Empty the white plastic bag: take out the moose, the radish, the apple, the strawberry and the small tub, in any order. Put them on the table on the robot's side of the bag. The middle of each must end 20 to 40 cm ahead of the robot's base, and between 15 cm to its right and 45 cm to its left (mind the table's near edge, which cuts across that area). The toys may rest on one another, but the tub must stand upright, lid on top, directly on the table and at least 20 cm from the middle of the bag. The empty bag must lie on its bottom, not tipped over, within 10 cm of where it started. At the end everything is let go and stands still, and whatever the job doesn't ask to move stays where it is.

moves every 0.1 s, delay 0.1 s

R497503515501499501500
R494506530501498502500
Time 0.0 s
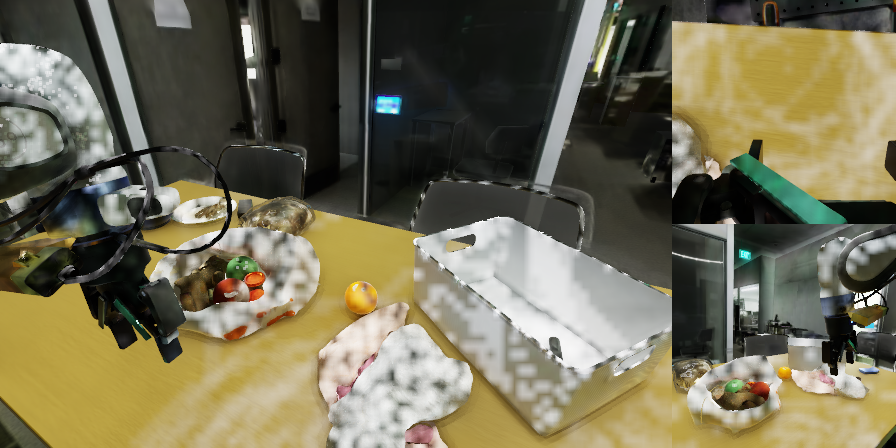C528 R441591324515597483411521541088e401493223

R489510553502496503500
R484512572502494505500
R481515585502494506500
R480517592502494507500
R480519595502494507500
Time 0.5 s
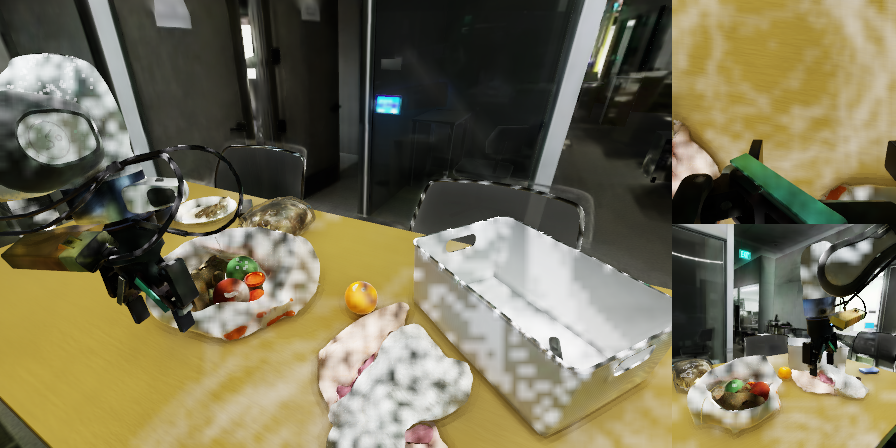C528 R437594341514598489408517535088e406489237

R480519596502494507500
R480519597502494507500
R480518597503494507500
R481517597503494507500
R482517597503494506500
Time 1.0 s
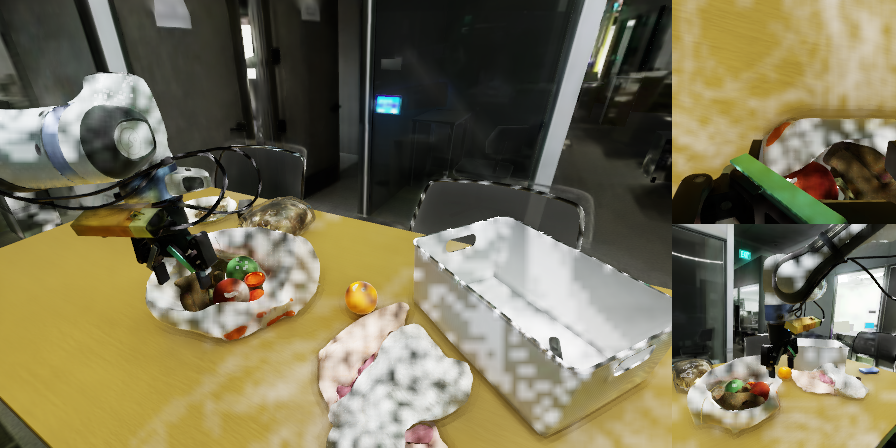C528 R430600372507600494404509527088e416487265

R483517595503493505500
R484516594504492504500
R487515584503493504500
R489512573503494503500
R494507551502495502500
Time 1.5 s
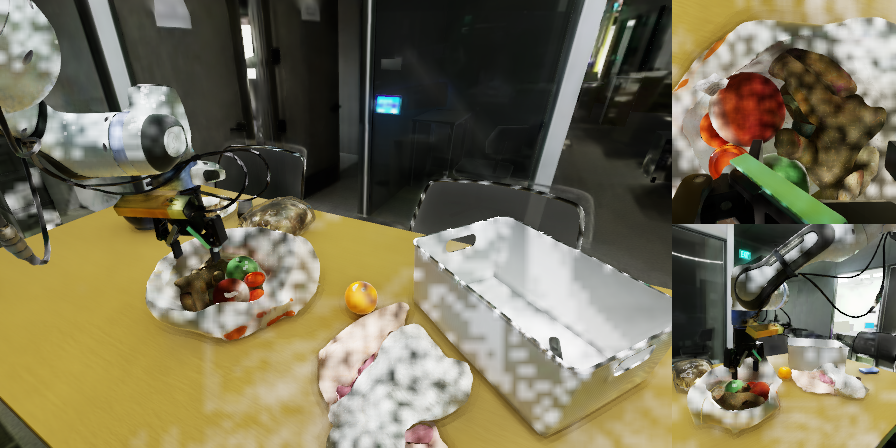C528 R423606401501600498402502521088e422495289

R498503532501496501500
R500498517
R501495509
R501494505
R501495503
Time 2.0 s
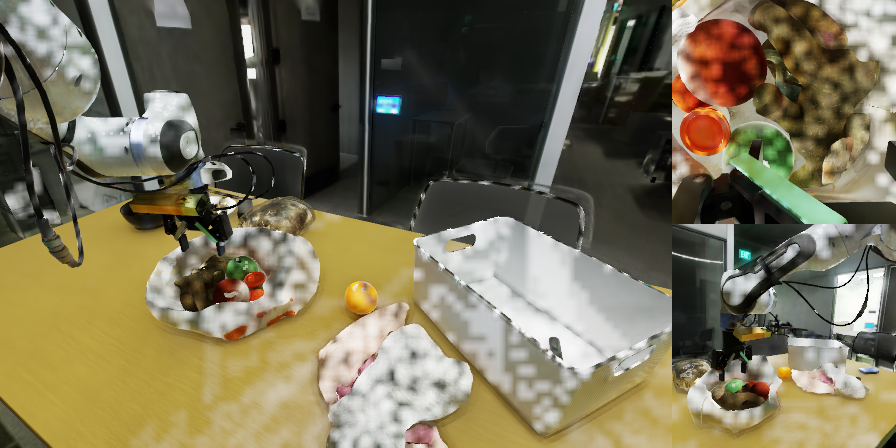C528 R422609411499600500402499519088e425500298

R501496502
R501498501
hold
hold
hold
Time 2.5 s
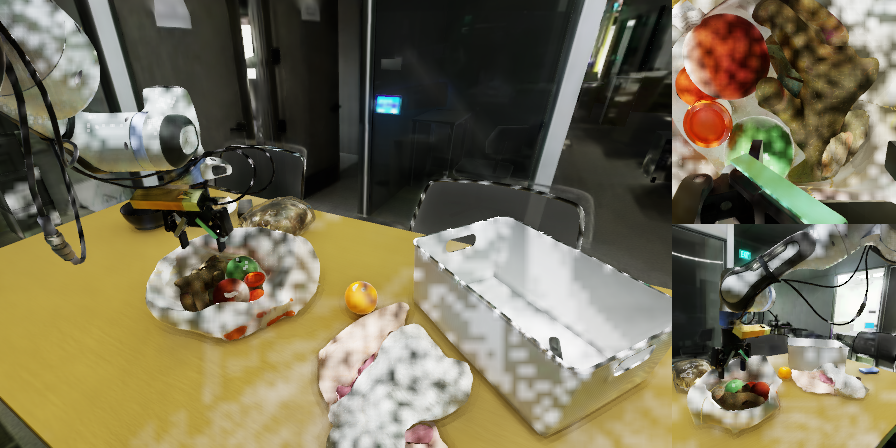C528 R422607411500600500401500517088e425500298

hold
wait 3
R501511499
R501523499
R502534498
R503542499
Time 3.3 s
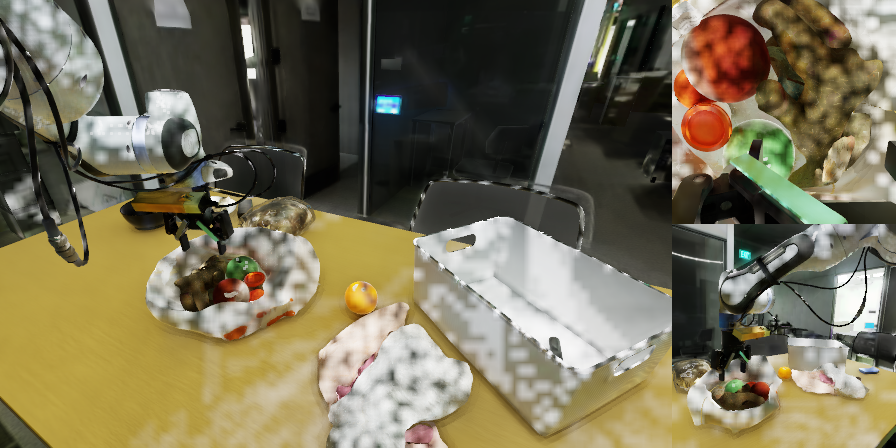C528 R422610411500600498401500516088e425501299

R503539499
R503533499
R501525500503502499500
R499519500503502499500
R496514501503502499500
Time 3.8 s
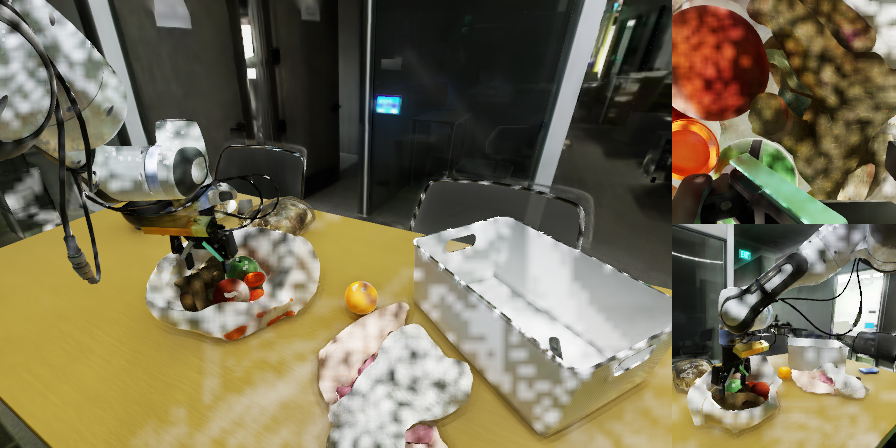C528 R422622411499600498401500515088e426505304

R493512501502503499500
R493513501502503499500
R493514501502503499500
R496517502503503499500
R499520501503503499500
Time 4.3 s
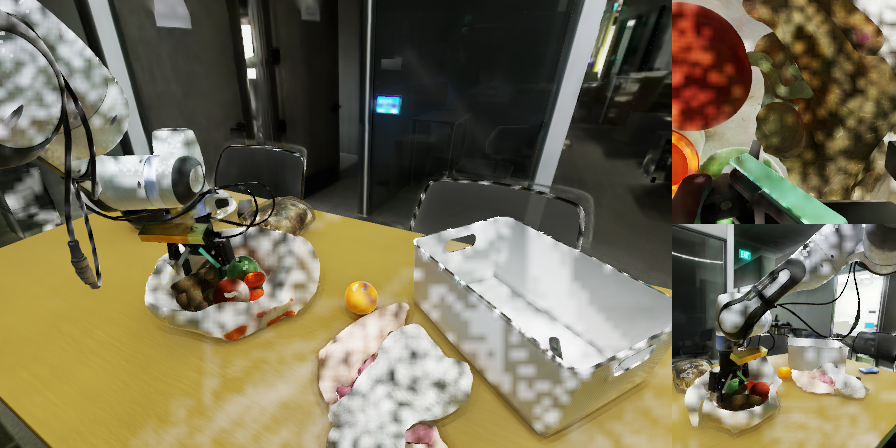C528 R419626411500600497401500515088e426507306

R501516501503503499500
R502511500502503500500
R502505500502503500500
R502502500503502499500
R501501500503502499500
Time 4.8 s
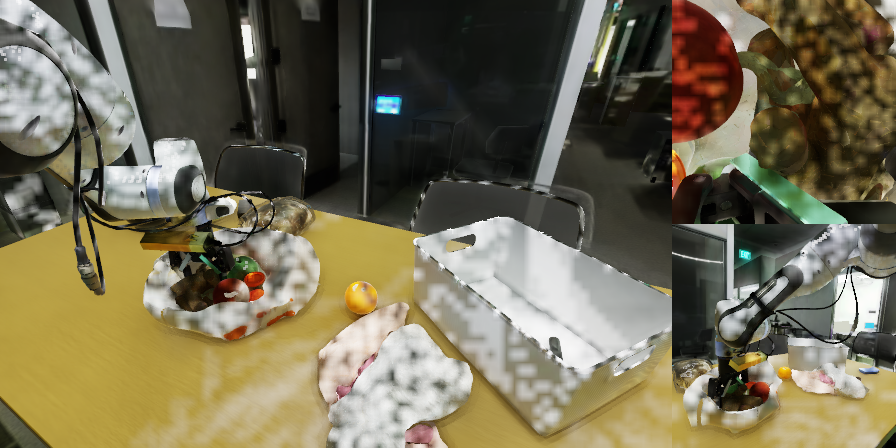C528 R419631411500600497401500515088e426508307

R501501500503502499500
R501500498502502499460
R501499497501502499460
R501498497501501500460
R501497497500501500460
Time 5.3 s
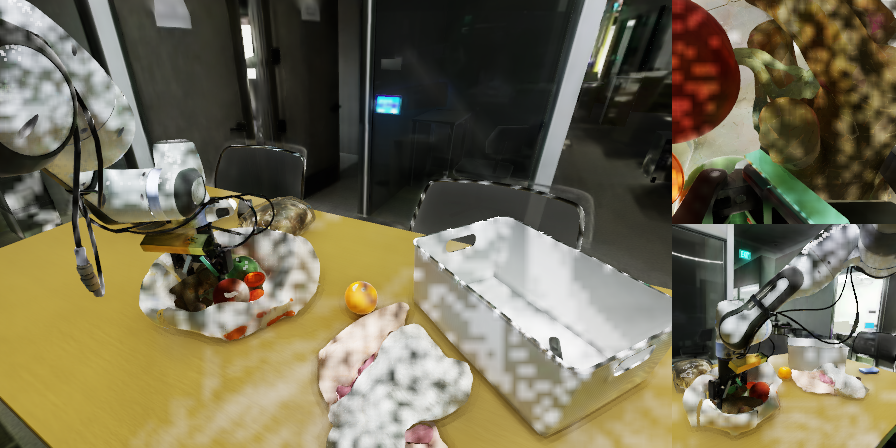C528 R419631412500600500401500517071e426508307

R501497497500500500460
R501498497500500500460
R500498498500500500460
R500499499500500500460
hold
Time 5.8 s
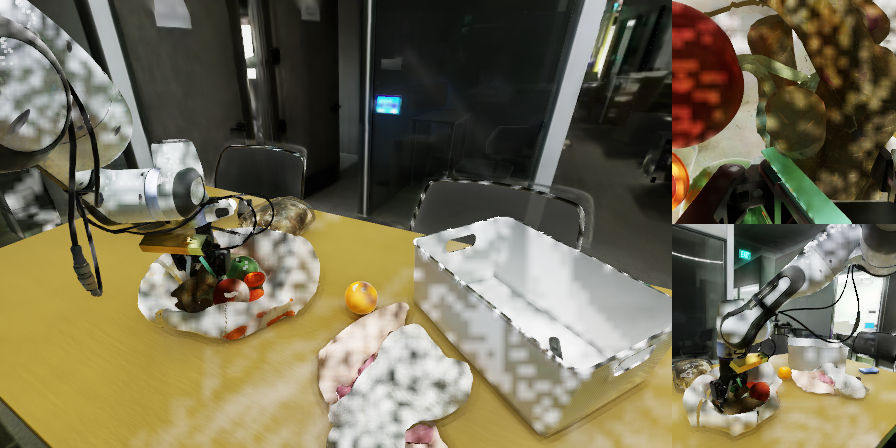C528 R419631411500600500402500517060e426507307

hold
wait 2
R499486499
R499473497
R498454494
R497441489
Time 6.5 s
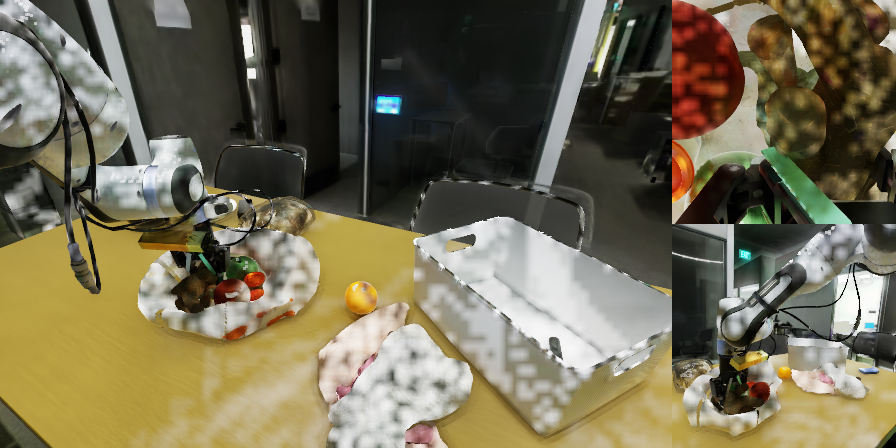C528 R420628412501600501402501518060e425506305

R488437480498498501490
R481439473498495502490
R462460457497489502490
R448480443497484502490
R437497433497480501490
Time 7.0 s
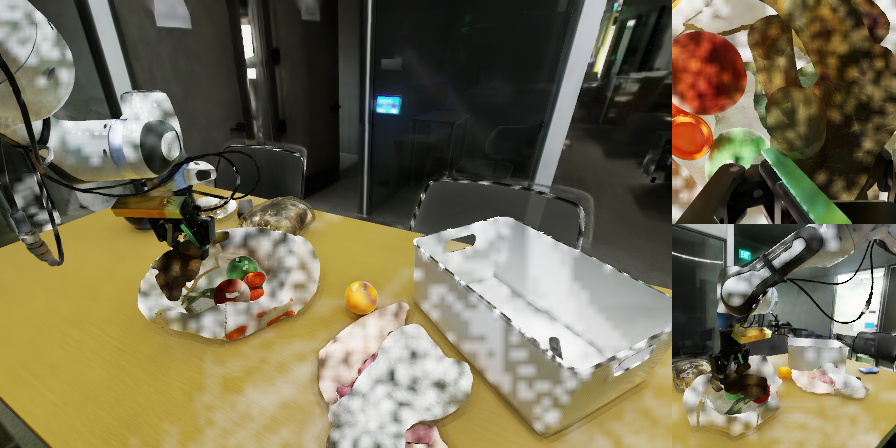C528 R414607406501600502401501514060e421497293

R433504428498478501490
R433505429499478501490
R435504431500478501490
R436503433501478501490
R437502434501478501490
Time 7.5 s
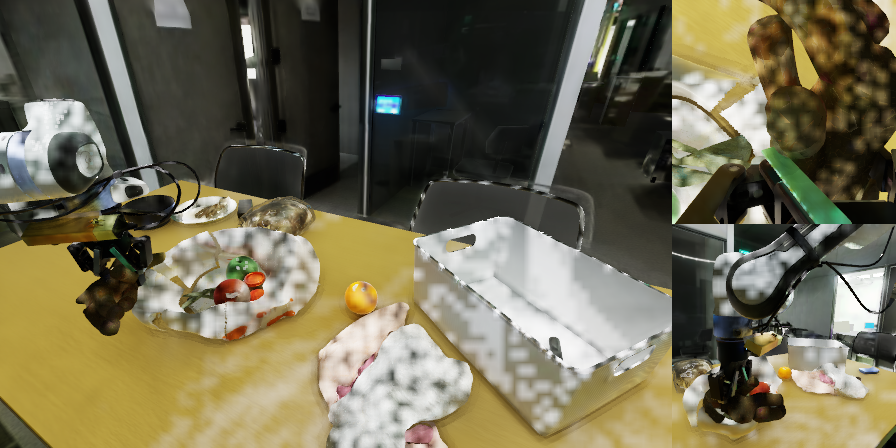C528 R388609382501600499401501489060e414490278

R444513441501480501490
R450523449501482501490
R465539464501488501490
R477551477500492501490
R487549490500496501490
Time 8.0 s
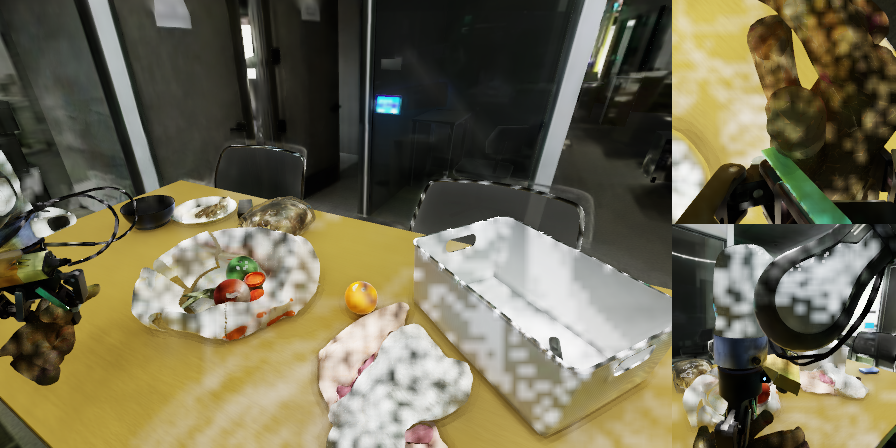C528 R369617361501600500405501469059e409488269

R490544499
R490536504
R490529506
R492519507
R494511508
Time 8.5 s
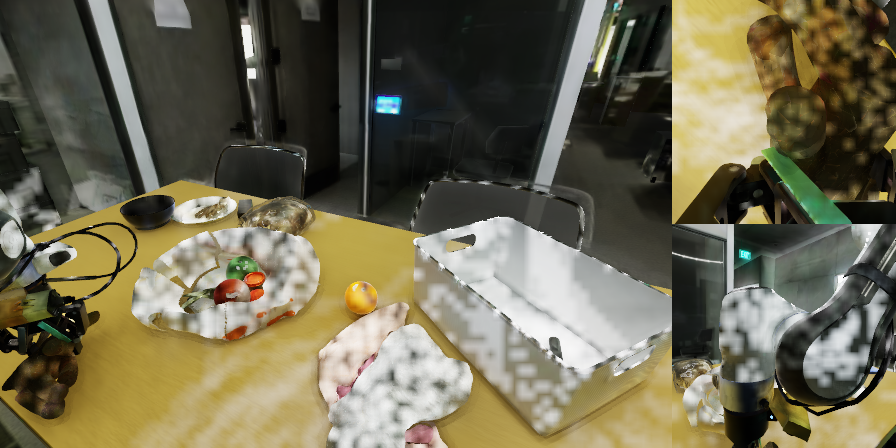C528 R368630358502600500406502467059e409490276

R494506508
R495502508
R494502508
R494502508
R495501508500500501529
R495501506499500501529
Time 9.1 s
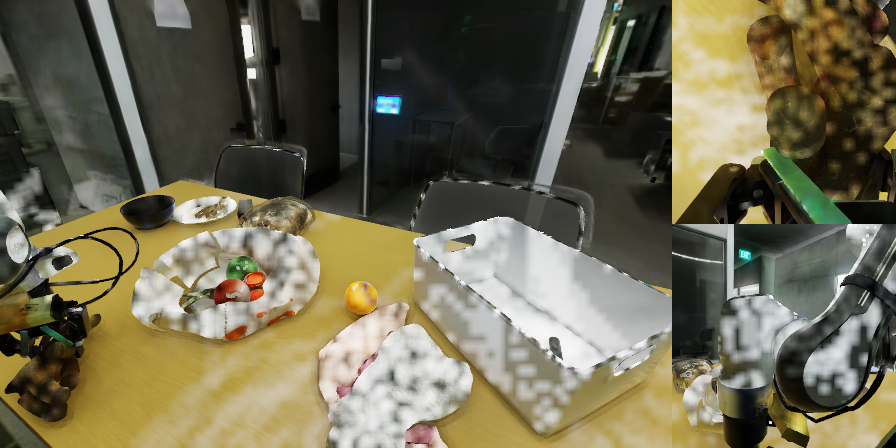C528 R367632358501600500406501467059e409491279

R496501504499500501529
R498501502499500501521
R500500500499500500513
hold
R501499498
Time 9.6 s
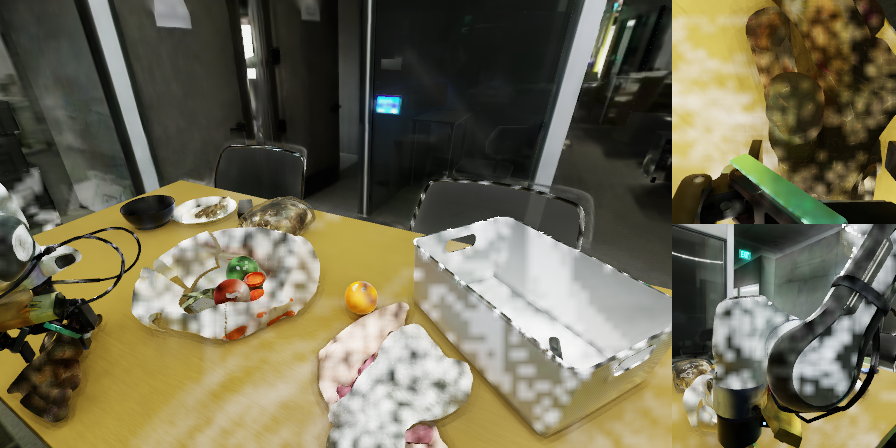C528 R366632360500600500406500467088e410491281

R501499497
R501499497
R502499497
R502499498
R502499499
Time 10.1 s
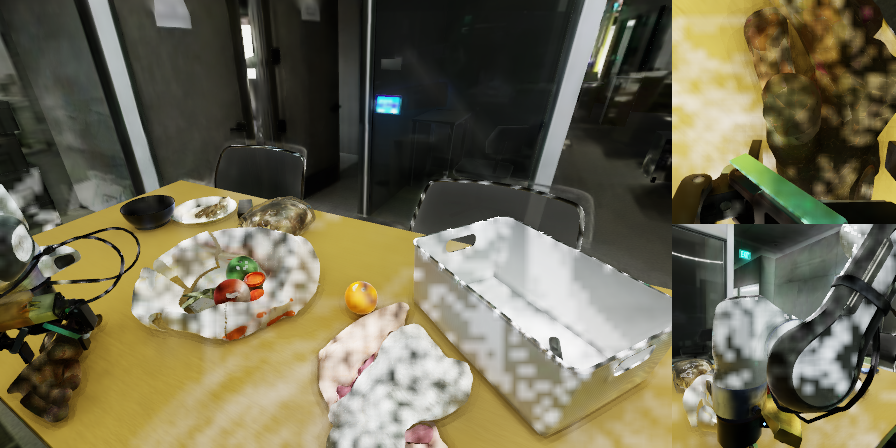C528 R366633360500600500406500467088e410491281

R501499499
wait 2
R501486500
R501474500
R502452501
R503434501
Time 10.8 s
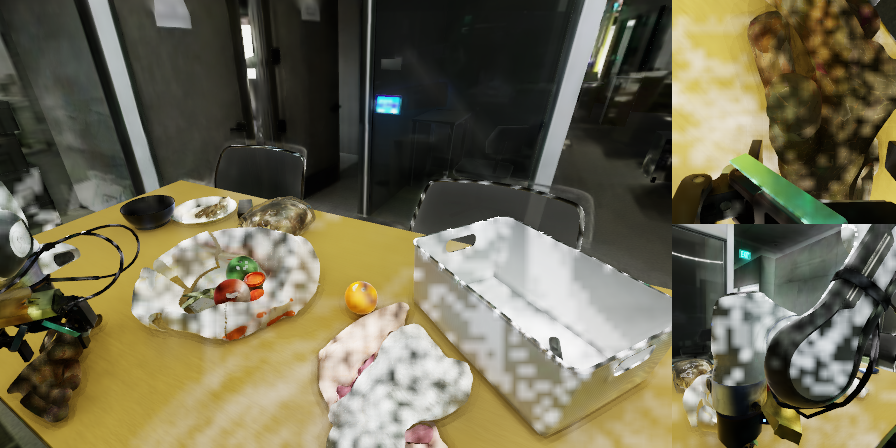C528 R366630360501600499406500467088e409491279

R522433508502499500500
R540438515502498500500
R560460523502497501500
R572479529500497502500
R577494533500497502500
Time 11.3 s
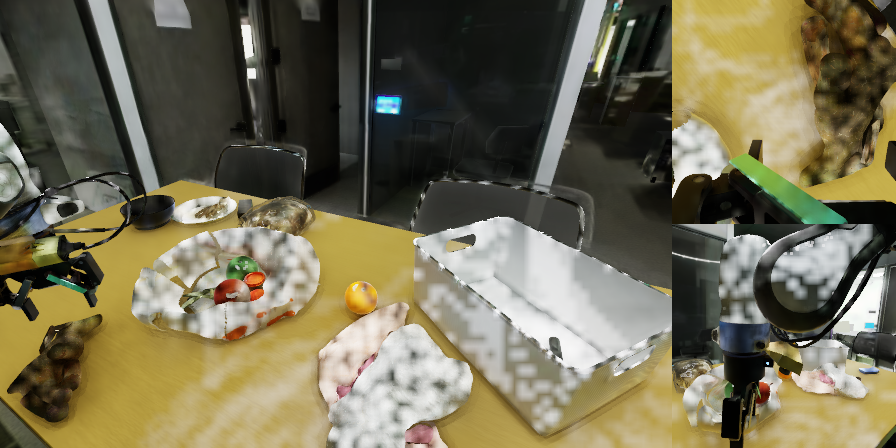C528 R378609365502600501406502465088e409487265

R576500535499497502500
R573502537499497502500
R572503539499496502500
R572504540499496501500
R573505542499496501500
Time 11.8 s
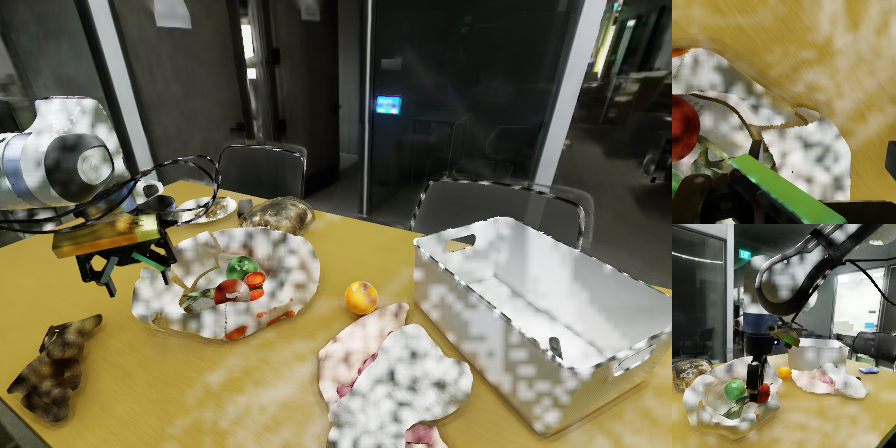C528 R408607377501600501407501463088e414488269

R572505542499496501500
R571506542499496501500
R561506537499496501500
R551506533499496501500
R531507524499497501500
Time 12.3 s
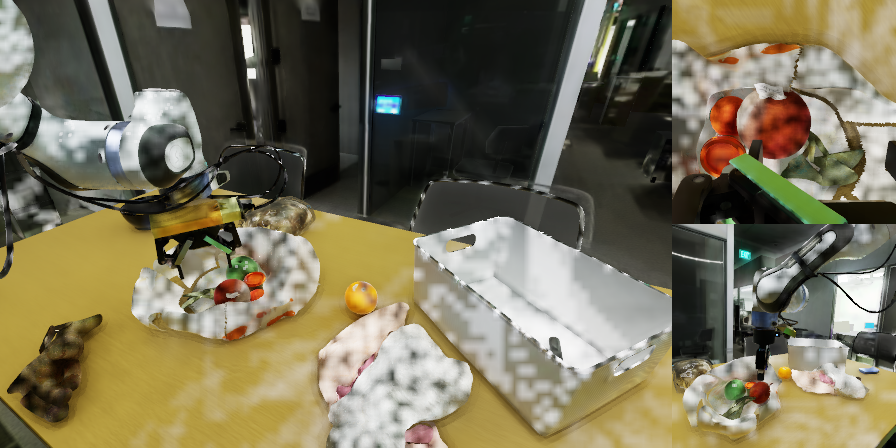C528 R434606389500600501408501460088e422491279

R515506516
R505506510
R501505507
R501504505
R501504505
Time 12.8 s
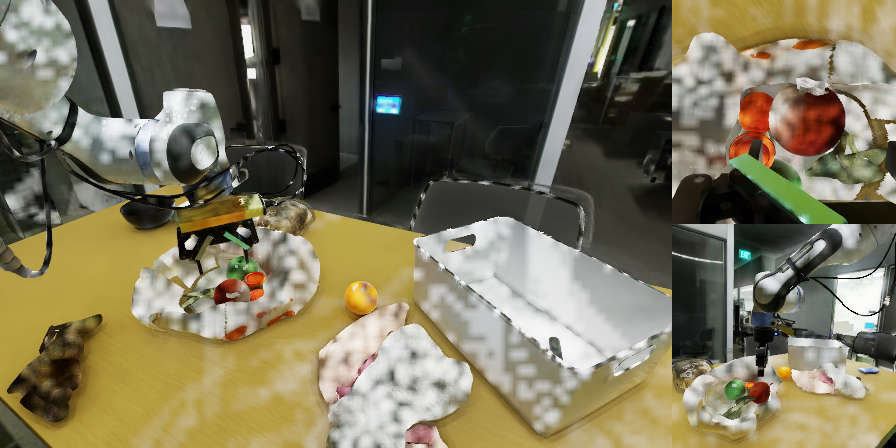C528 R440607392500600500409500459088e425493284

R500504504
R500504504
R501502502
hold
hold
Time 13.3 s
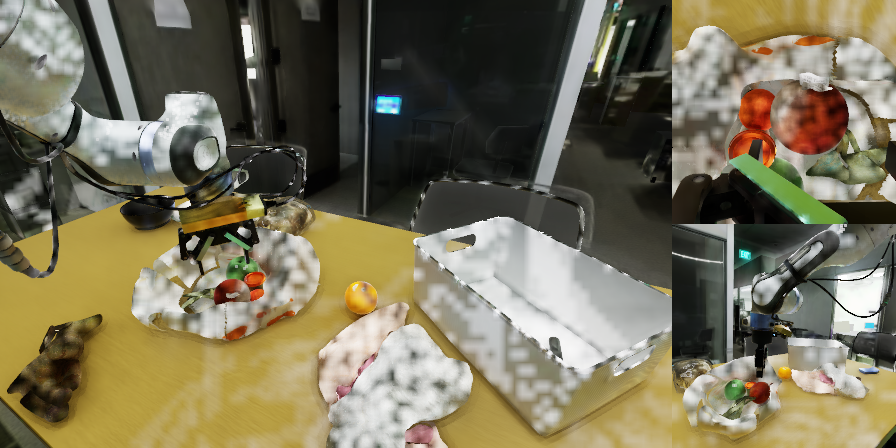C528 R439608394500600500409500458088e425493285

hold
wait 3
R500512499
R500524499
R500537499
R501546500
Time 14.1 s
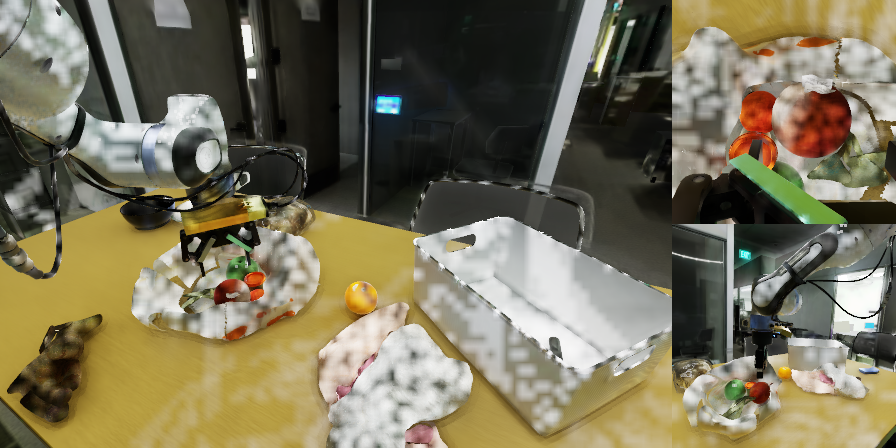C528 R440610393500600499410499457088e426494286

R500545501
R500539501
R499532502
R499527502502502499500
R499518501502502499500
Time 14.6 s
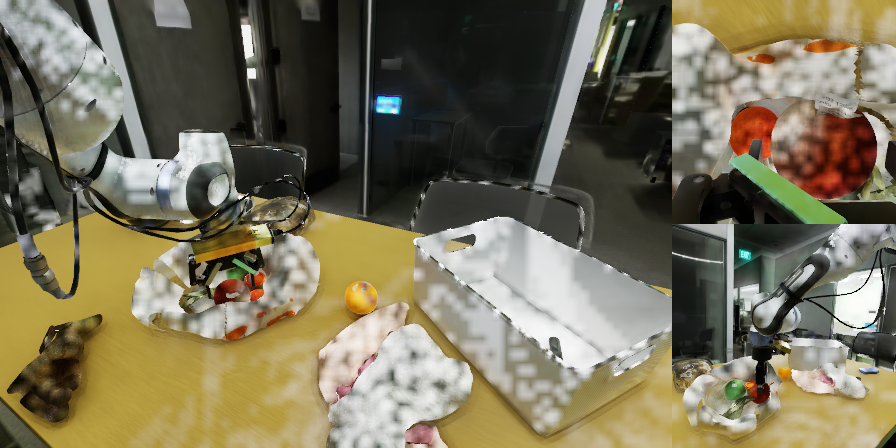C528 R440624393499600498410498456088e428498292

R499511501502502499500
R499506501502502499500
R499503501503503499500
R499502501503503499500
R499502501503503499500
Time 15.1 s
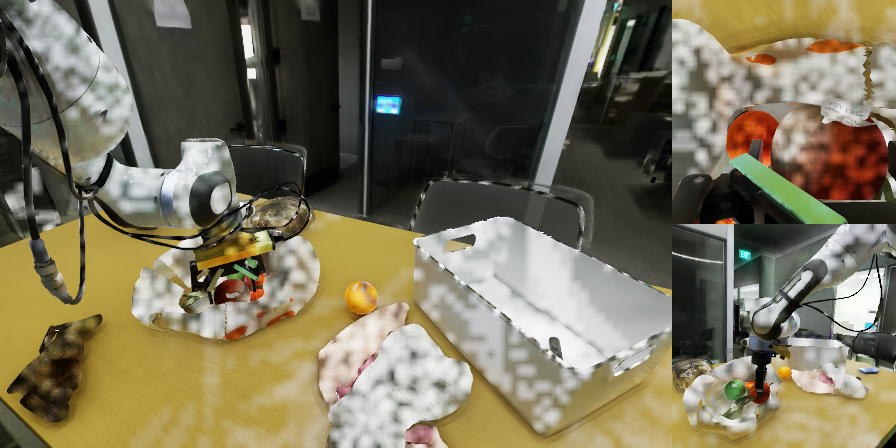C528 R440627394500600498410499456088e429499294

R499502499502502500460
R499501498501501500460
R500500498500501500460
R500498498500500500460
R500498498500500500460
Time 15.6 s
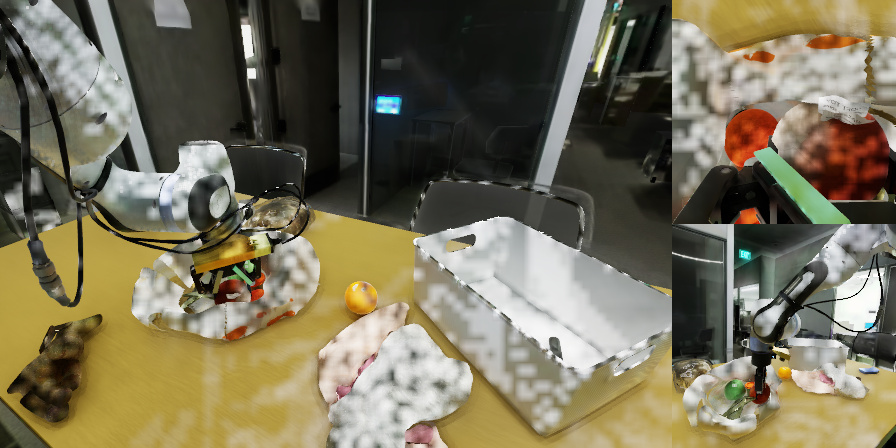C528 R440628394500600500409500458066e429499294

R500499498500500500460
R500499498500500500460
R500499498500500500460
R500499498
hold
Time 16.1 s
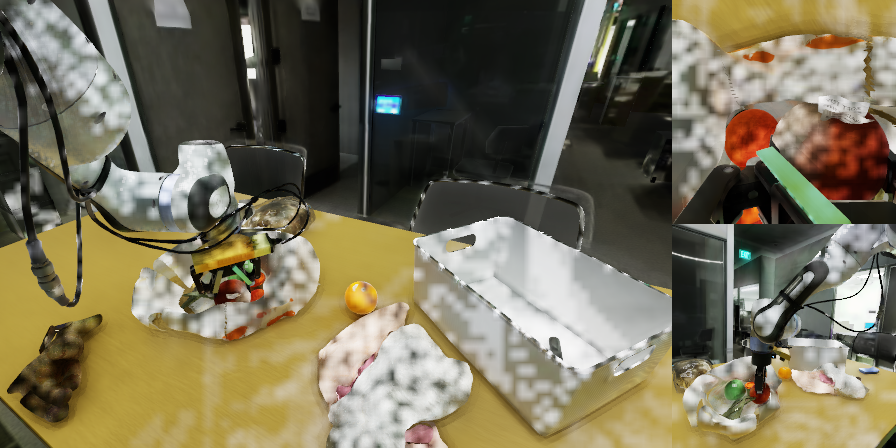C528 R440628394500600500409500458064e428498294

hold
hold
R500485500
R500471501
R500452500
R499438499
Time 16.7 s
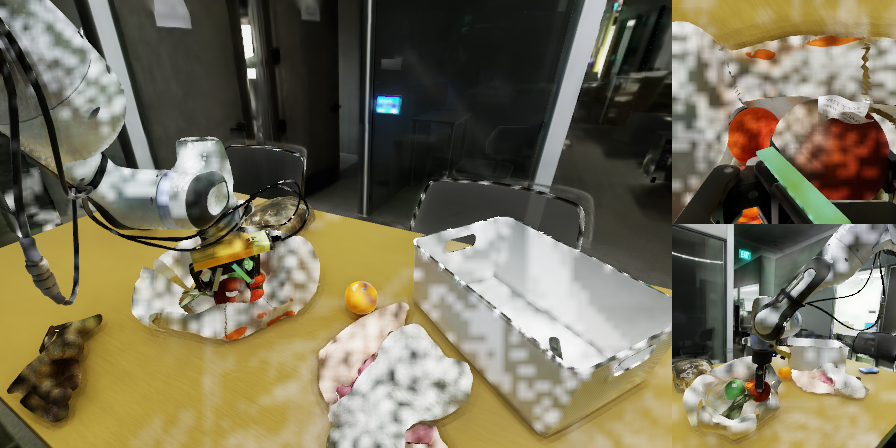C528 R440625394501600501409501458064e428497292

R496430496
R494427495499501502490
R484445472498506502490
R476463451498511503490
R467483430498516503490
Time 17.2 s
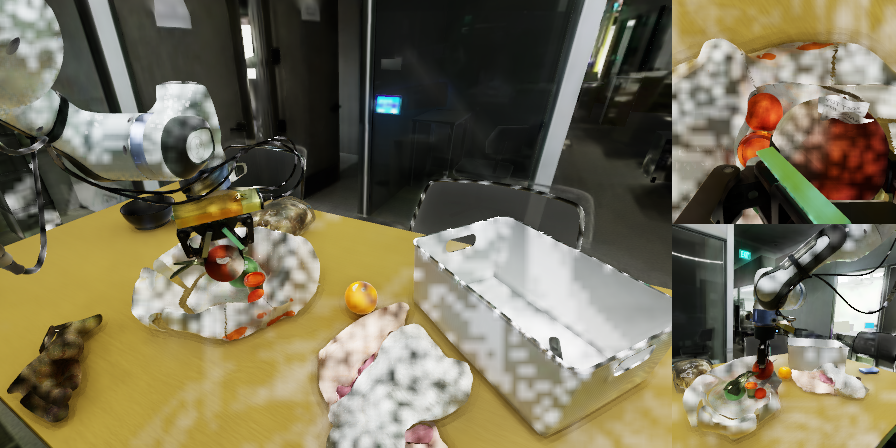C528 R440603391502600501408503462064e422491279

R462496415499520502490
R460500406499522501490
R460501405501523500490
R461501406502523500490
R462502408503523499490
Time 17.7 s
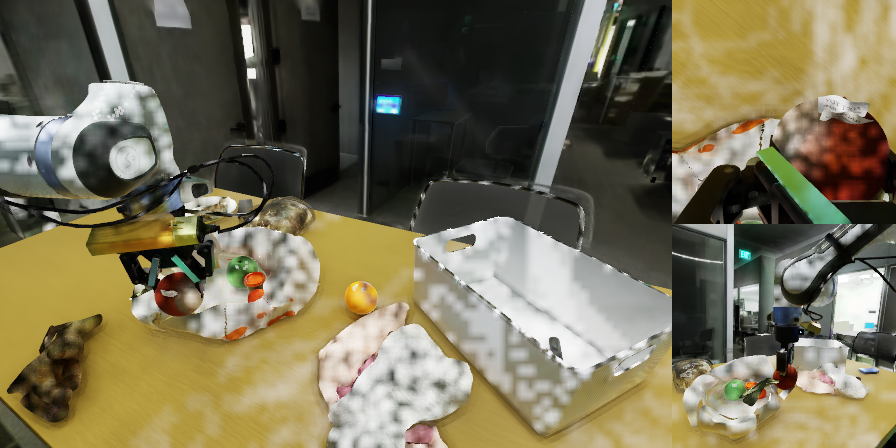C528 R428602362500600497401500486064e413487256

R468517422504519499490
R474530435504515499490
R482545456503509499490
R488555473503505500490
R491550488
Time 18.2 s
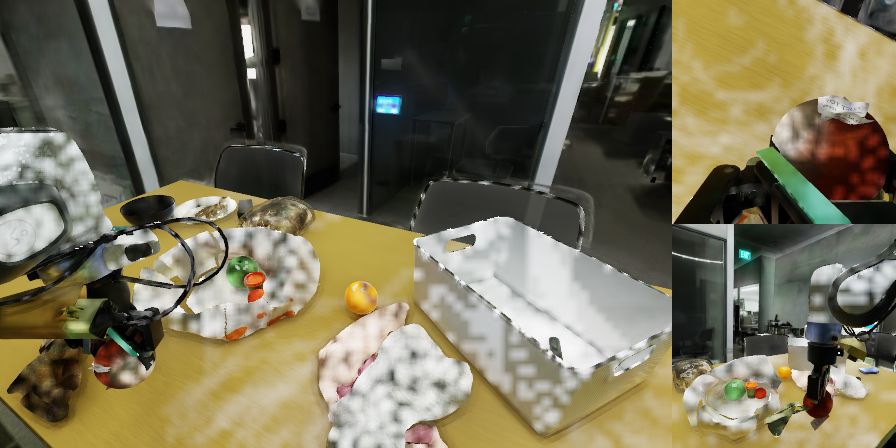C528 R419612335501600499400501506064e404489232

R492542497
R491532504
R491526508
R491517510
R491510510
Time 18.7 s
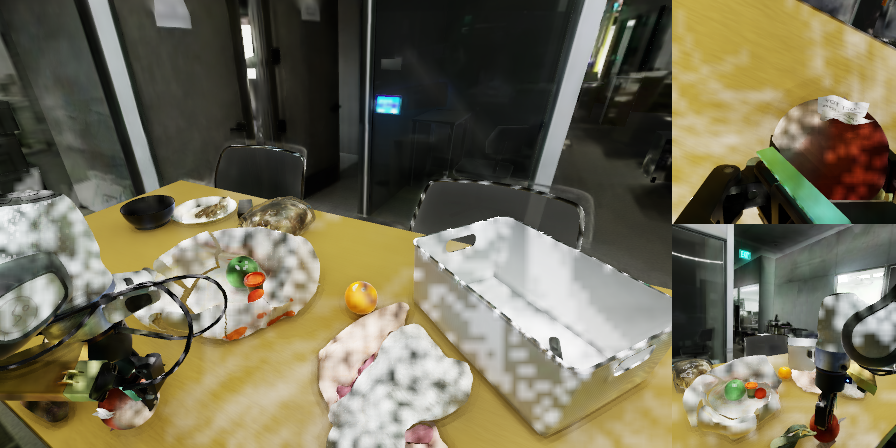C528 R419626331502600501400502507064e406488238

R492504510
R493501510
R493500510
R493500510
R494499509499500501524
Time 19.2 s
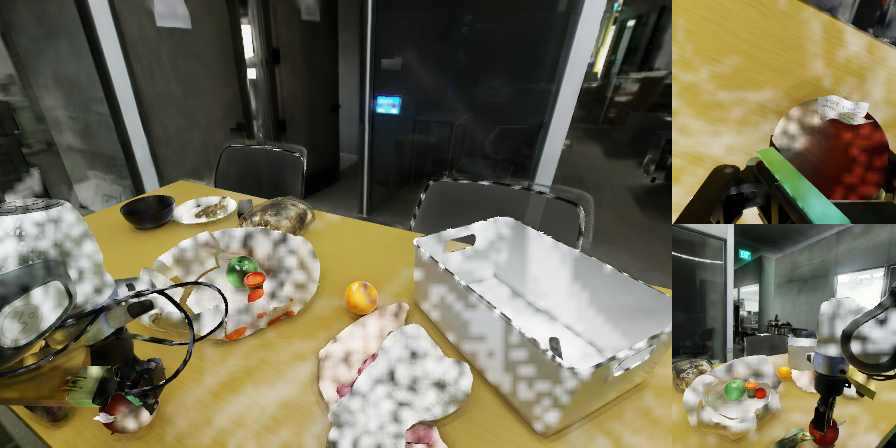C528 R418628331501600501400501507064e407487241

R496499508499500501524
R498499505499500501524
R501500502499500501517
R502500499499500500508
R502500498
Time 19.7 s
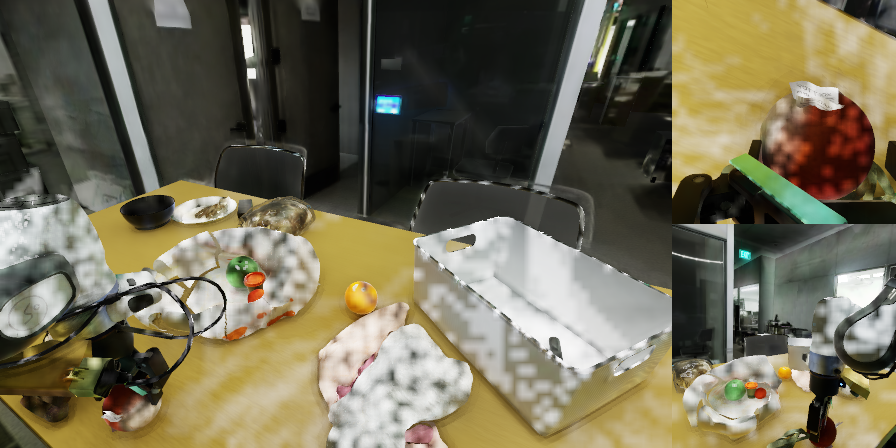C528 R416628334500600501400500508088e407487244

R501499497
R501499497
R501499497
R501499498
R501498498
R501498498
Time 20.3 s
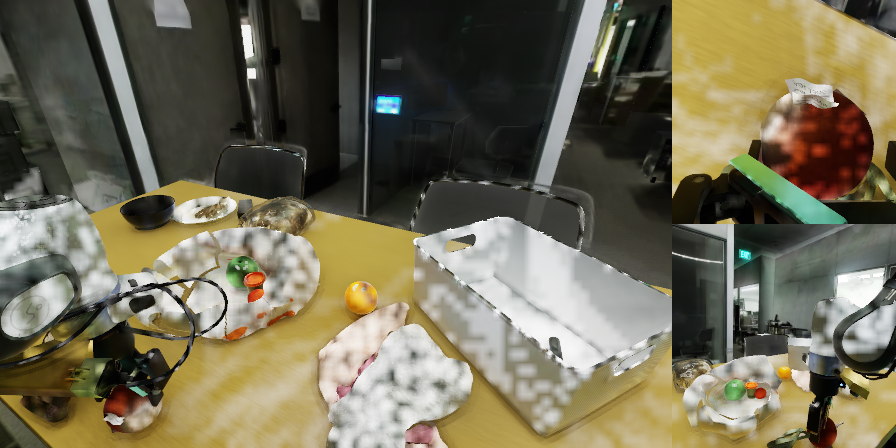C528 R416628333500600500400500508088e407487244

R501498499
R501498499
R501498500
hold
hold
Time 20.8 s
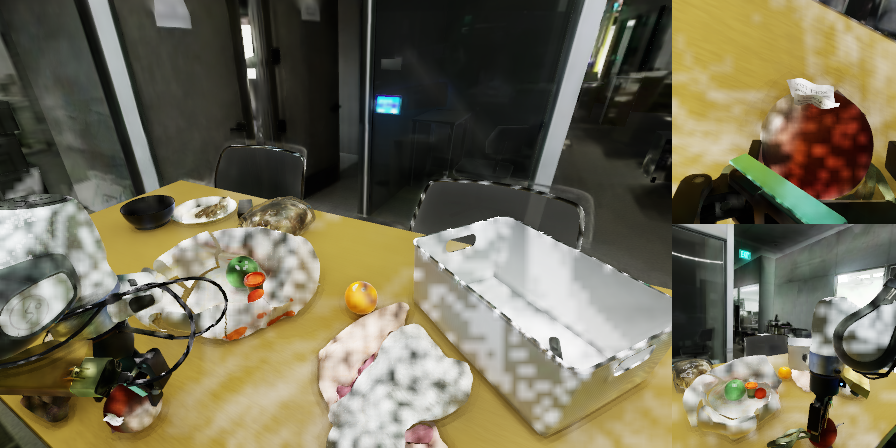C528 R417628333500600500400500507088e407487244

hold
hold
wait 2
R500488499
R500475499
R502453509500498500500
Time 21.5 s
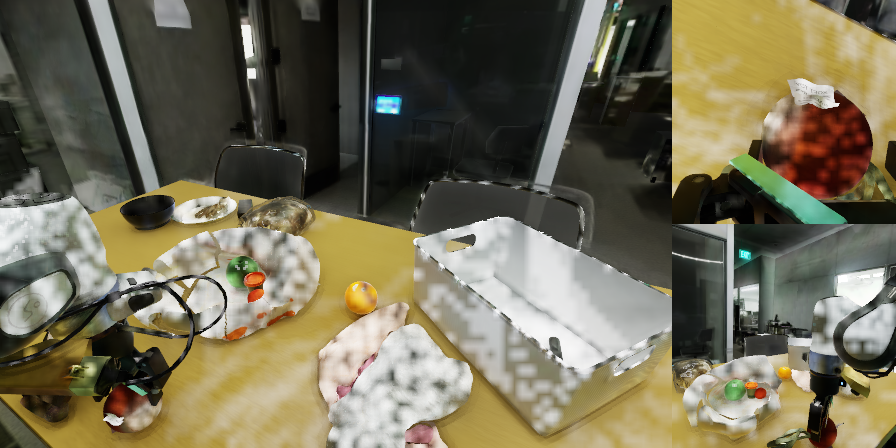C528 R417627333500600499400501507088e406487242

R503436519501495500500
R506443545502488501500
R509458566502482501500
R511480582500477502492
R512498592497475503492
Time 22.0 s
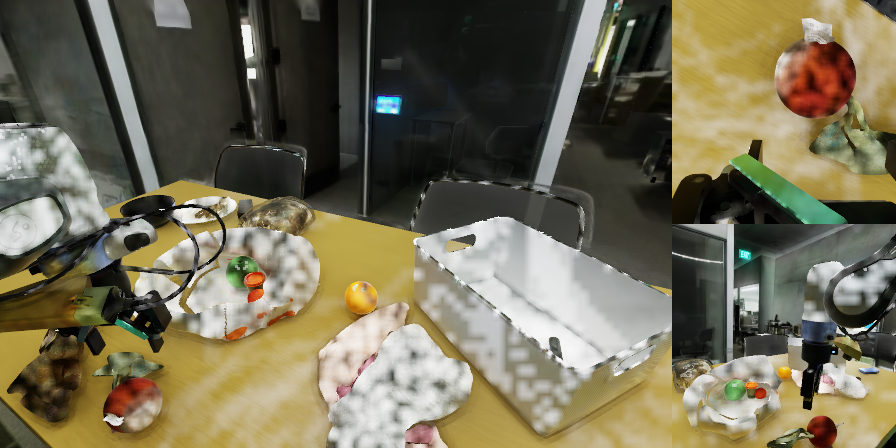C528 R418608344503600503400503494087e405489237

R512510599495474503491
R513516604495474504500
R515519605495474504495
R517520604496475503500
R525527592496480503500
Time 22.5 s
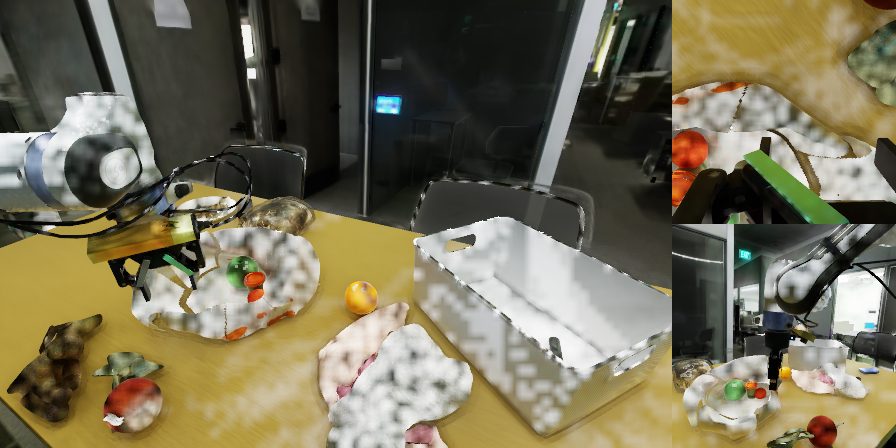C528 R422605375503600503408503461075e415487265

R532533581497485502500
R541541565497492502500
R546545554498496502500
R541541542498498502500
R535535535
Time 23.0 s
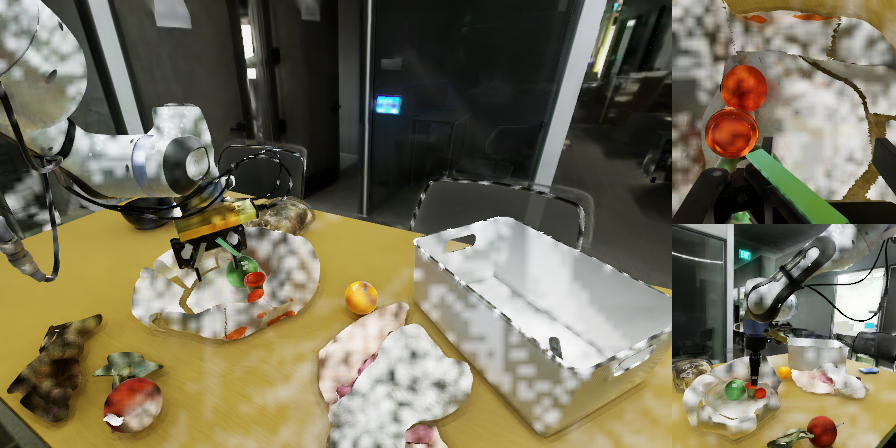C528 R435614397501600501415502448074e425495289

R528527531
R524521528
R522518525
R522517523
R516516518
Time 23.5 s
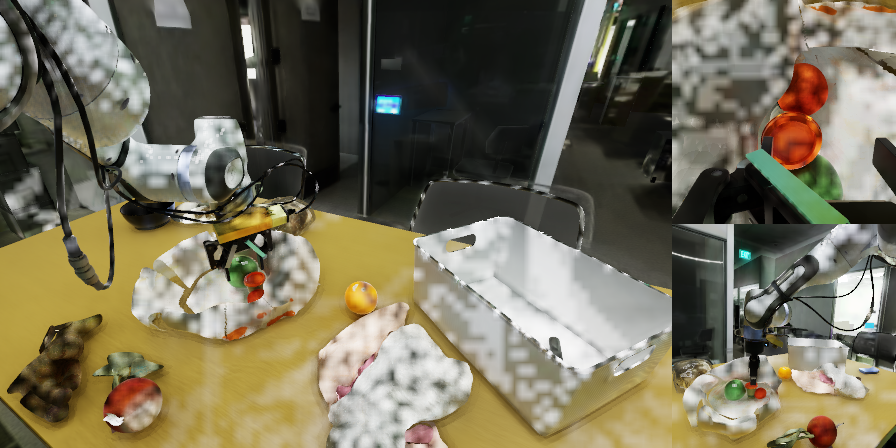C528 R446619406500600501415501447074e431502298

R510515513
R504514509
R501513507
R501512506
R500512506
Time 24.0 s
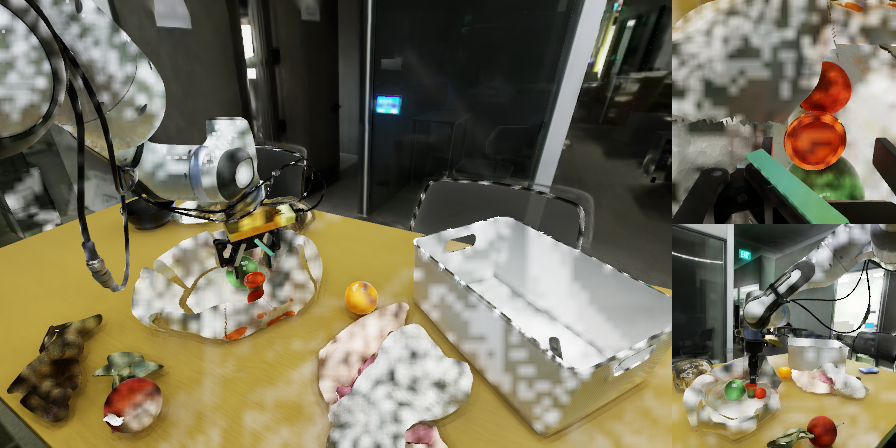C528 R449620408500600501415501447074e433504301

R500511505
R500509504
R500505503
R500501502
R500498501
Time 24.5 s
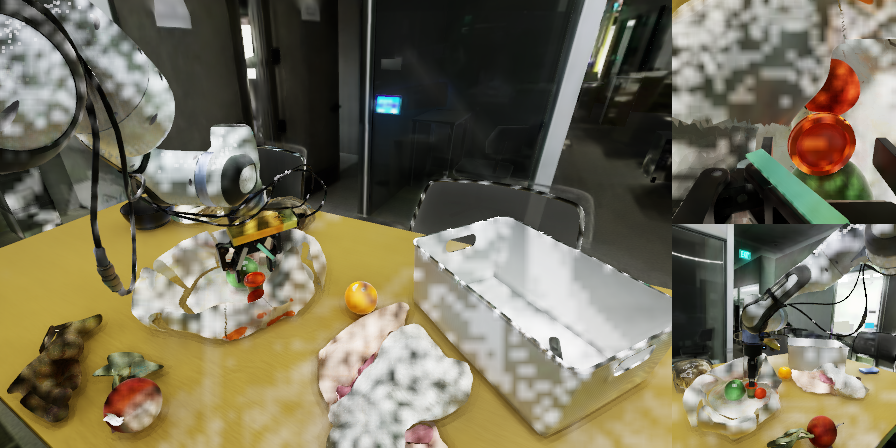C528 R449624409500600500415500447074e433506303

R500497500
R500498498
R500498498
R500499497
R500499497
R500499497
R500499497
R499499497
R499505497
R499512496
R498518496
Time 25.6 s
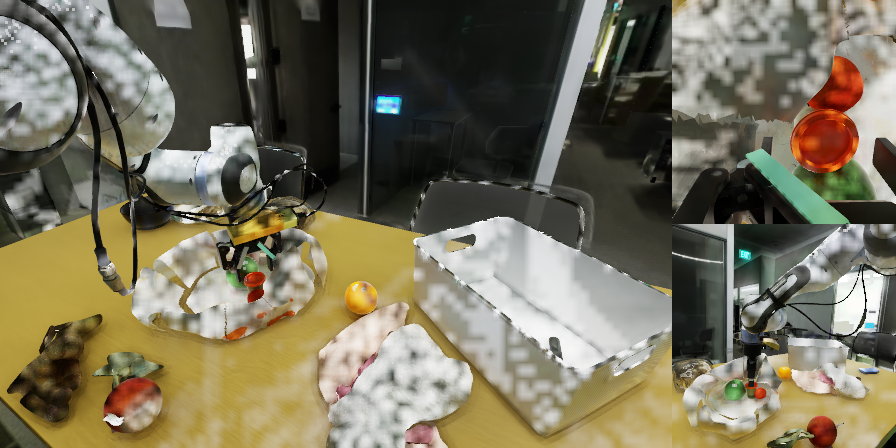C528 R449624410500600500415500447074e433506303

R498522498
R499519501
R499515504
R500510506
R500507506
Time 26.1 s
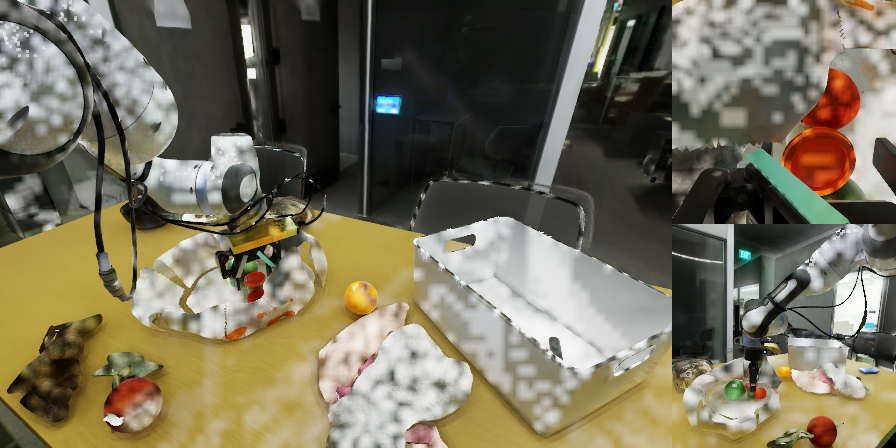C528 R449628407500600498416499446074e434507304

R500506506
R500505505
R500504503501501500460
R500502502500501500460
R500500501500501500460
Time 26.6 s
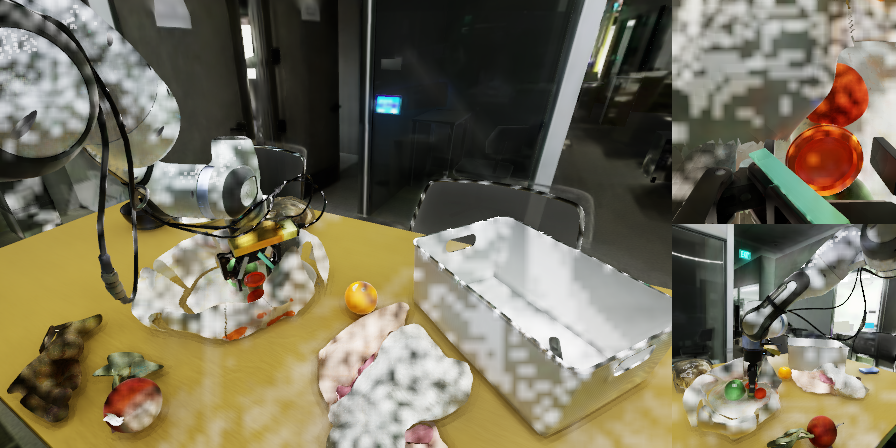C528 R449630409500600500416500446067e434507305

R500499501500501500460
R500499501500501500460
R500499501500500500460
R500499501500500500460
R497486499
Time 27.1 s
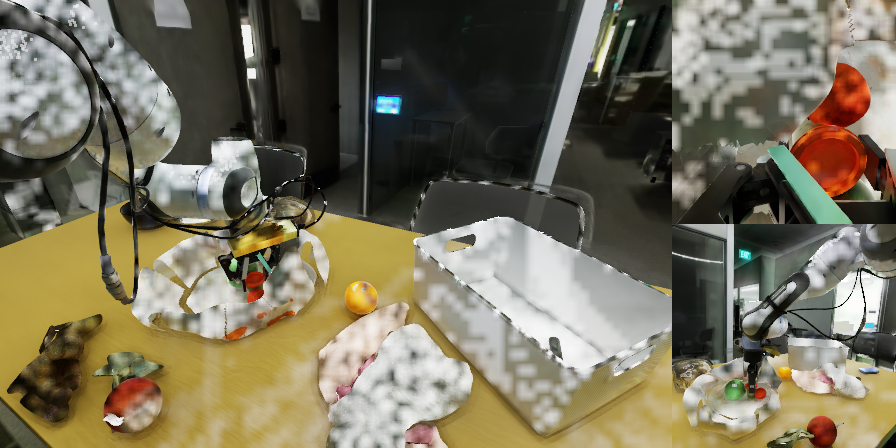C528 R449630409500600500415500447053e434507304

R495473498
R491451494
R488431489
R490429467499504501490
R492434446499507501490
R498458421498510502490
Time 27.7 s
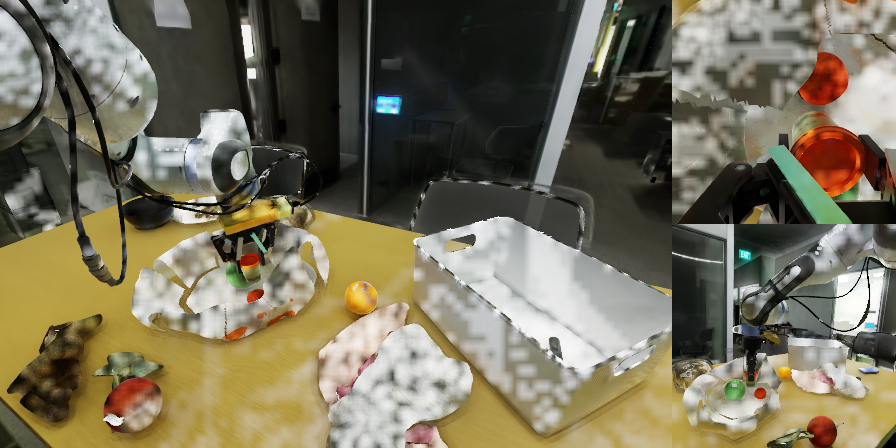C528 R448615408502600502415502448053e431502298

R504479402498512502490
R509493392498514502490
R511499390499515501490
R510499391501515501490
R509499393502515501490
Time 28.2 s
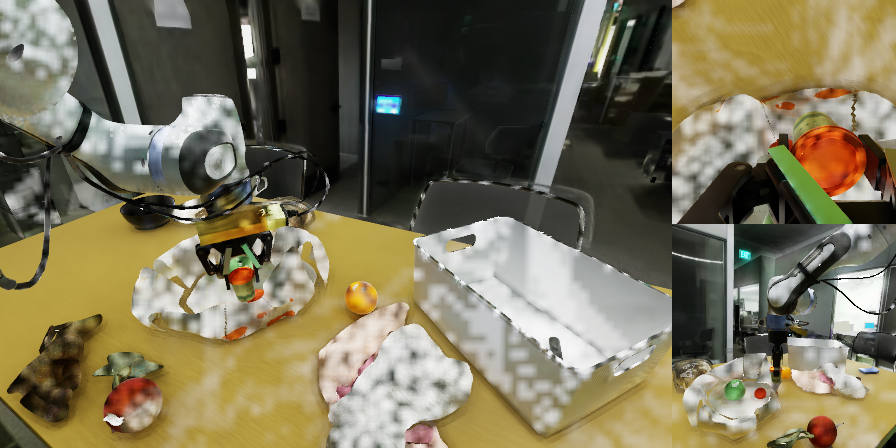C528 R452608379501600498408500461053e424490276

R508498394502515500490
R508497396503515500490
R508497397503515500490
R508497399503515500490
R507506406504514500490
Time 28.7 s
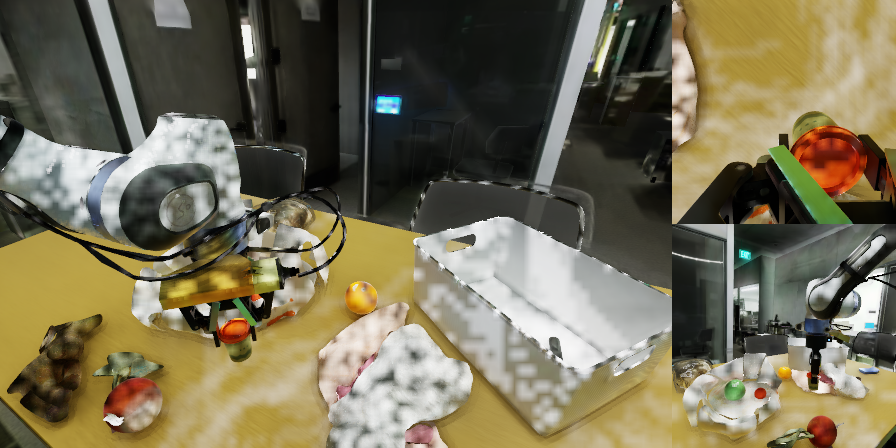C528 R458610344500600497402499479053e414486252

R505515413504512499490
R502531434503507499490
R501545452503503499490
R501544471
R502540481
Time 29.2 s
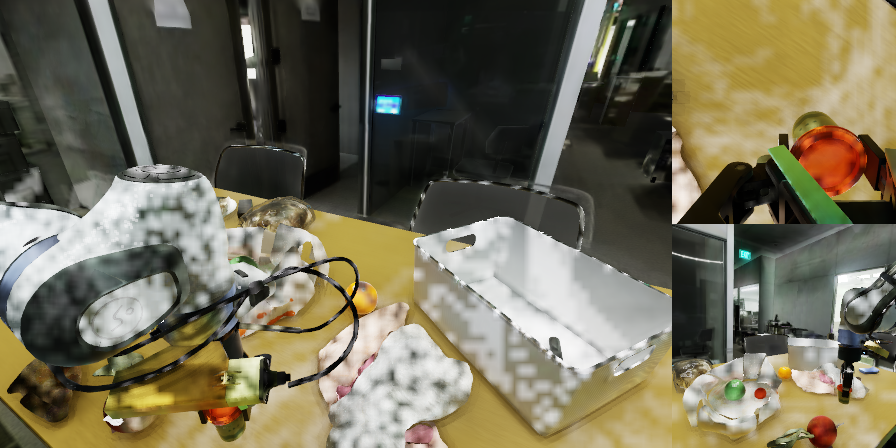C528 R460618319500600500400500493053e406488237

R503532489
R505527494
R505518496
R505511496
R505506496
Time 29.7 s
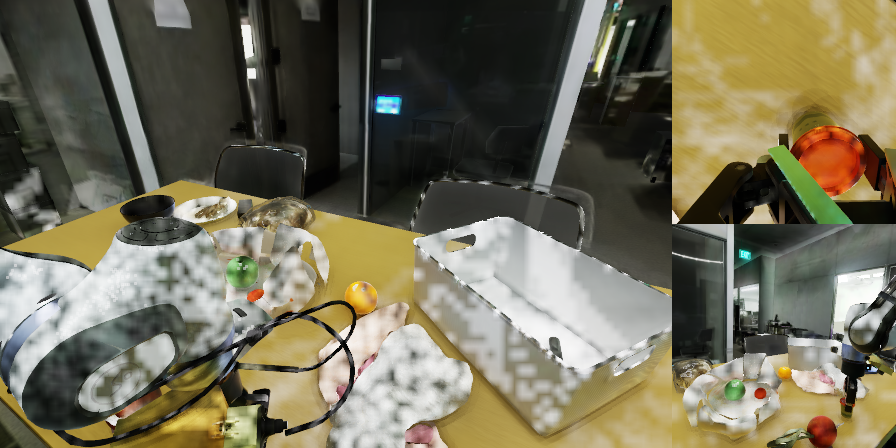C528 R460629317500600501400500494053e410487243

R505502496
R506501496
R506501496
R505500497499498499530
R503500498499499499530
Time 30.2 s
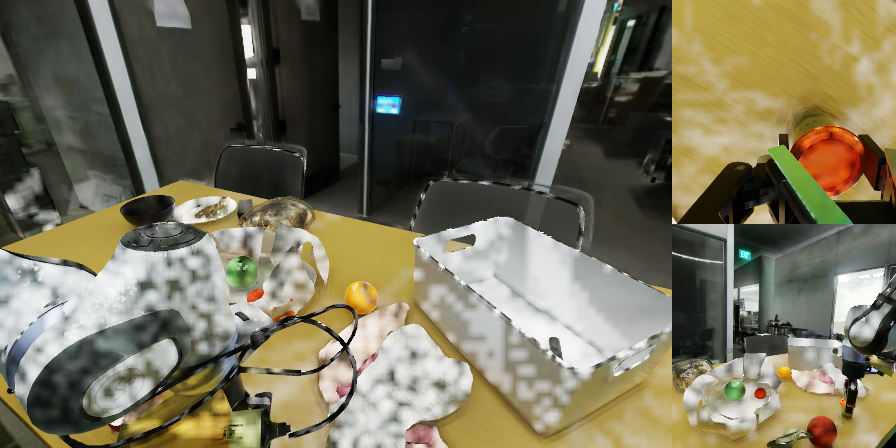C528 R460630316500600500400500493053e411486244

R501500499499499500530
R499500500500500500522
R499500501500500500513
R499500501500500500505
hold
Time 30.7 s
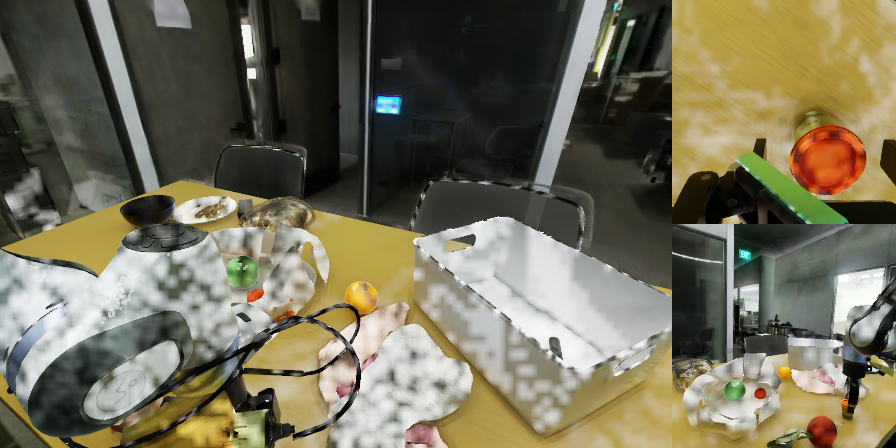C528 R461630316500600500400500492083e411486244

hold
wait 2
R499487500
R499473500
R498450506
R495429511501502500500
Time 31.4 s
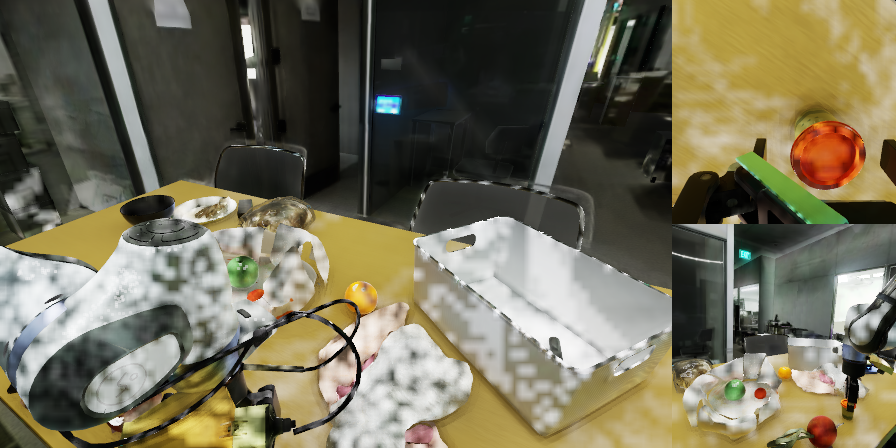C528 R462627316500600500400500491083e409487243

R488434535504504499500
R480447557506506499500
R472470574506507500500
R469488583505508501500
R471499589504509502500
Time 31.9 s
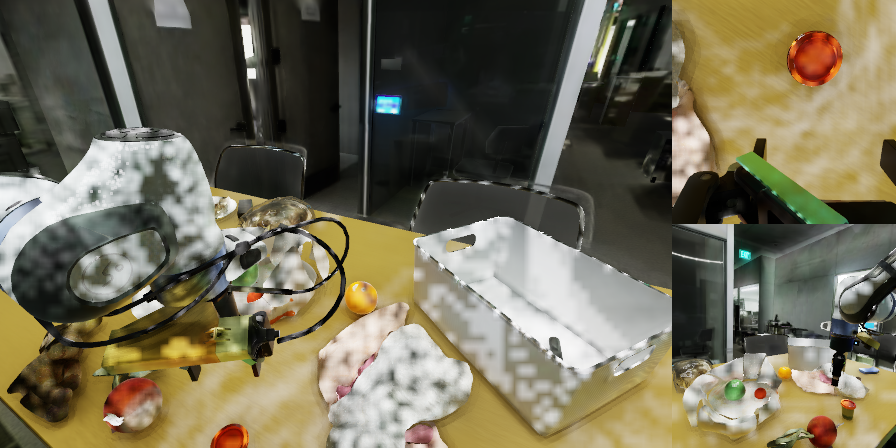C528 R458608333504600507400504496083e404489237

R474505594505510502500
R476508597505510503500
R476508598505510503500
R477507599506509503505
R478505599506509502505
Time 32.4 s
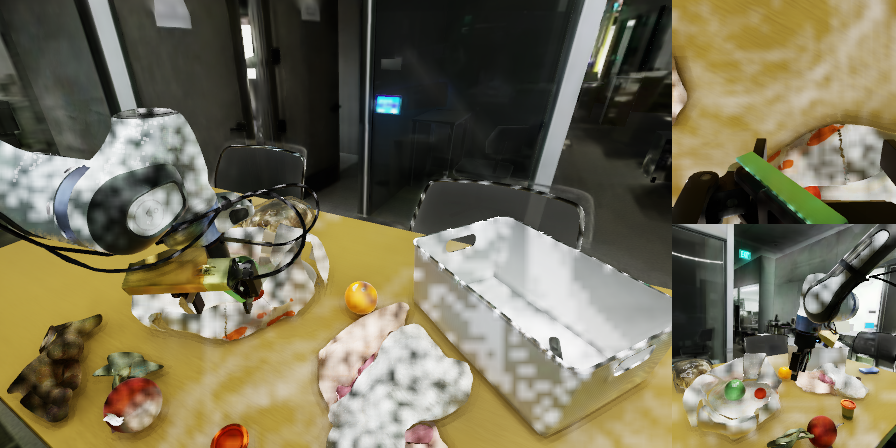C528 R449607365505599514400504506083e413486256

R479505599506509501500
R479506598506509501500
R480508595506510501500
R481510592506510501500
R485510576505508501500
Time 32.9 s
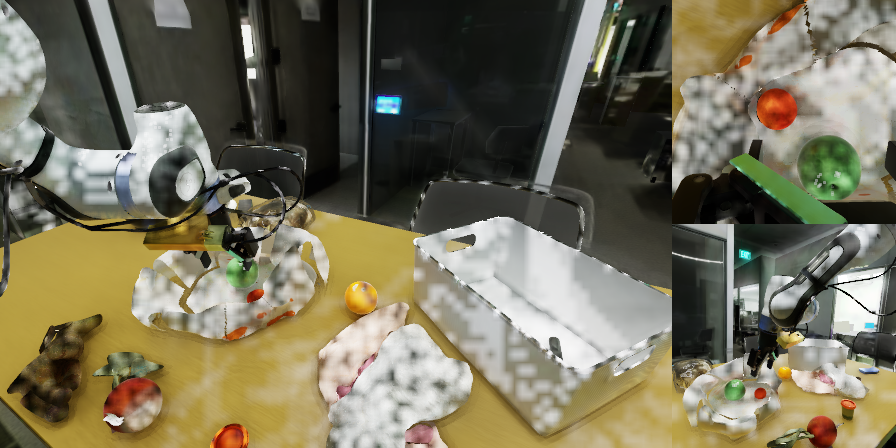C528 R441608398506597523401502516088e423491278

R488510561504507501500
R494507539502505500500
R499503523501503500500
R501500511
R502498505
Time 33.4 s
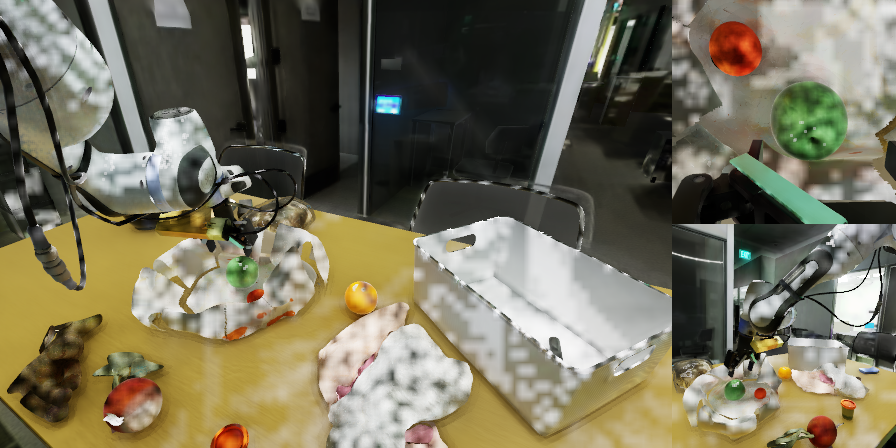C528 R436611415504596527402499521088e428497292

R501498502
R501498501
hold
hold
hold
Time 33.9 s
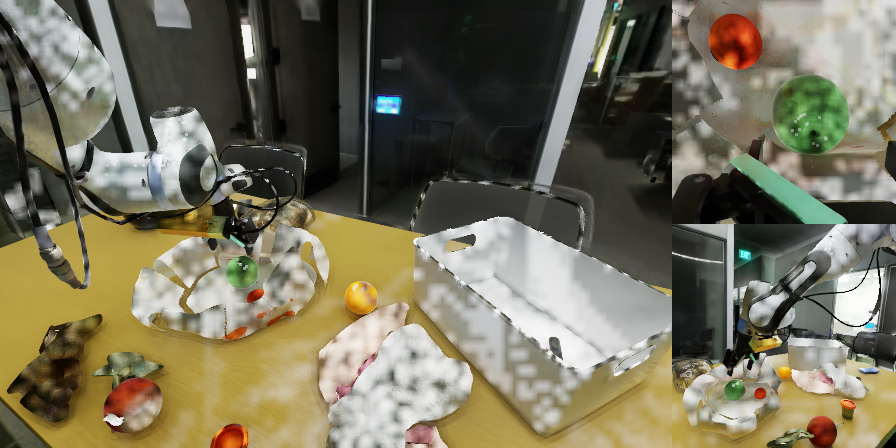C528 R437610416505596527402499522088e428498293

hold
hold
hold
hold
hold
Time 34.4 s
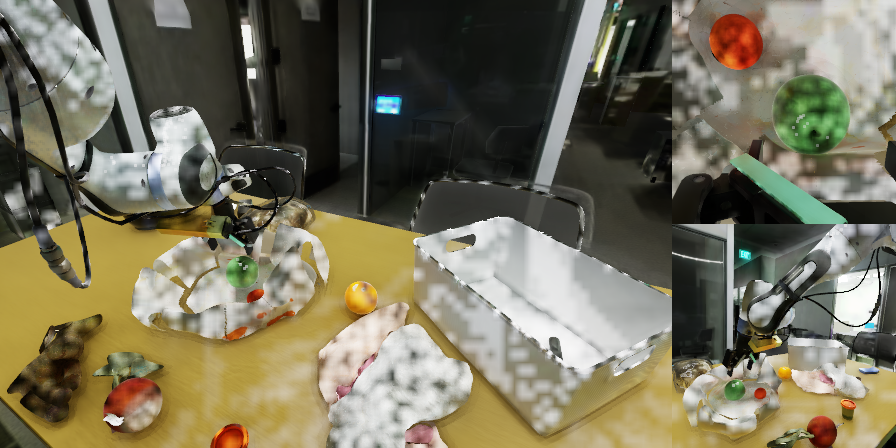C528 R437611416506596527403500522088e428498293

hold
R500509502
R501519505
R502532508
R502542513
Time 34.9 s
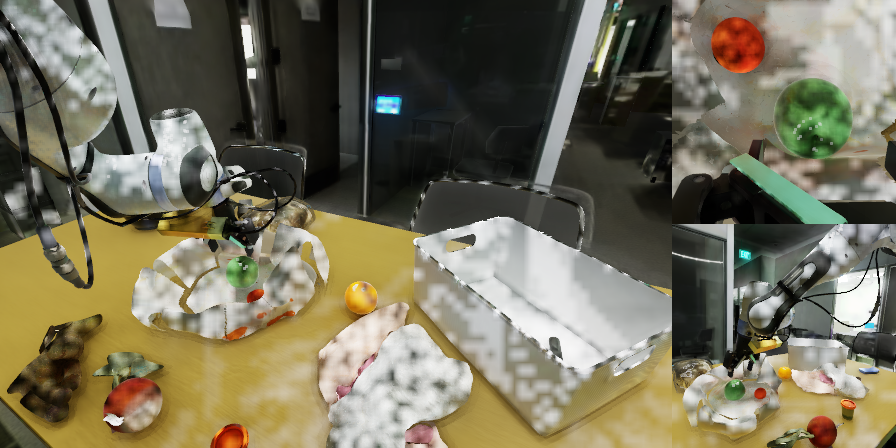C528 R437613416506596525403501522088e428498294

R502542516
R501539517
R501532516
R500526516503500500500
R500521515503500500500
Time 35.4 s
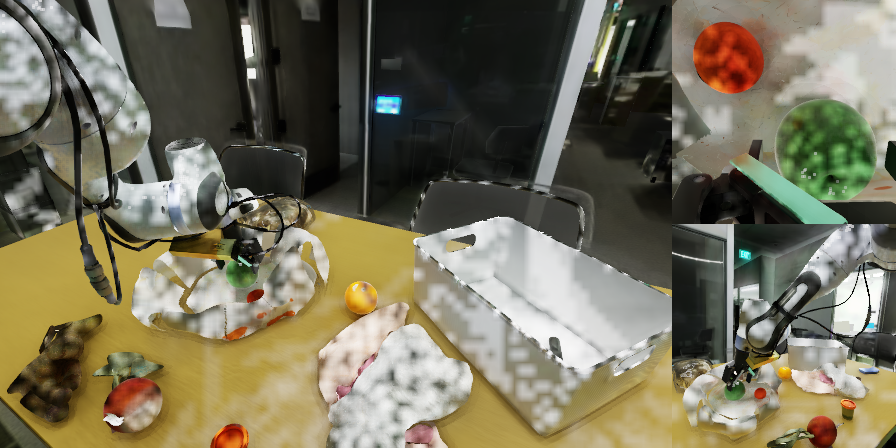C528 R438626418507597524403501522088e430504301

R500520514503500500500
R499514511503500501500
R499508509503500501500
R499504508503500501500
R500501507503500501500
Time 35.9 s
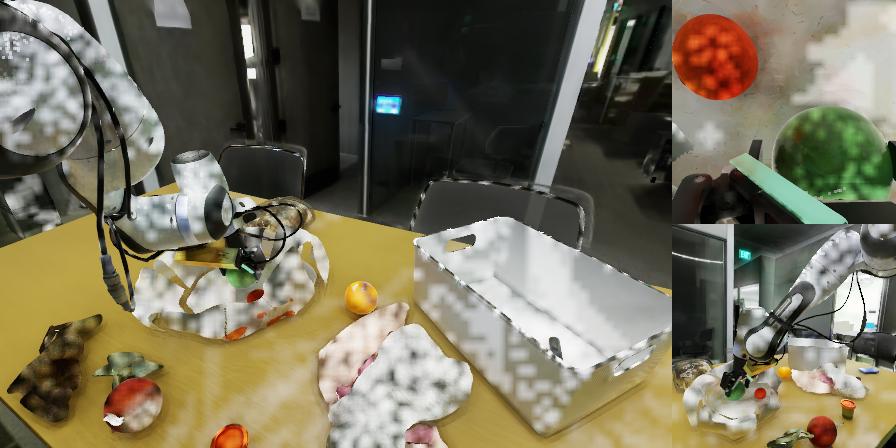C528 R438632420507597524403501523088e431508306

R499500506503500500500
R499501505
R499502504
R499502502
R500501501501500501460
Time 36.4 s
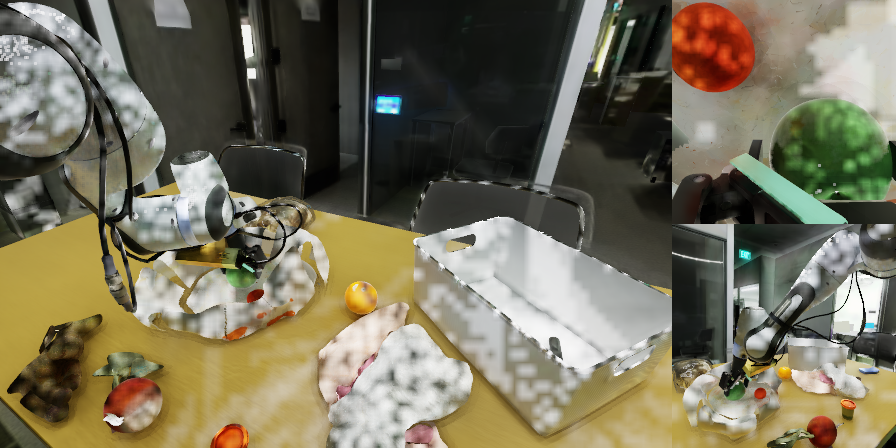C528 R438632422507596526403501523088e431508306

R500500500500500500460
R500499499500500500460
R500499499500500500460
R500499499500500500460
R500499499500500500460
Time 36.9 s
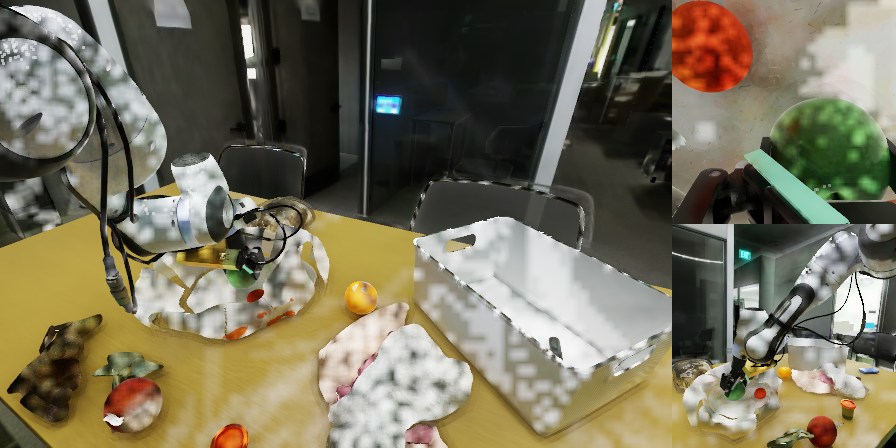C528 R438632422506596527403500523076e431508306

R500499499500500500460
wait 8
R500487495
R499475492
R497455486
R495440479
R495435463497501501490
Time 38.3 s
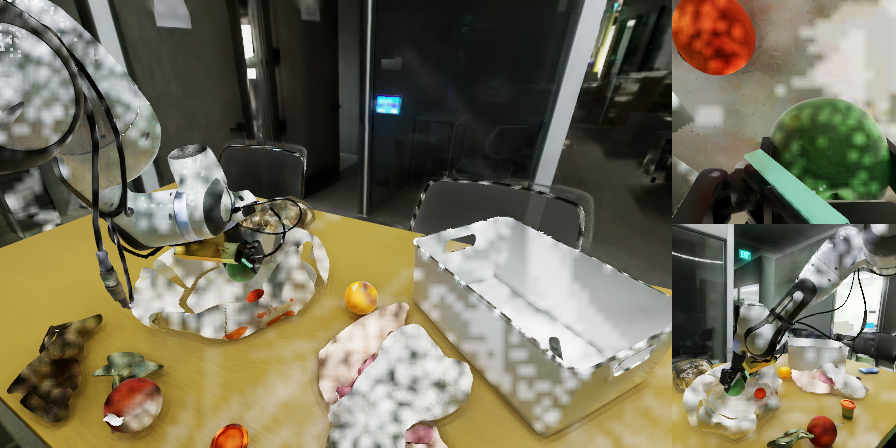C528 R438626423507596529403500523075e430505303

R496435449496501502490
R499456428494504503490
R503475412493506503490
R505493401492508503490
R505501397491508503490
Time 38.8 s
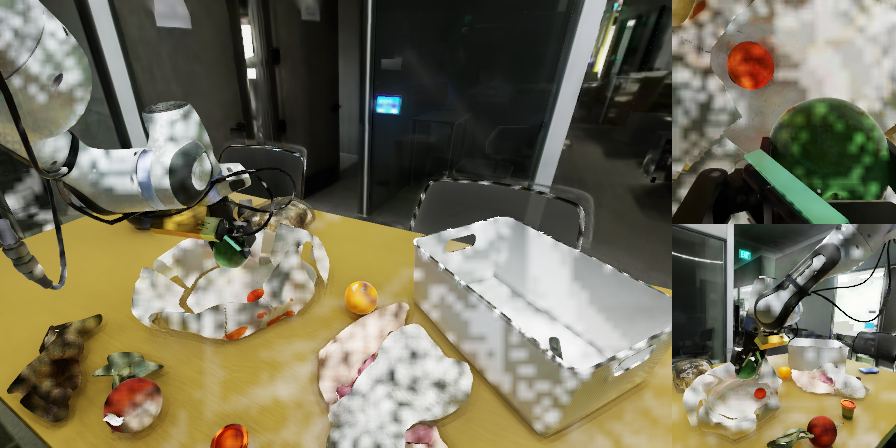C528 R439608407506596526405499530075e425494285

R505503396491509503490
R505502397492509503490
R506500399493509503490
R507499399493509502490
R507498400494509502490
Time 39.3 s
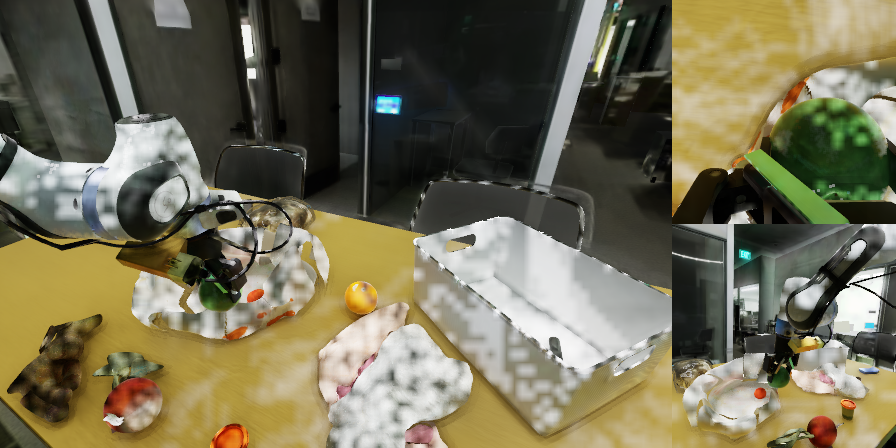C528 R443610374505599515410498543075e417487264

R506498401494510502490
R505511413495508502490
R504523425496506501490
R501537446498503501490
R501546464
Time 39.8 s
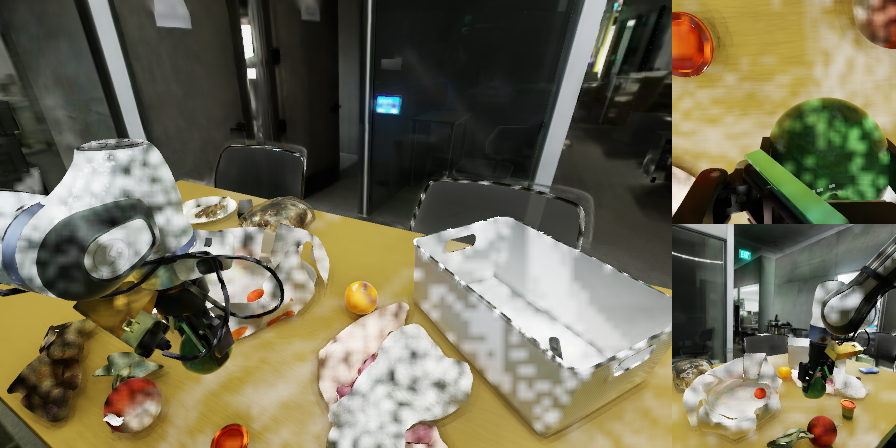C528 R446615343505600507415501553075e409487245

R501543481
R501537490
R502531498
R503527501
R503519503
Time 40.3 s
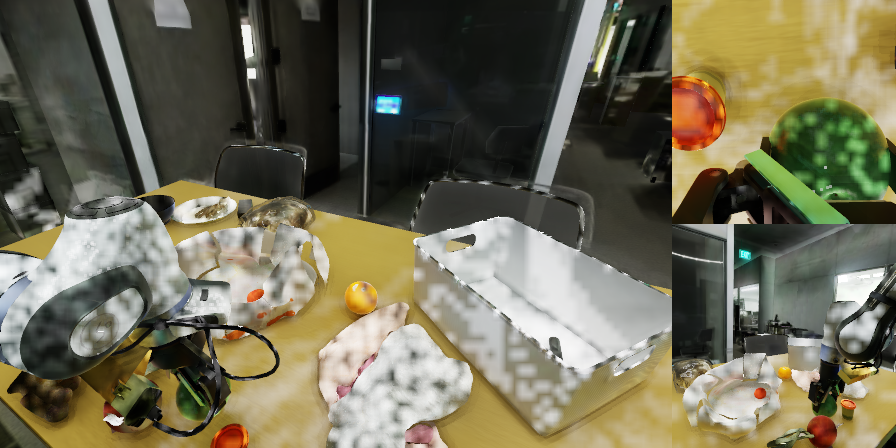C528 R445628335505600508416500555075e410486249

R503512503
R503507503
R503503503
R503502503
R503501503
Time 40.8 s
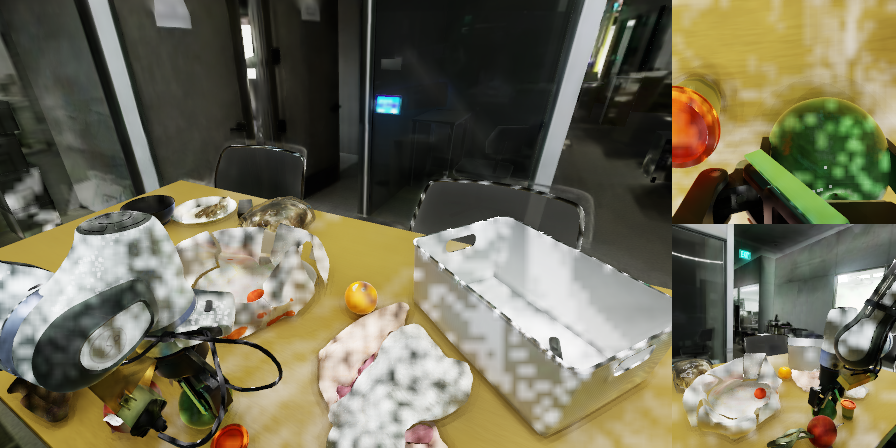C528 R445632335505600507417500555075e413486253

R503501503499498500514
R502501503499499500513
R501501503499499500513
R500500502499499500507
hold
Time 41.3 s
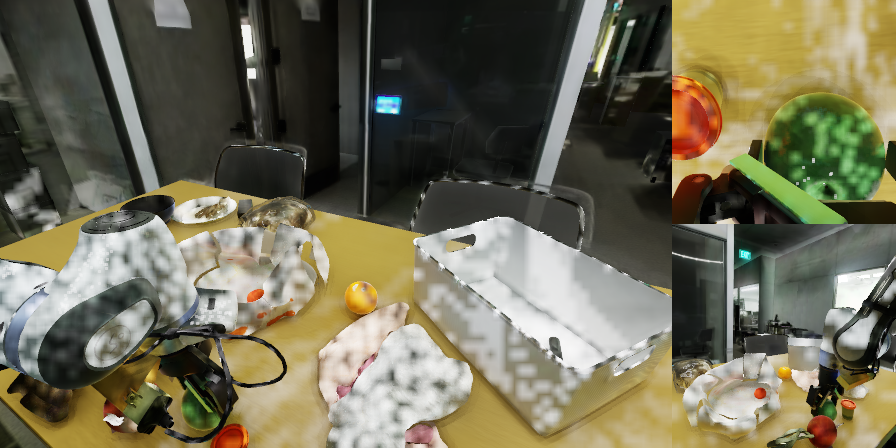C528 R446632336505600507416500554088e413486255

hold
hold
R500499498
R500499498
R500499498
R499499498
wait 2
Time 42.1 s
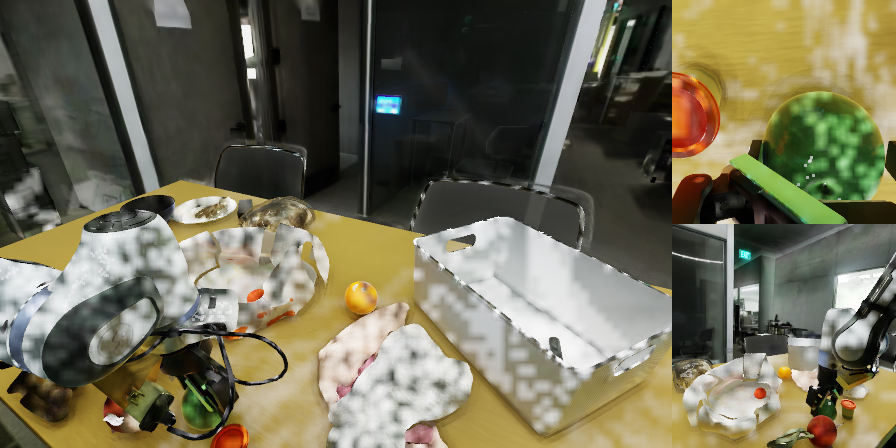C528 R446632336505600507415501553088e413486255

hold
hold
R500485500
R500472500
R500448503501502500500
R499429506502504499500
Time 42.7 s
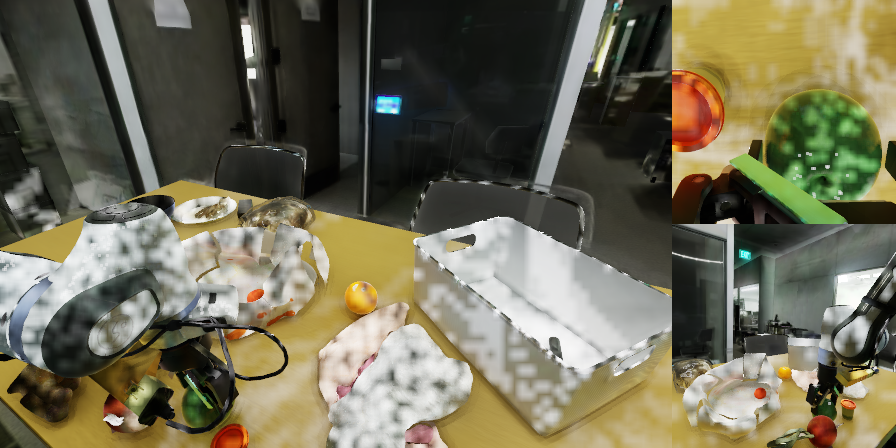C528 R446629336505600505415502553088e411486253

R497432528502517497494
R494443548502529495494
R492467565502538493490
R494489575501543493495
R497504581501545493491
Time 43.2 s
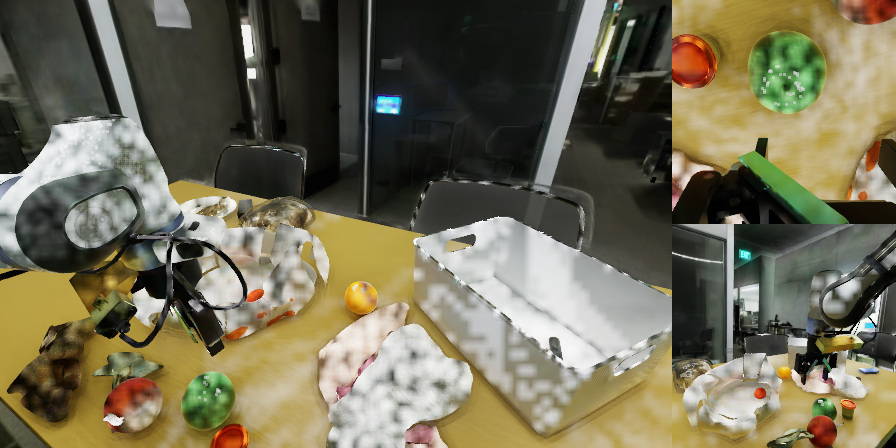C528 R446606348514599505433506574079e404488245

R498512586502546494495
R497515589504545495492
R496515571504534498500
R495516575505534498500
R495519577505534497500
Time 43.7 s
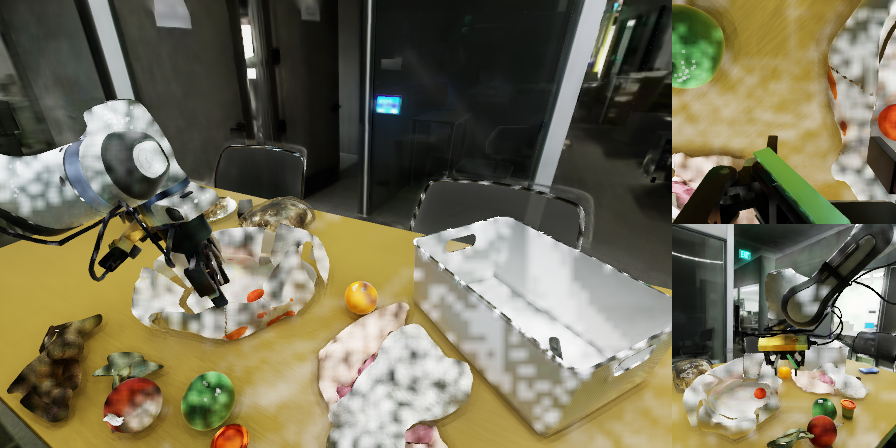C528 R447606373529596499478508597068e415488269

R494521585506536495500
R490525577506529497500
R488527565504523499500
R490525543502515501500
R491519526501509502500
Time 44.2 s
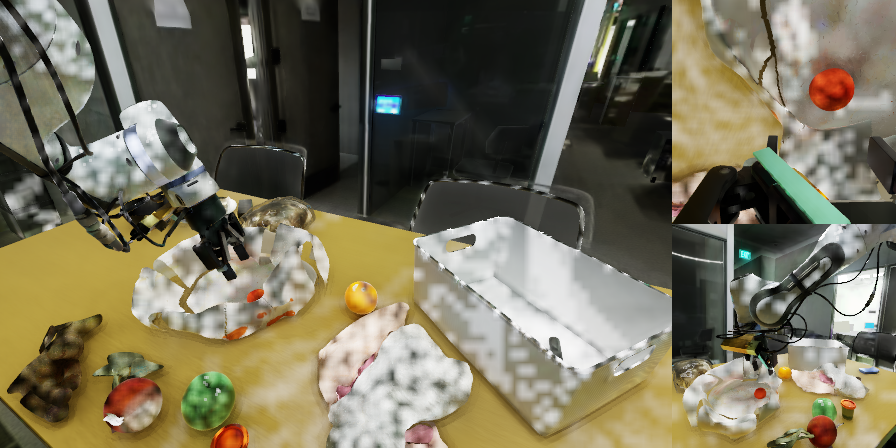C528 R447608396535593495514501599068e430496289

R492514515500504502500
R492510508
R491508506
R490508505
R491509504
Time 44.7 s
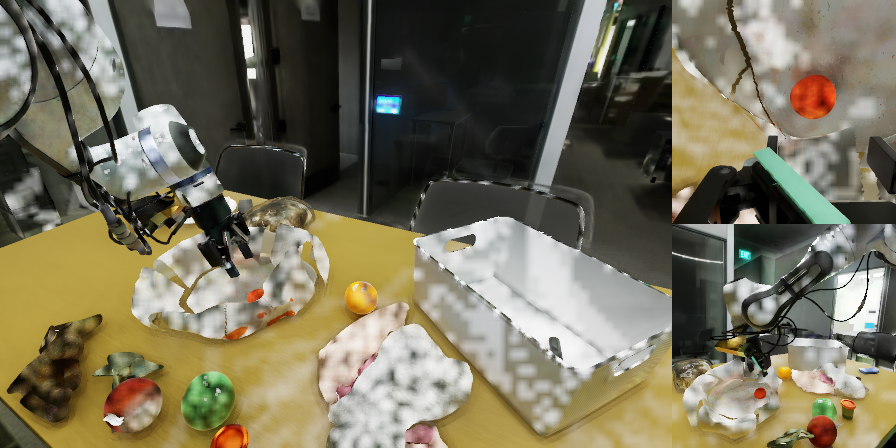C528 R447611400534594493519500598068e433500295

R494507502
R498505501
hold
hold
hold
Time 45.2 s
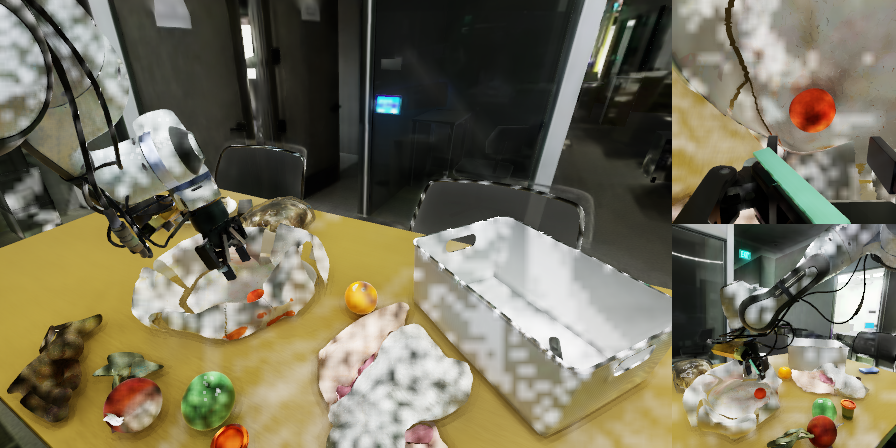C528 R445613401533594493519501598068e433501297

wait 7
R502509499
R505519498
R509533498
R513545498
R514547500
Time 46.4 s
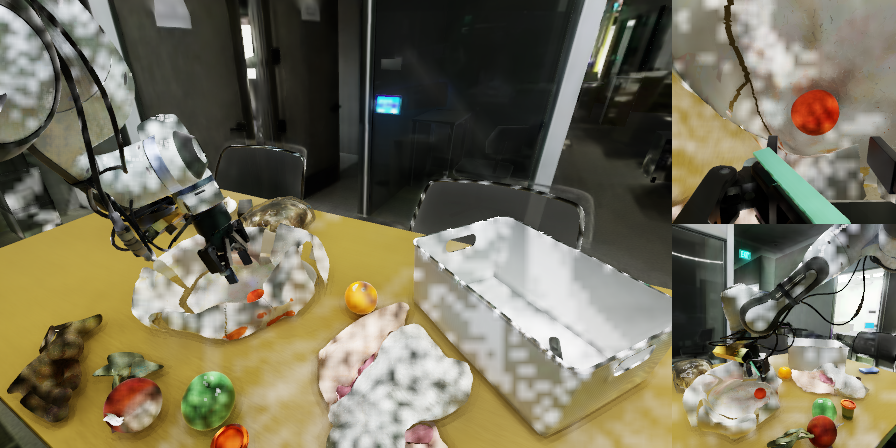C528 R447616400533594492519502598068e434502298

R512544501
R509536502
R507530502
R506525502
R506523501
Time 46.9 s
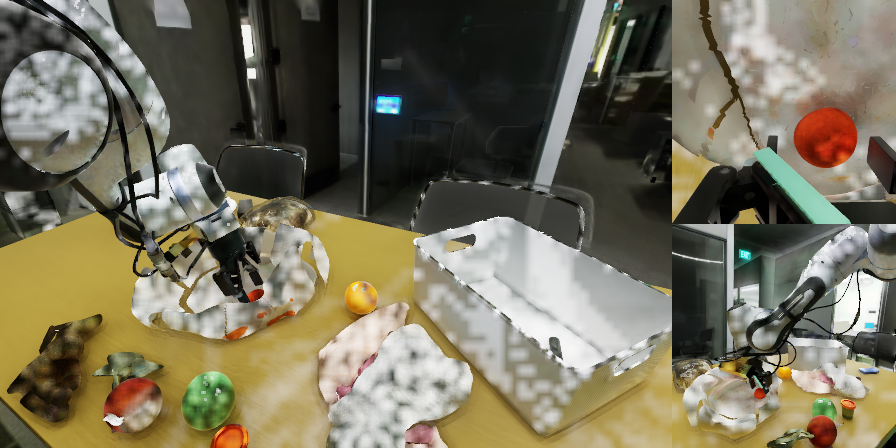C528 R451630399532594491519503598068e437507302

R504517502
R503512502
R501507502
R500504502
R500504502
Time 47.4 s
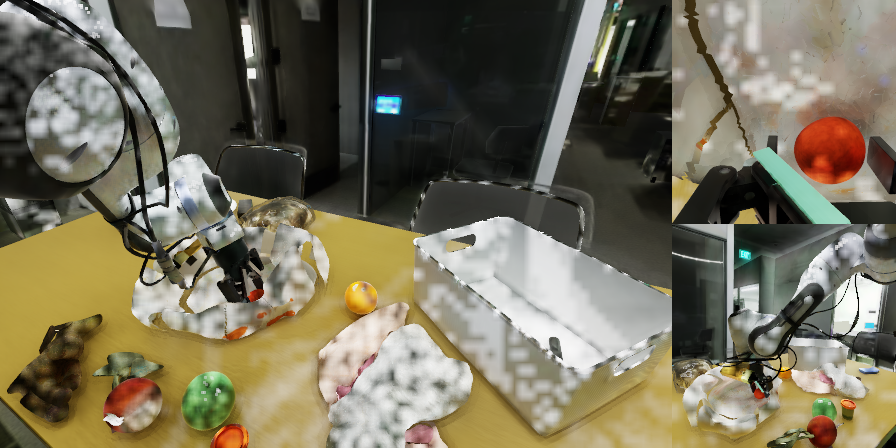C528 R452634399532594491519502598068e438508304

R500504501
R500503500501500499460
R500502500501500500460
R500501500500500500460
R501500500500500500460
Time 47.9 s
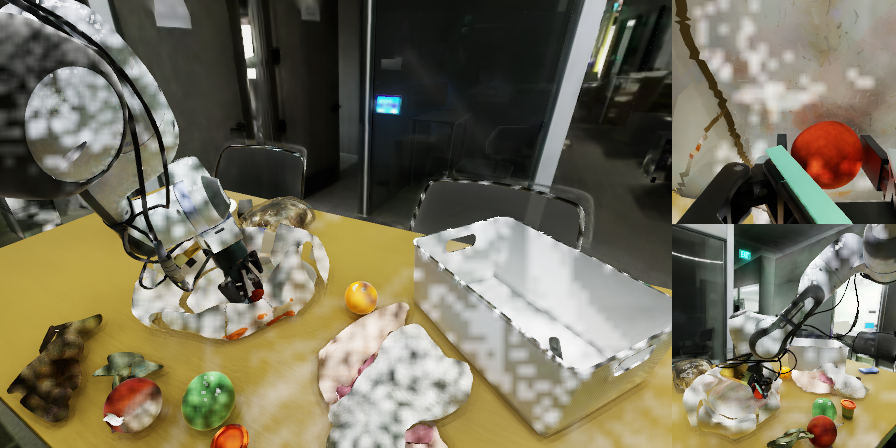C528 R452635400533594493519500598051e438509304

R501499500500500500460
R500499500500500500461
R500499500500500500461
R496486501500500500461
R491473502
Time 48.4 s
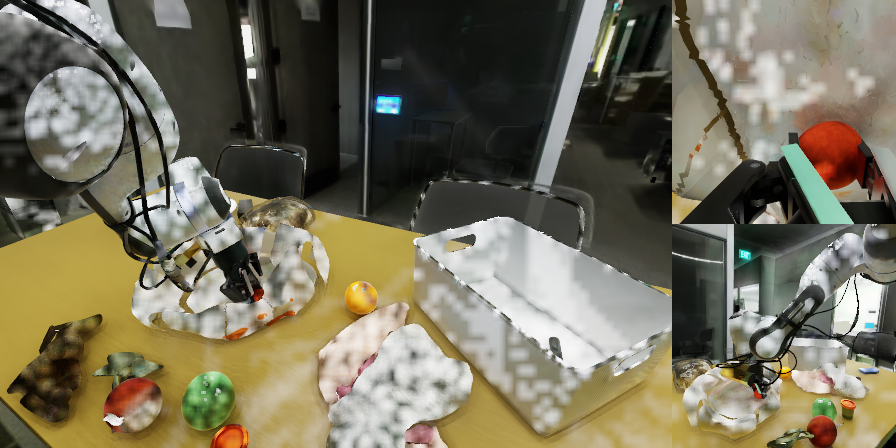C528 R452635400533594493519500598039e438508304

R484451503
R478432502
R482426483498496502490
R490427464496492504490
R507451436495487506490
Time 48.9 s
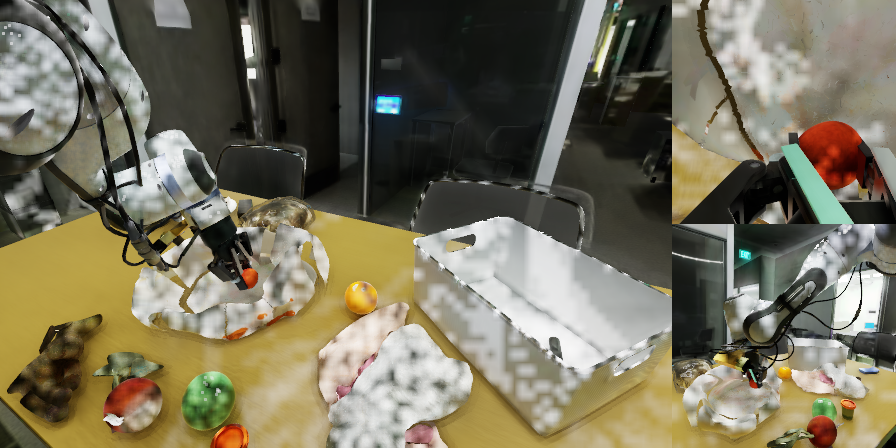C528 R447620402532595496518498598039e433503298

R522473414495483507490
R531491400496480508490
R534499395497479509490
R533500394498479508490
R532499396500478507490
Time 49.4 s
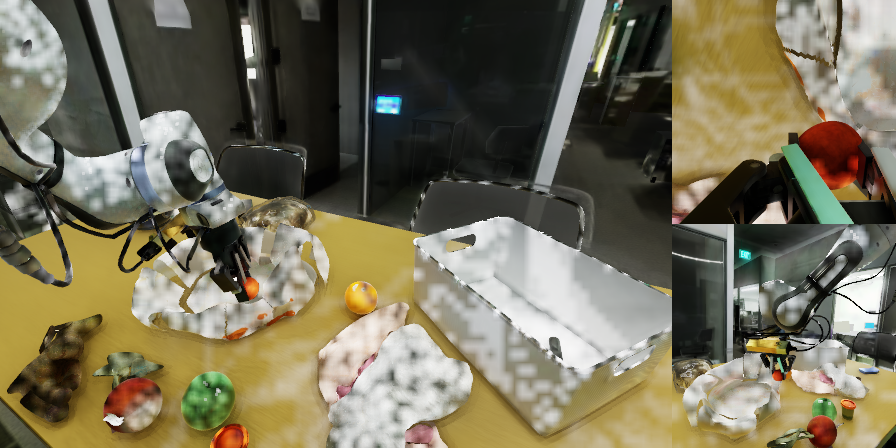C528 R455612377522598497497504600039e424490276

R530497398501478506490
R529497400502478506490
R526506409502480506490
R521517418503481505490
R511534441502486504490
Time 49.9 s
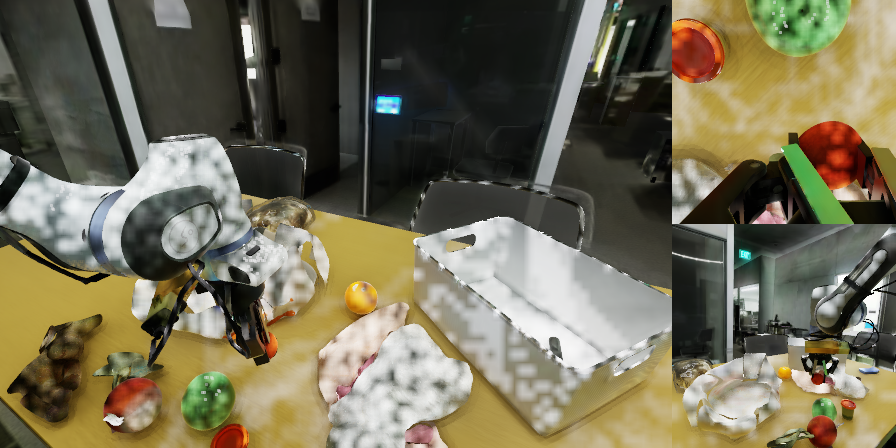C528 R470615343513599501473503596039e412486257

R503549460502491502490
R498548479501495502490
R498543489500496501490
R502535495499497501490
R504530498
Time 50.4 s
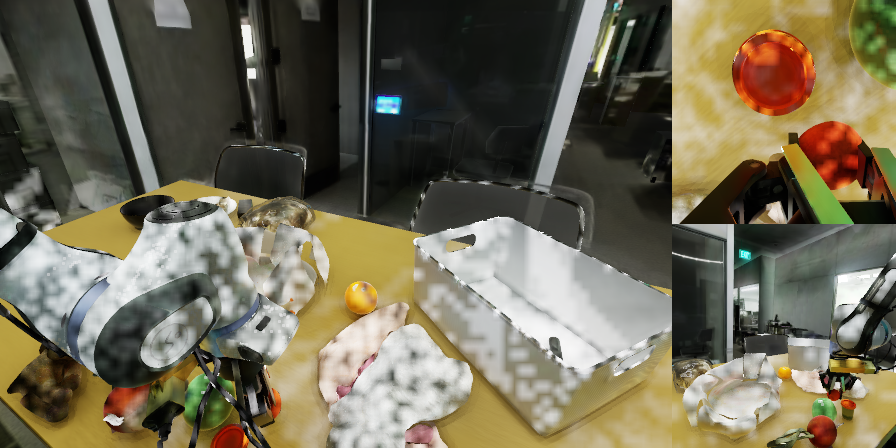C528 R471629329510599504465500594039e414486256

R503520500
R502513501
R501506502
R502502502
R502501502
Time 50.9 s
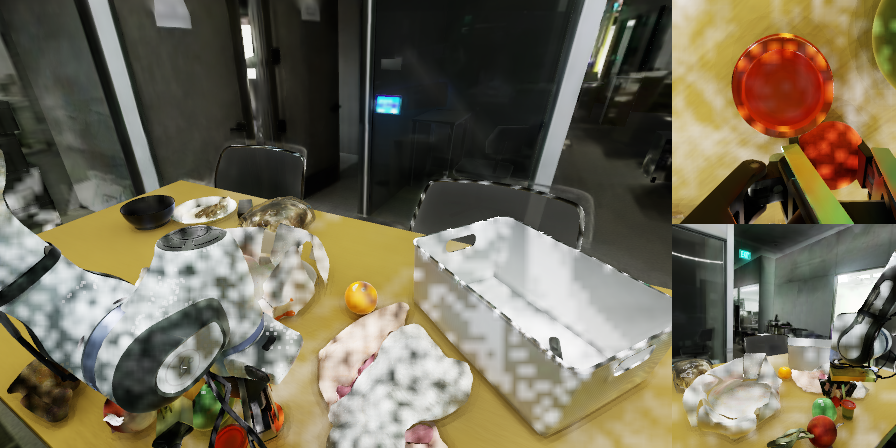C528 R471635329510599504463500593039e420487262

R503501502
R503500502499500500530
R502500502500500500530
R501500501500500500530
R500501500499500501522
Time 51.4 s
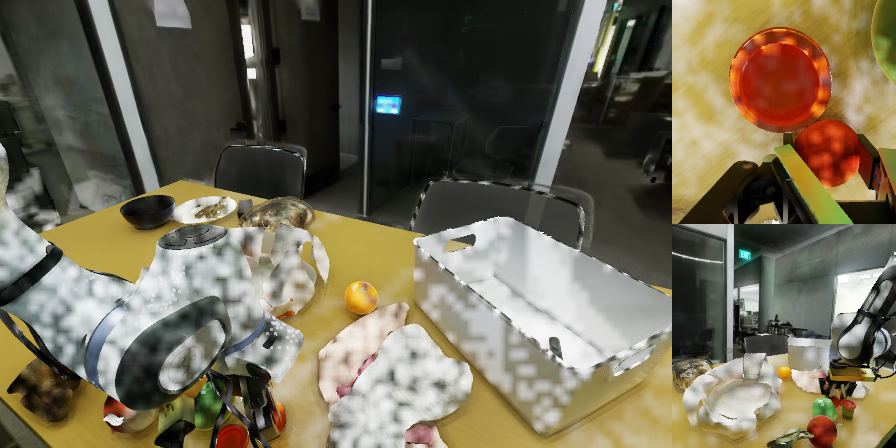C528 R472635329510599504463500593051e420487262

R500501500499500501513
R500500500500500500505
hold
hold
hold
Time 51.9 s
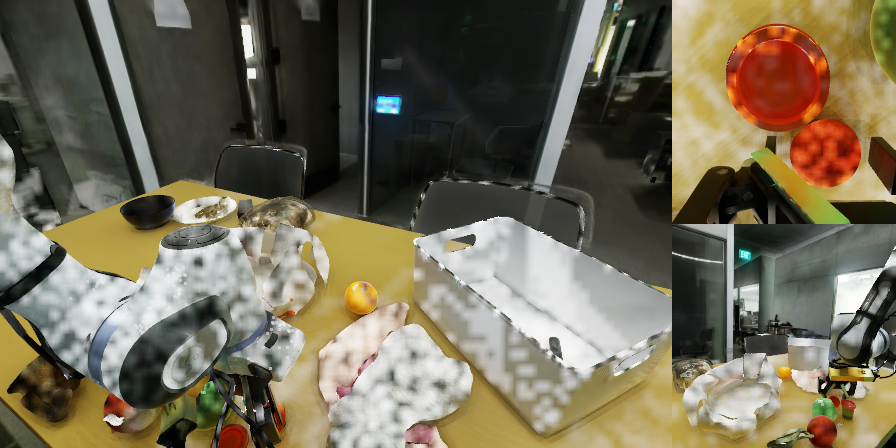C528 R472635330510599504463500593069e420487262

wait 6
R499489499
R499478499
R499457499
R498439499
R497428500500499501514
R496424500501498501514
R494435500502498501516
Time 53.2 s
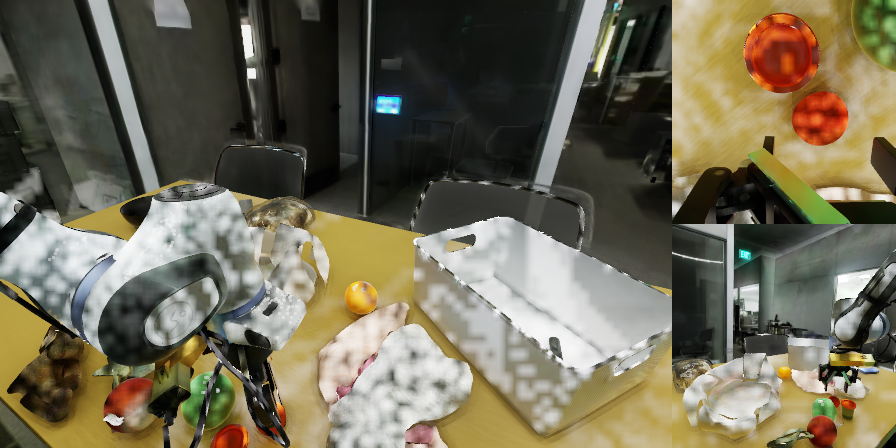C528 R474620329511599502465502594077e410486253

R493449500502498501507
R492469500502498502505
R492485500501498503500
R493494501501498504500
R494499502501498504500
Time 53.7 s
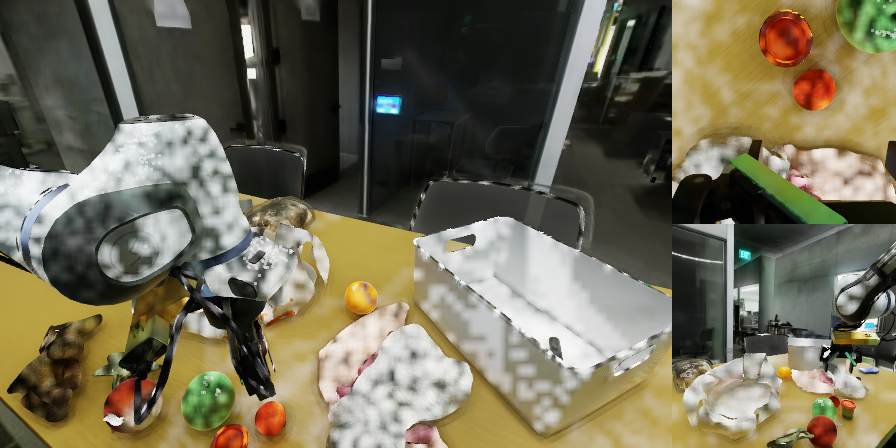C528 R474605329513599502465502594088e400488241

R494499503501498504500
R494499504502498503500
R495499504501498503500
R497499503
R499499502
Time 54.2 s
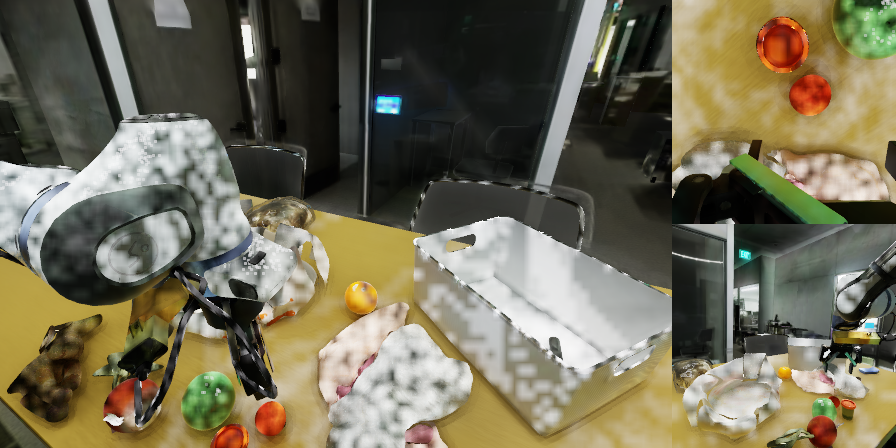C528 R472605329510599503463501593088e401488241

hold
hold
hold
hold
hold
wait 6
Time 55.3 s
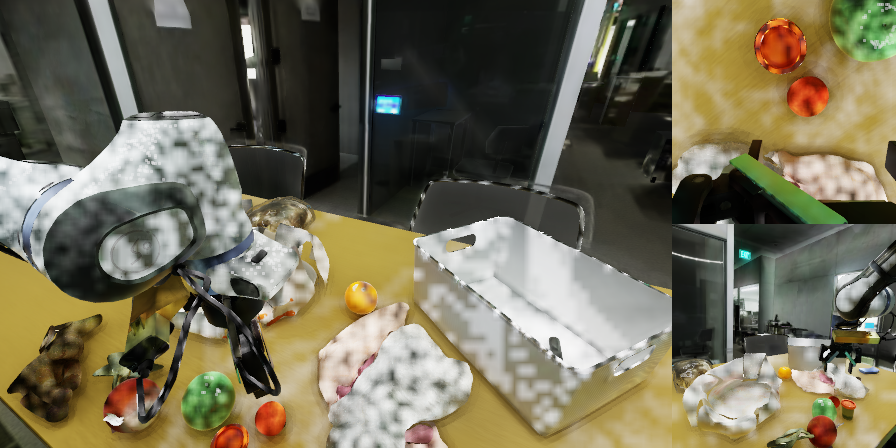C528 R472605329509600503463500593088e401488241

hold
hold
hold
hold
hold
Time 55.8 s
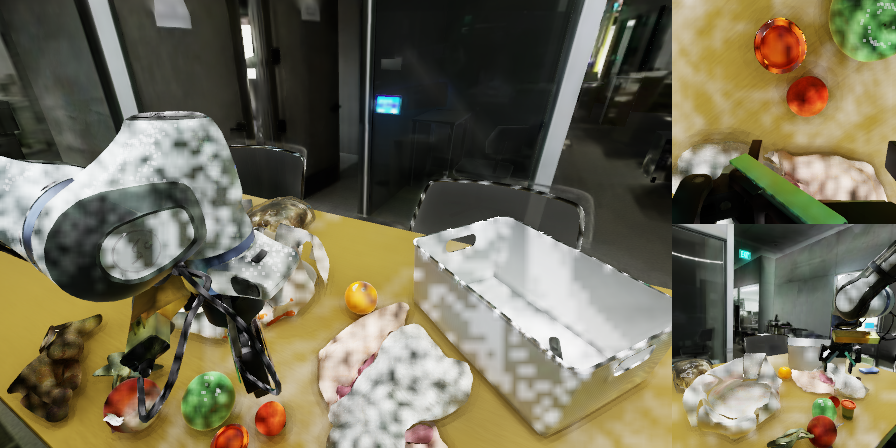C528 R472605329509600503463500593088e401488241

done
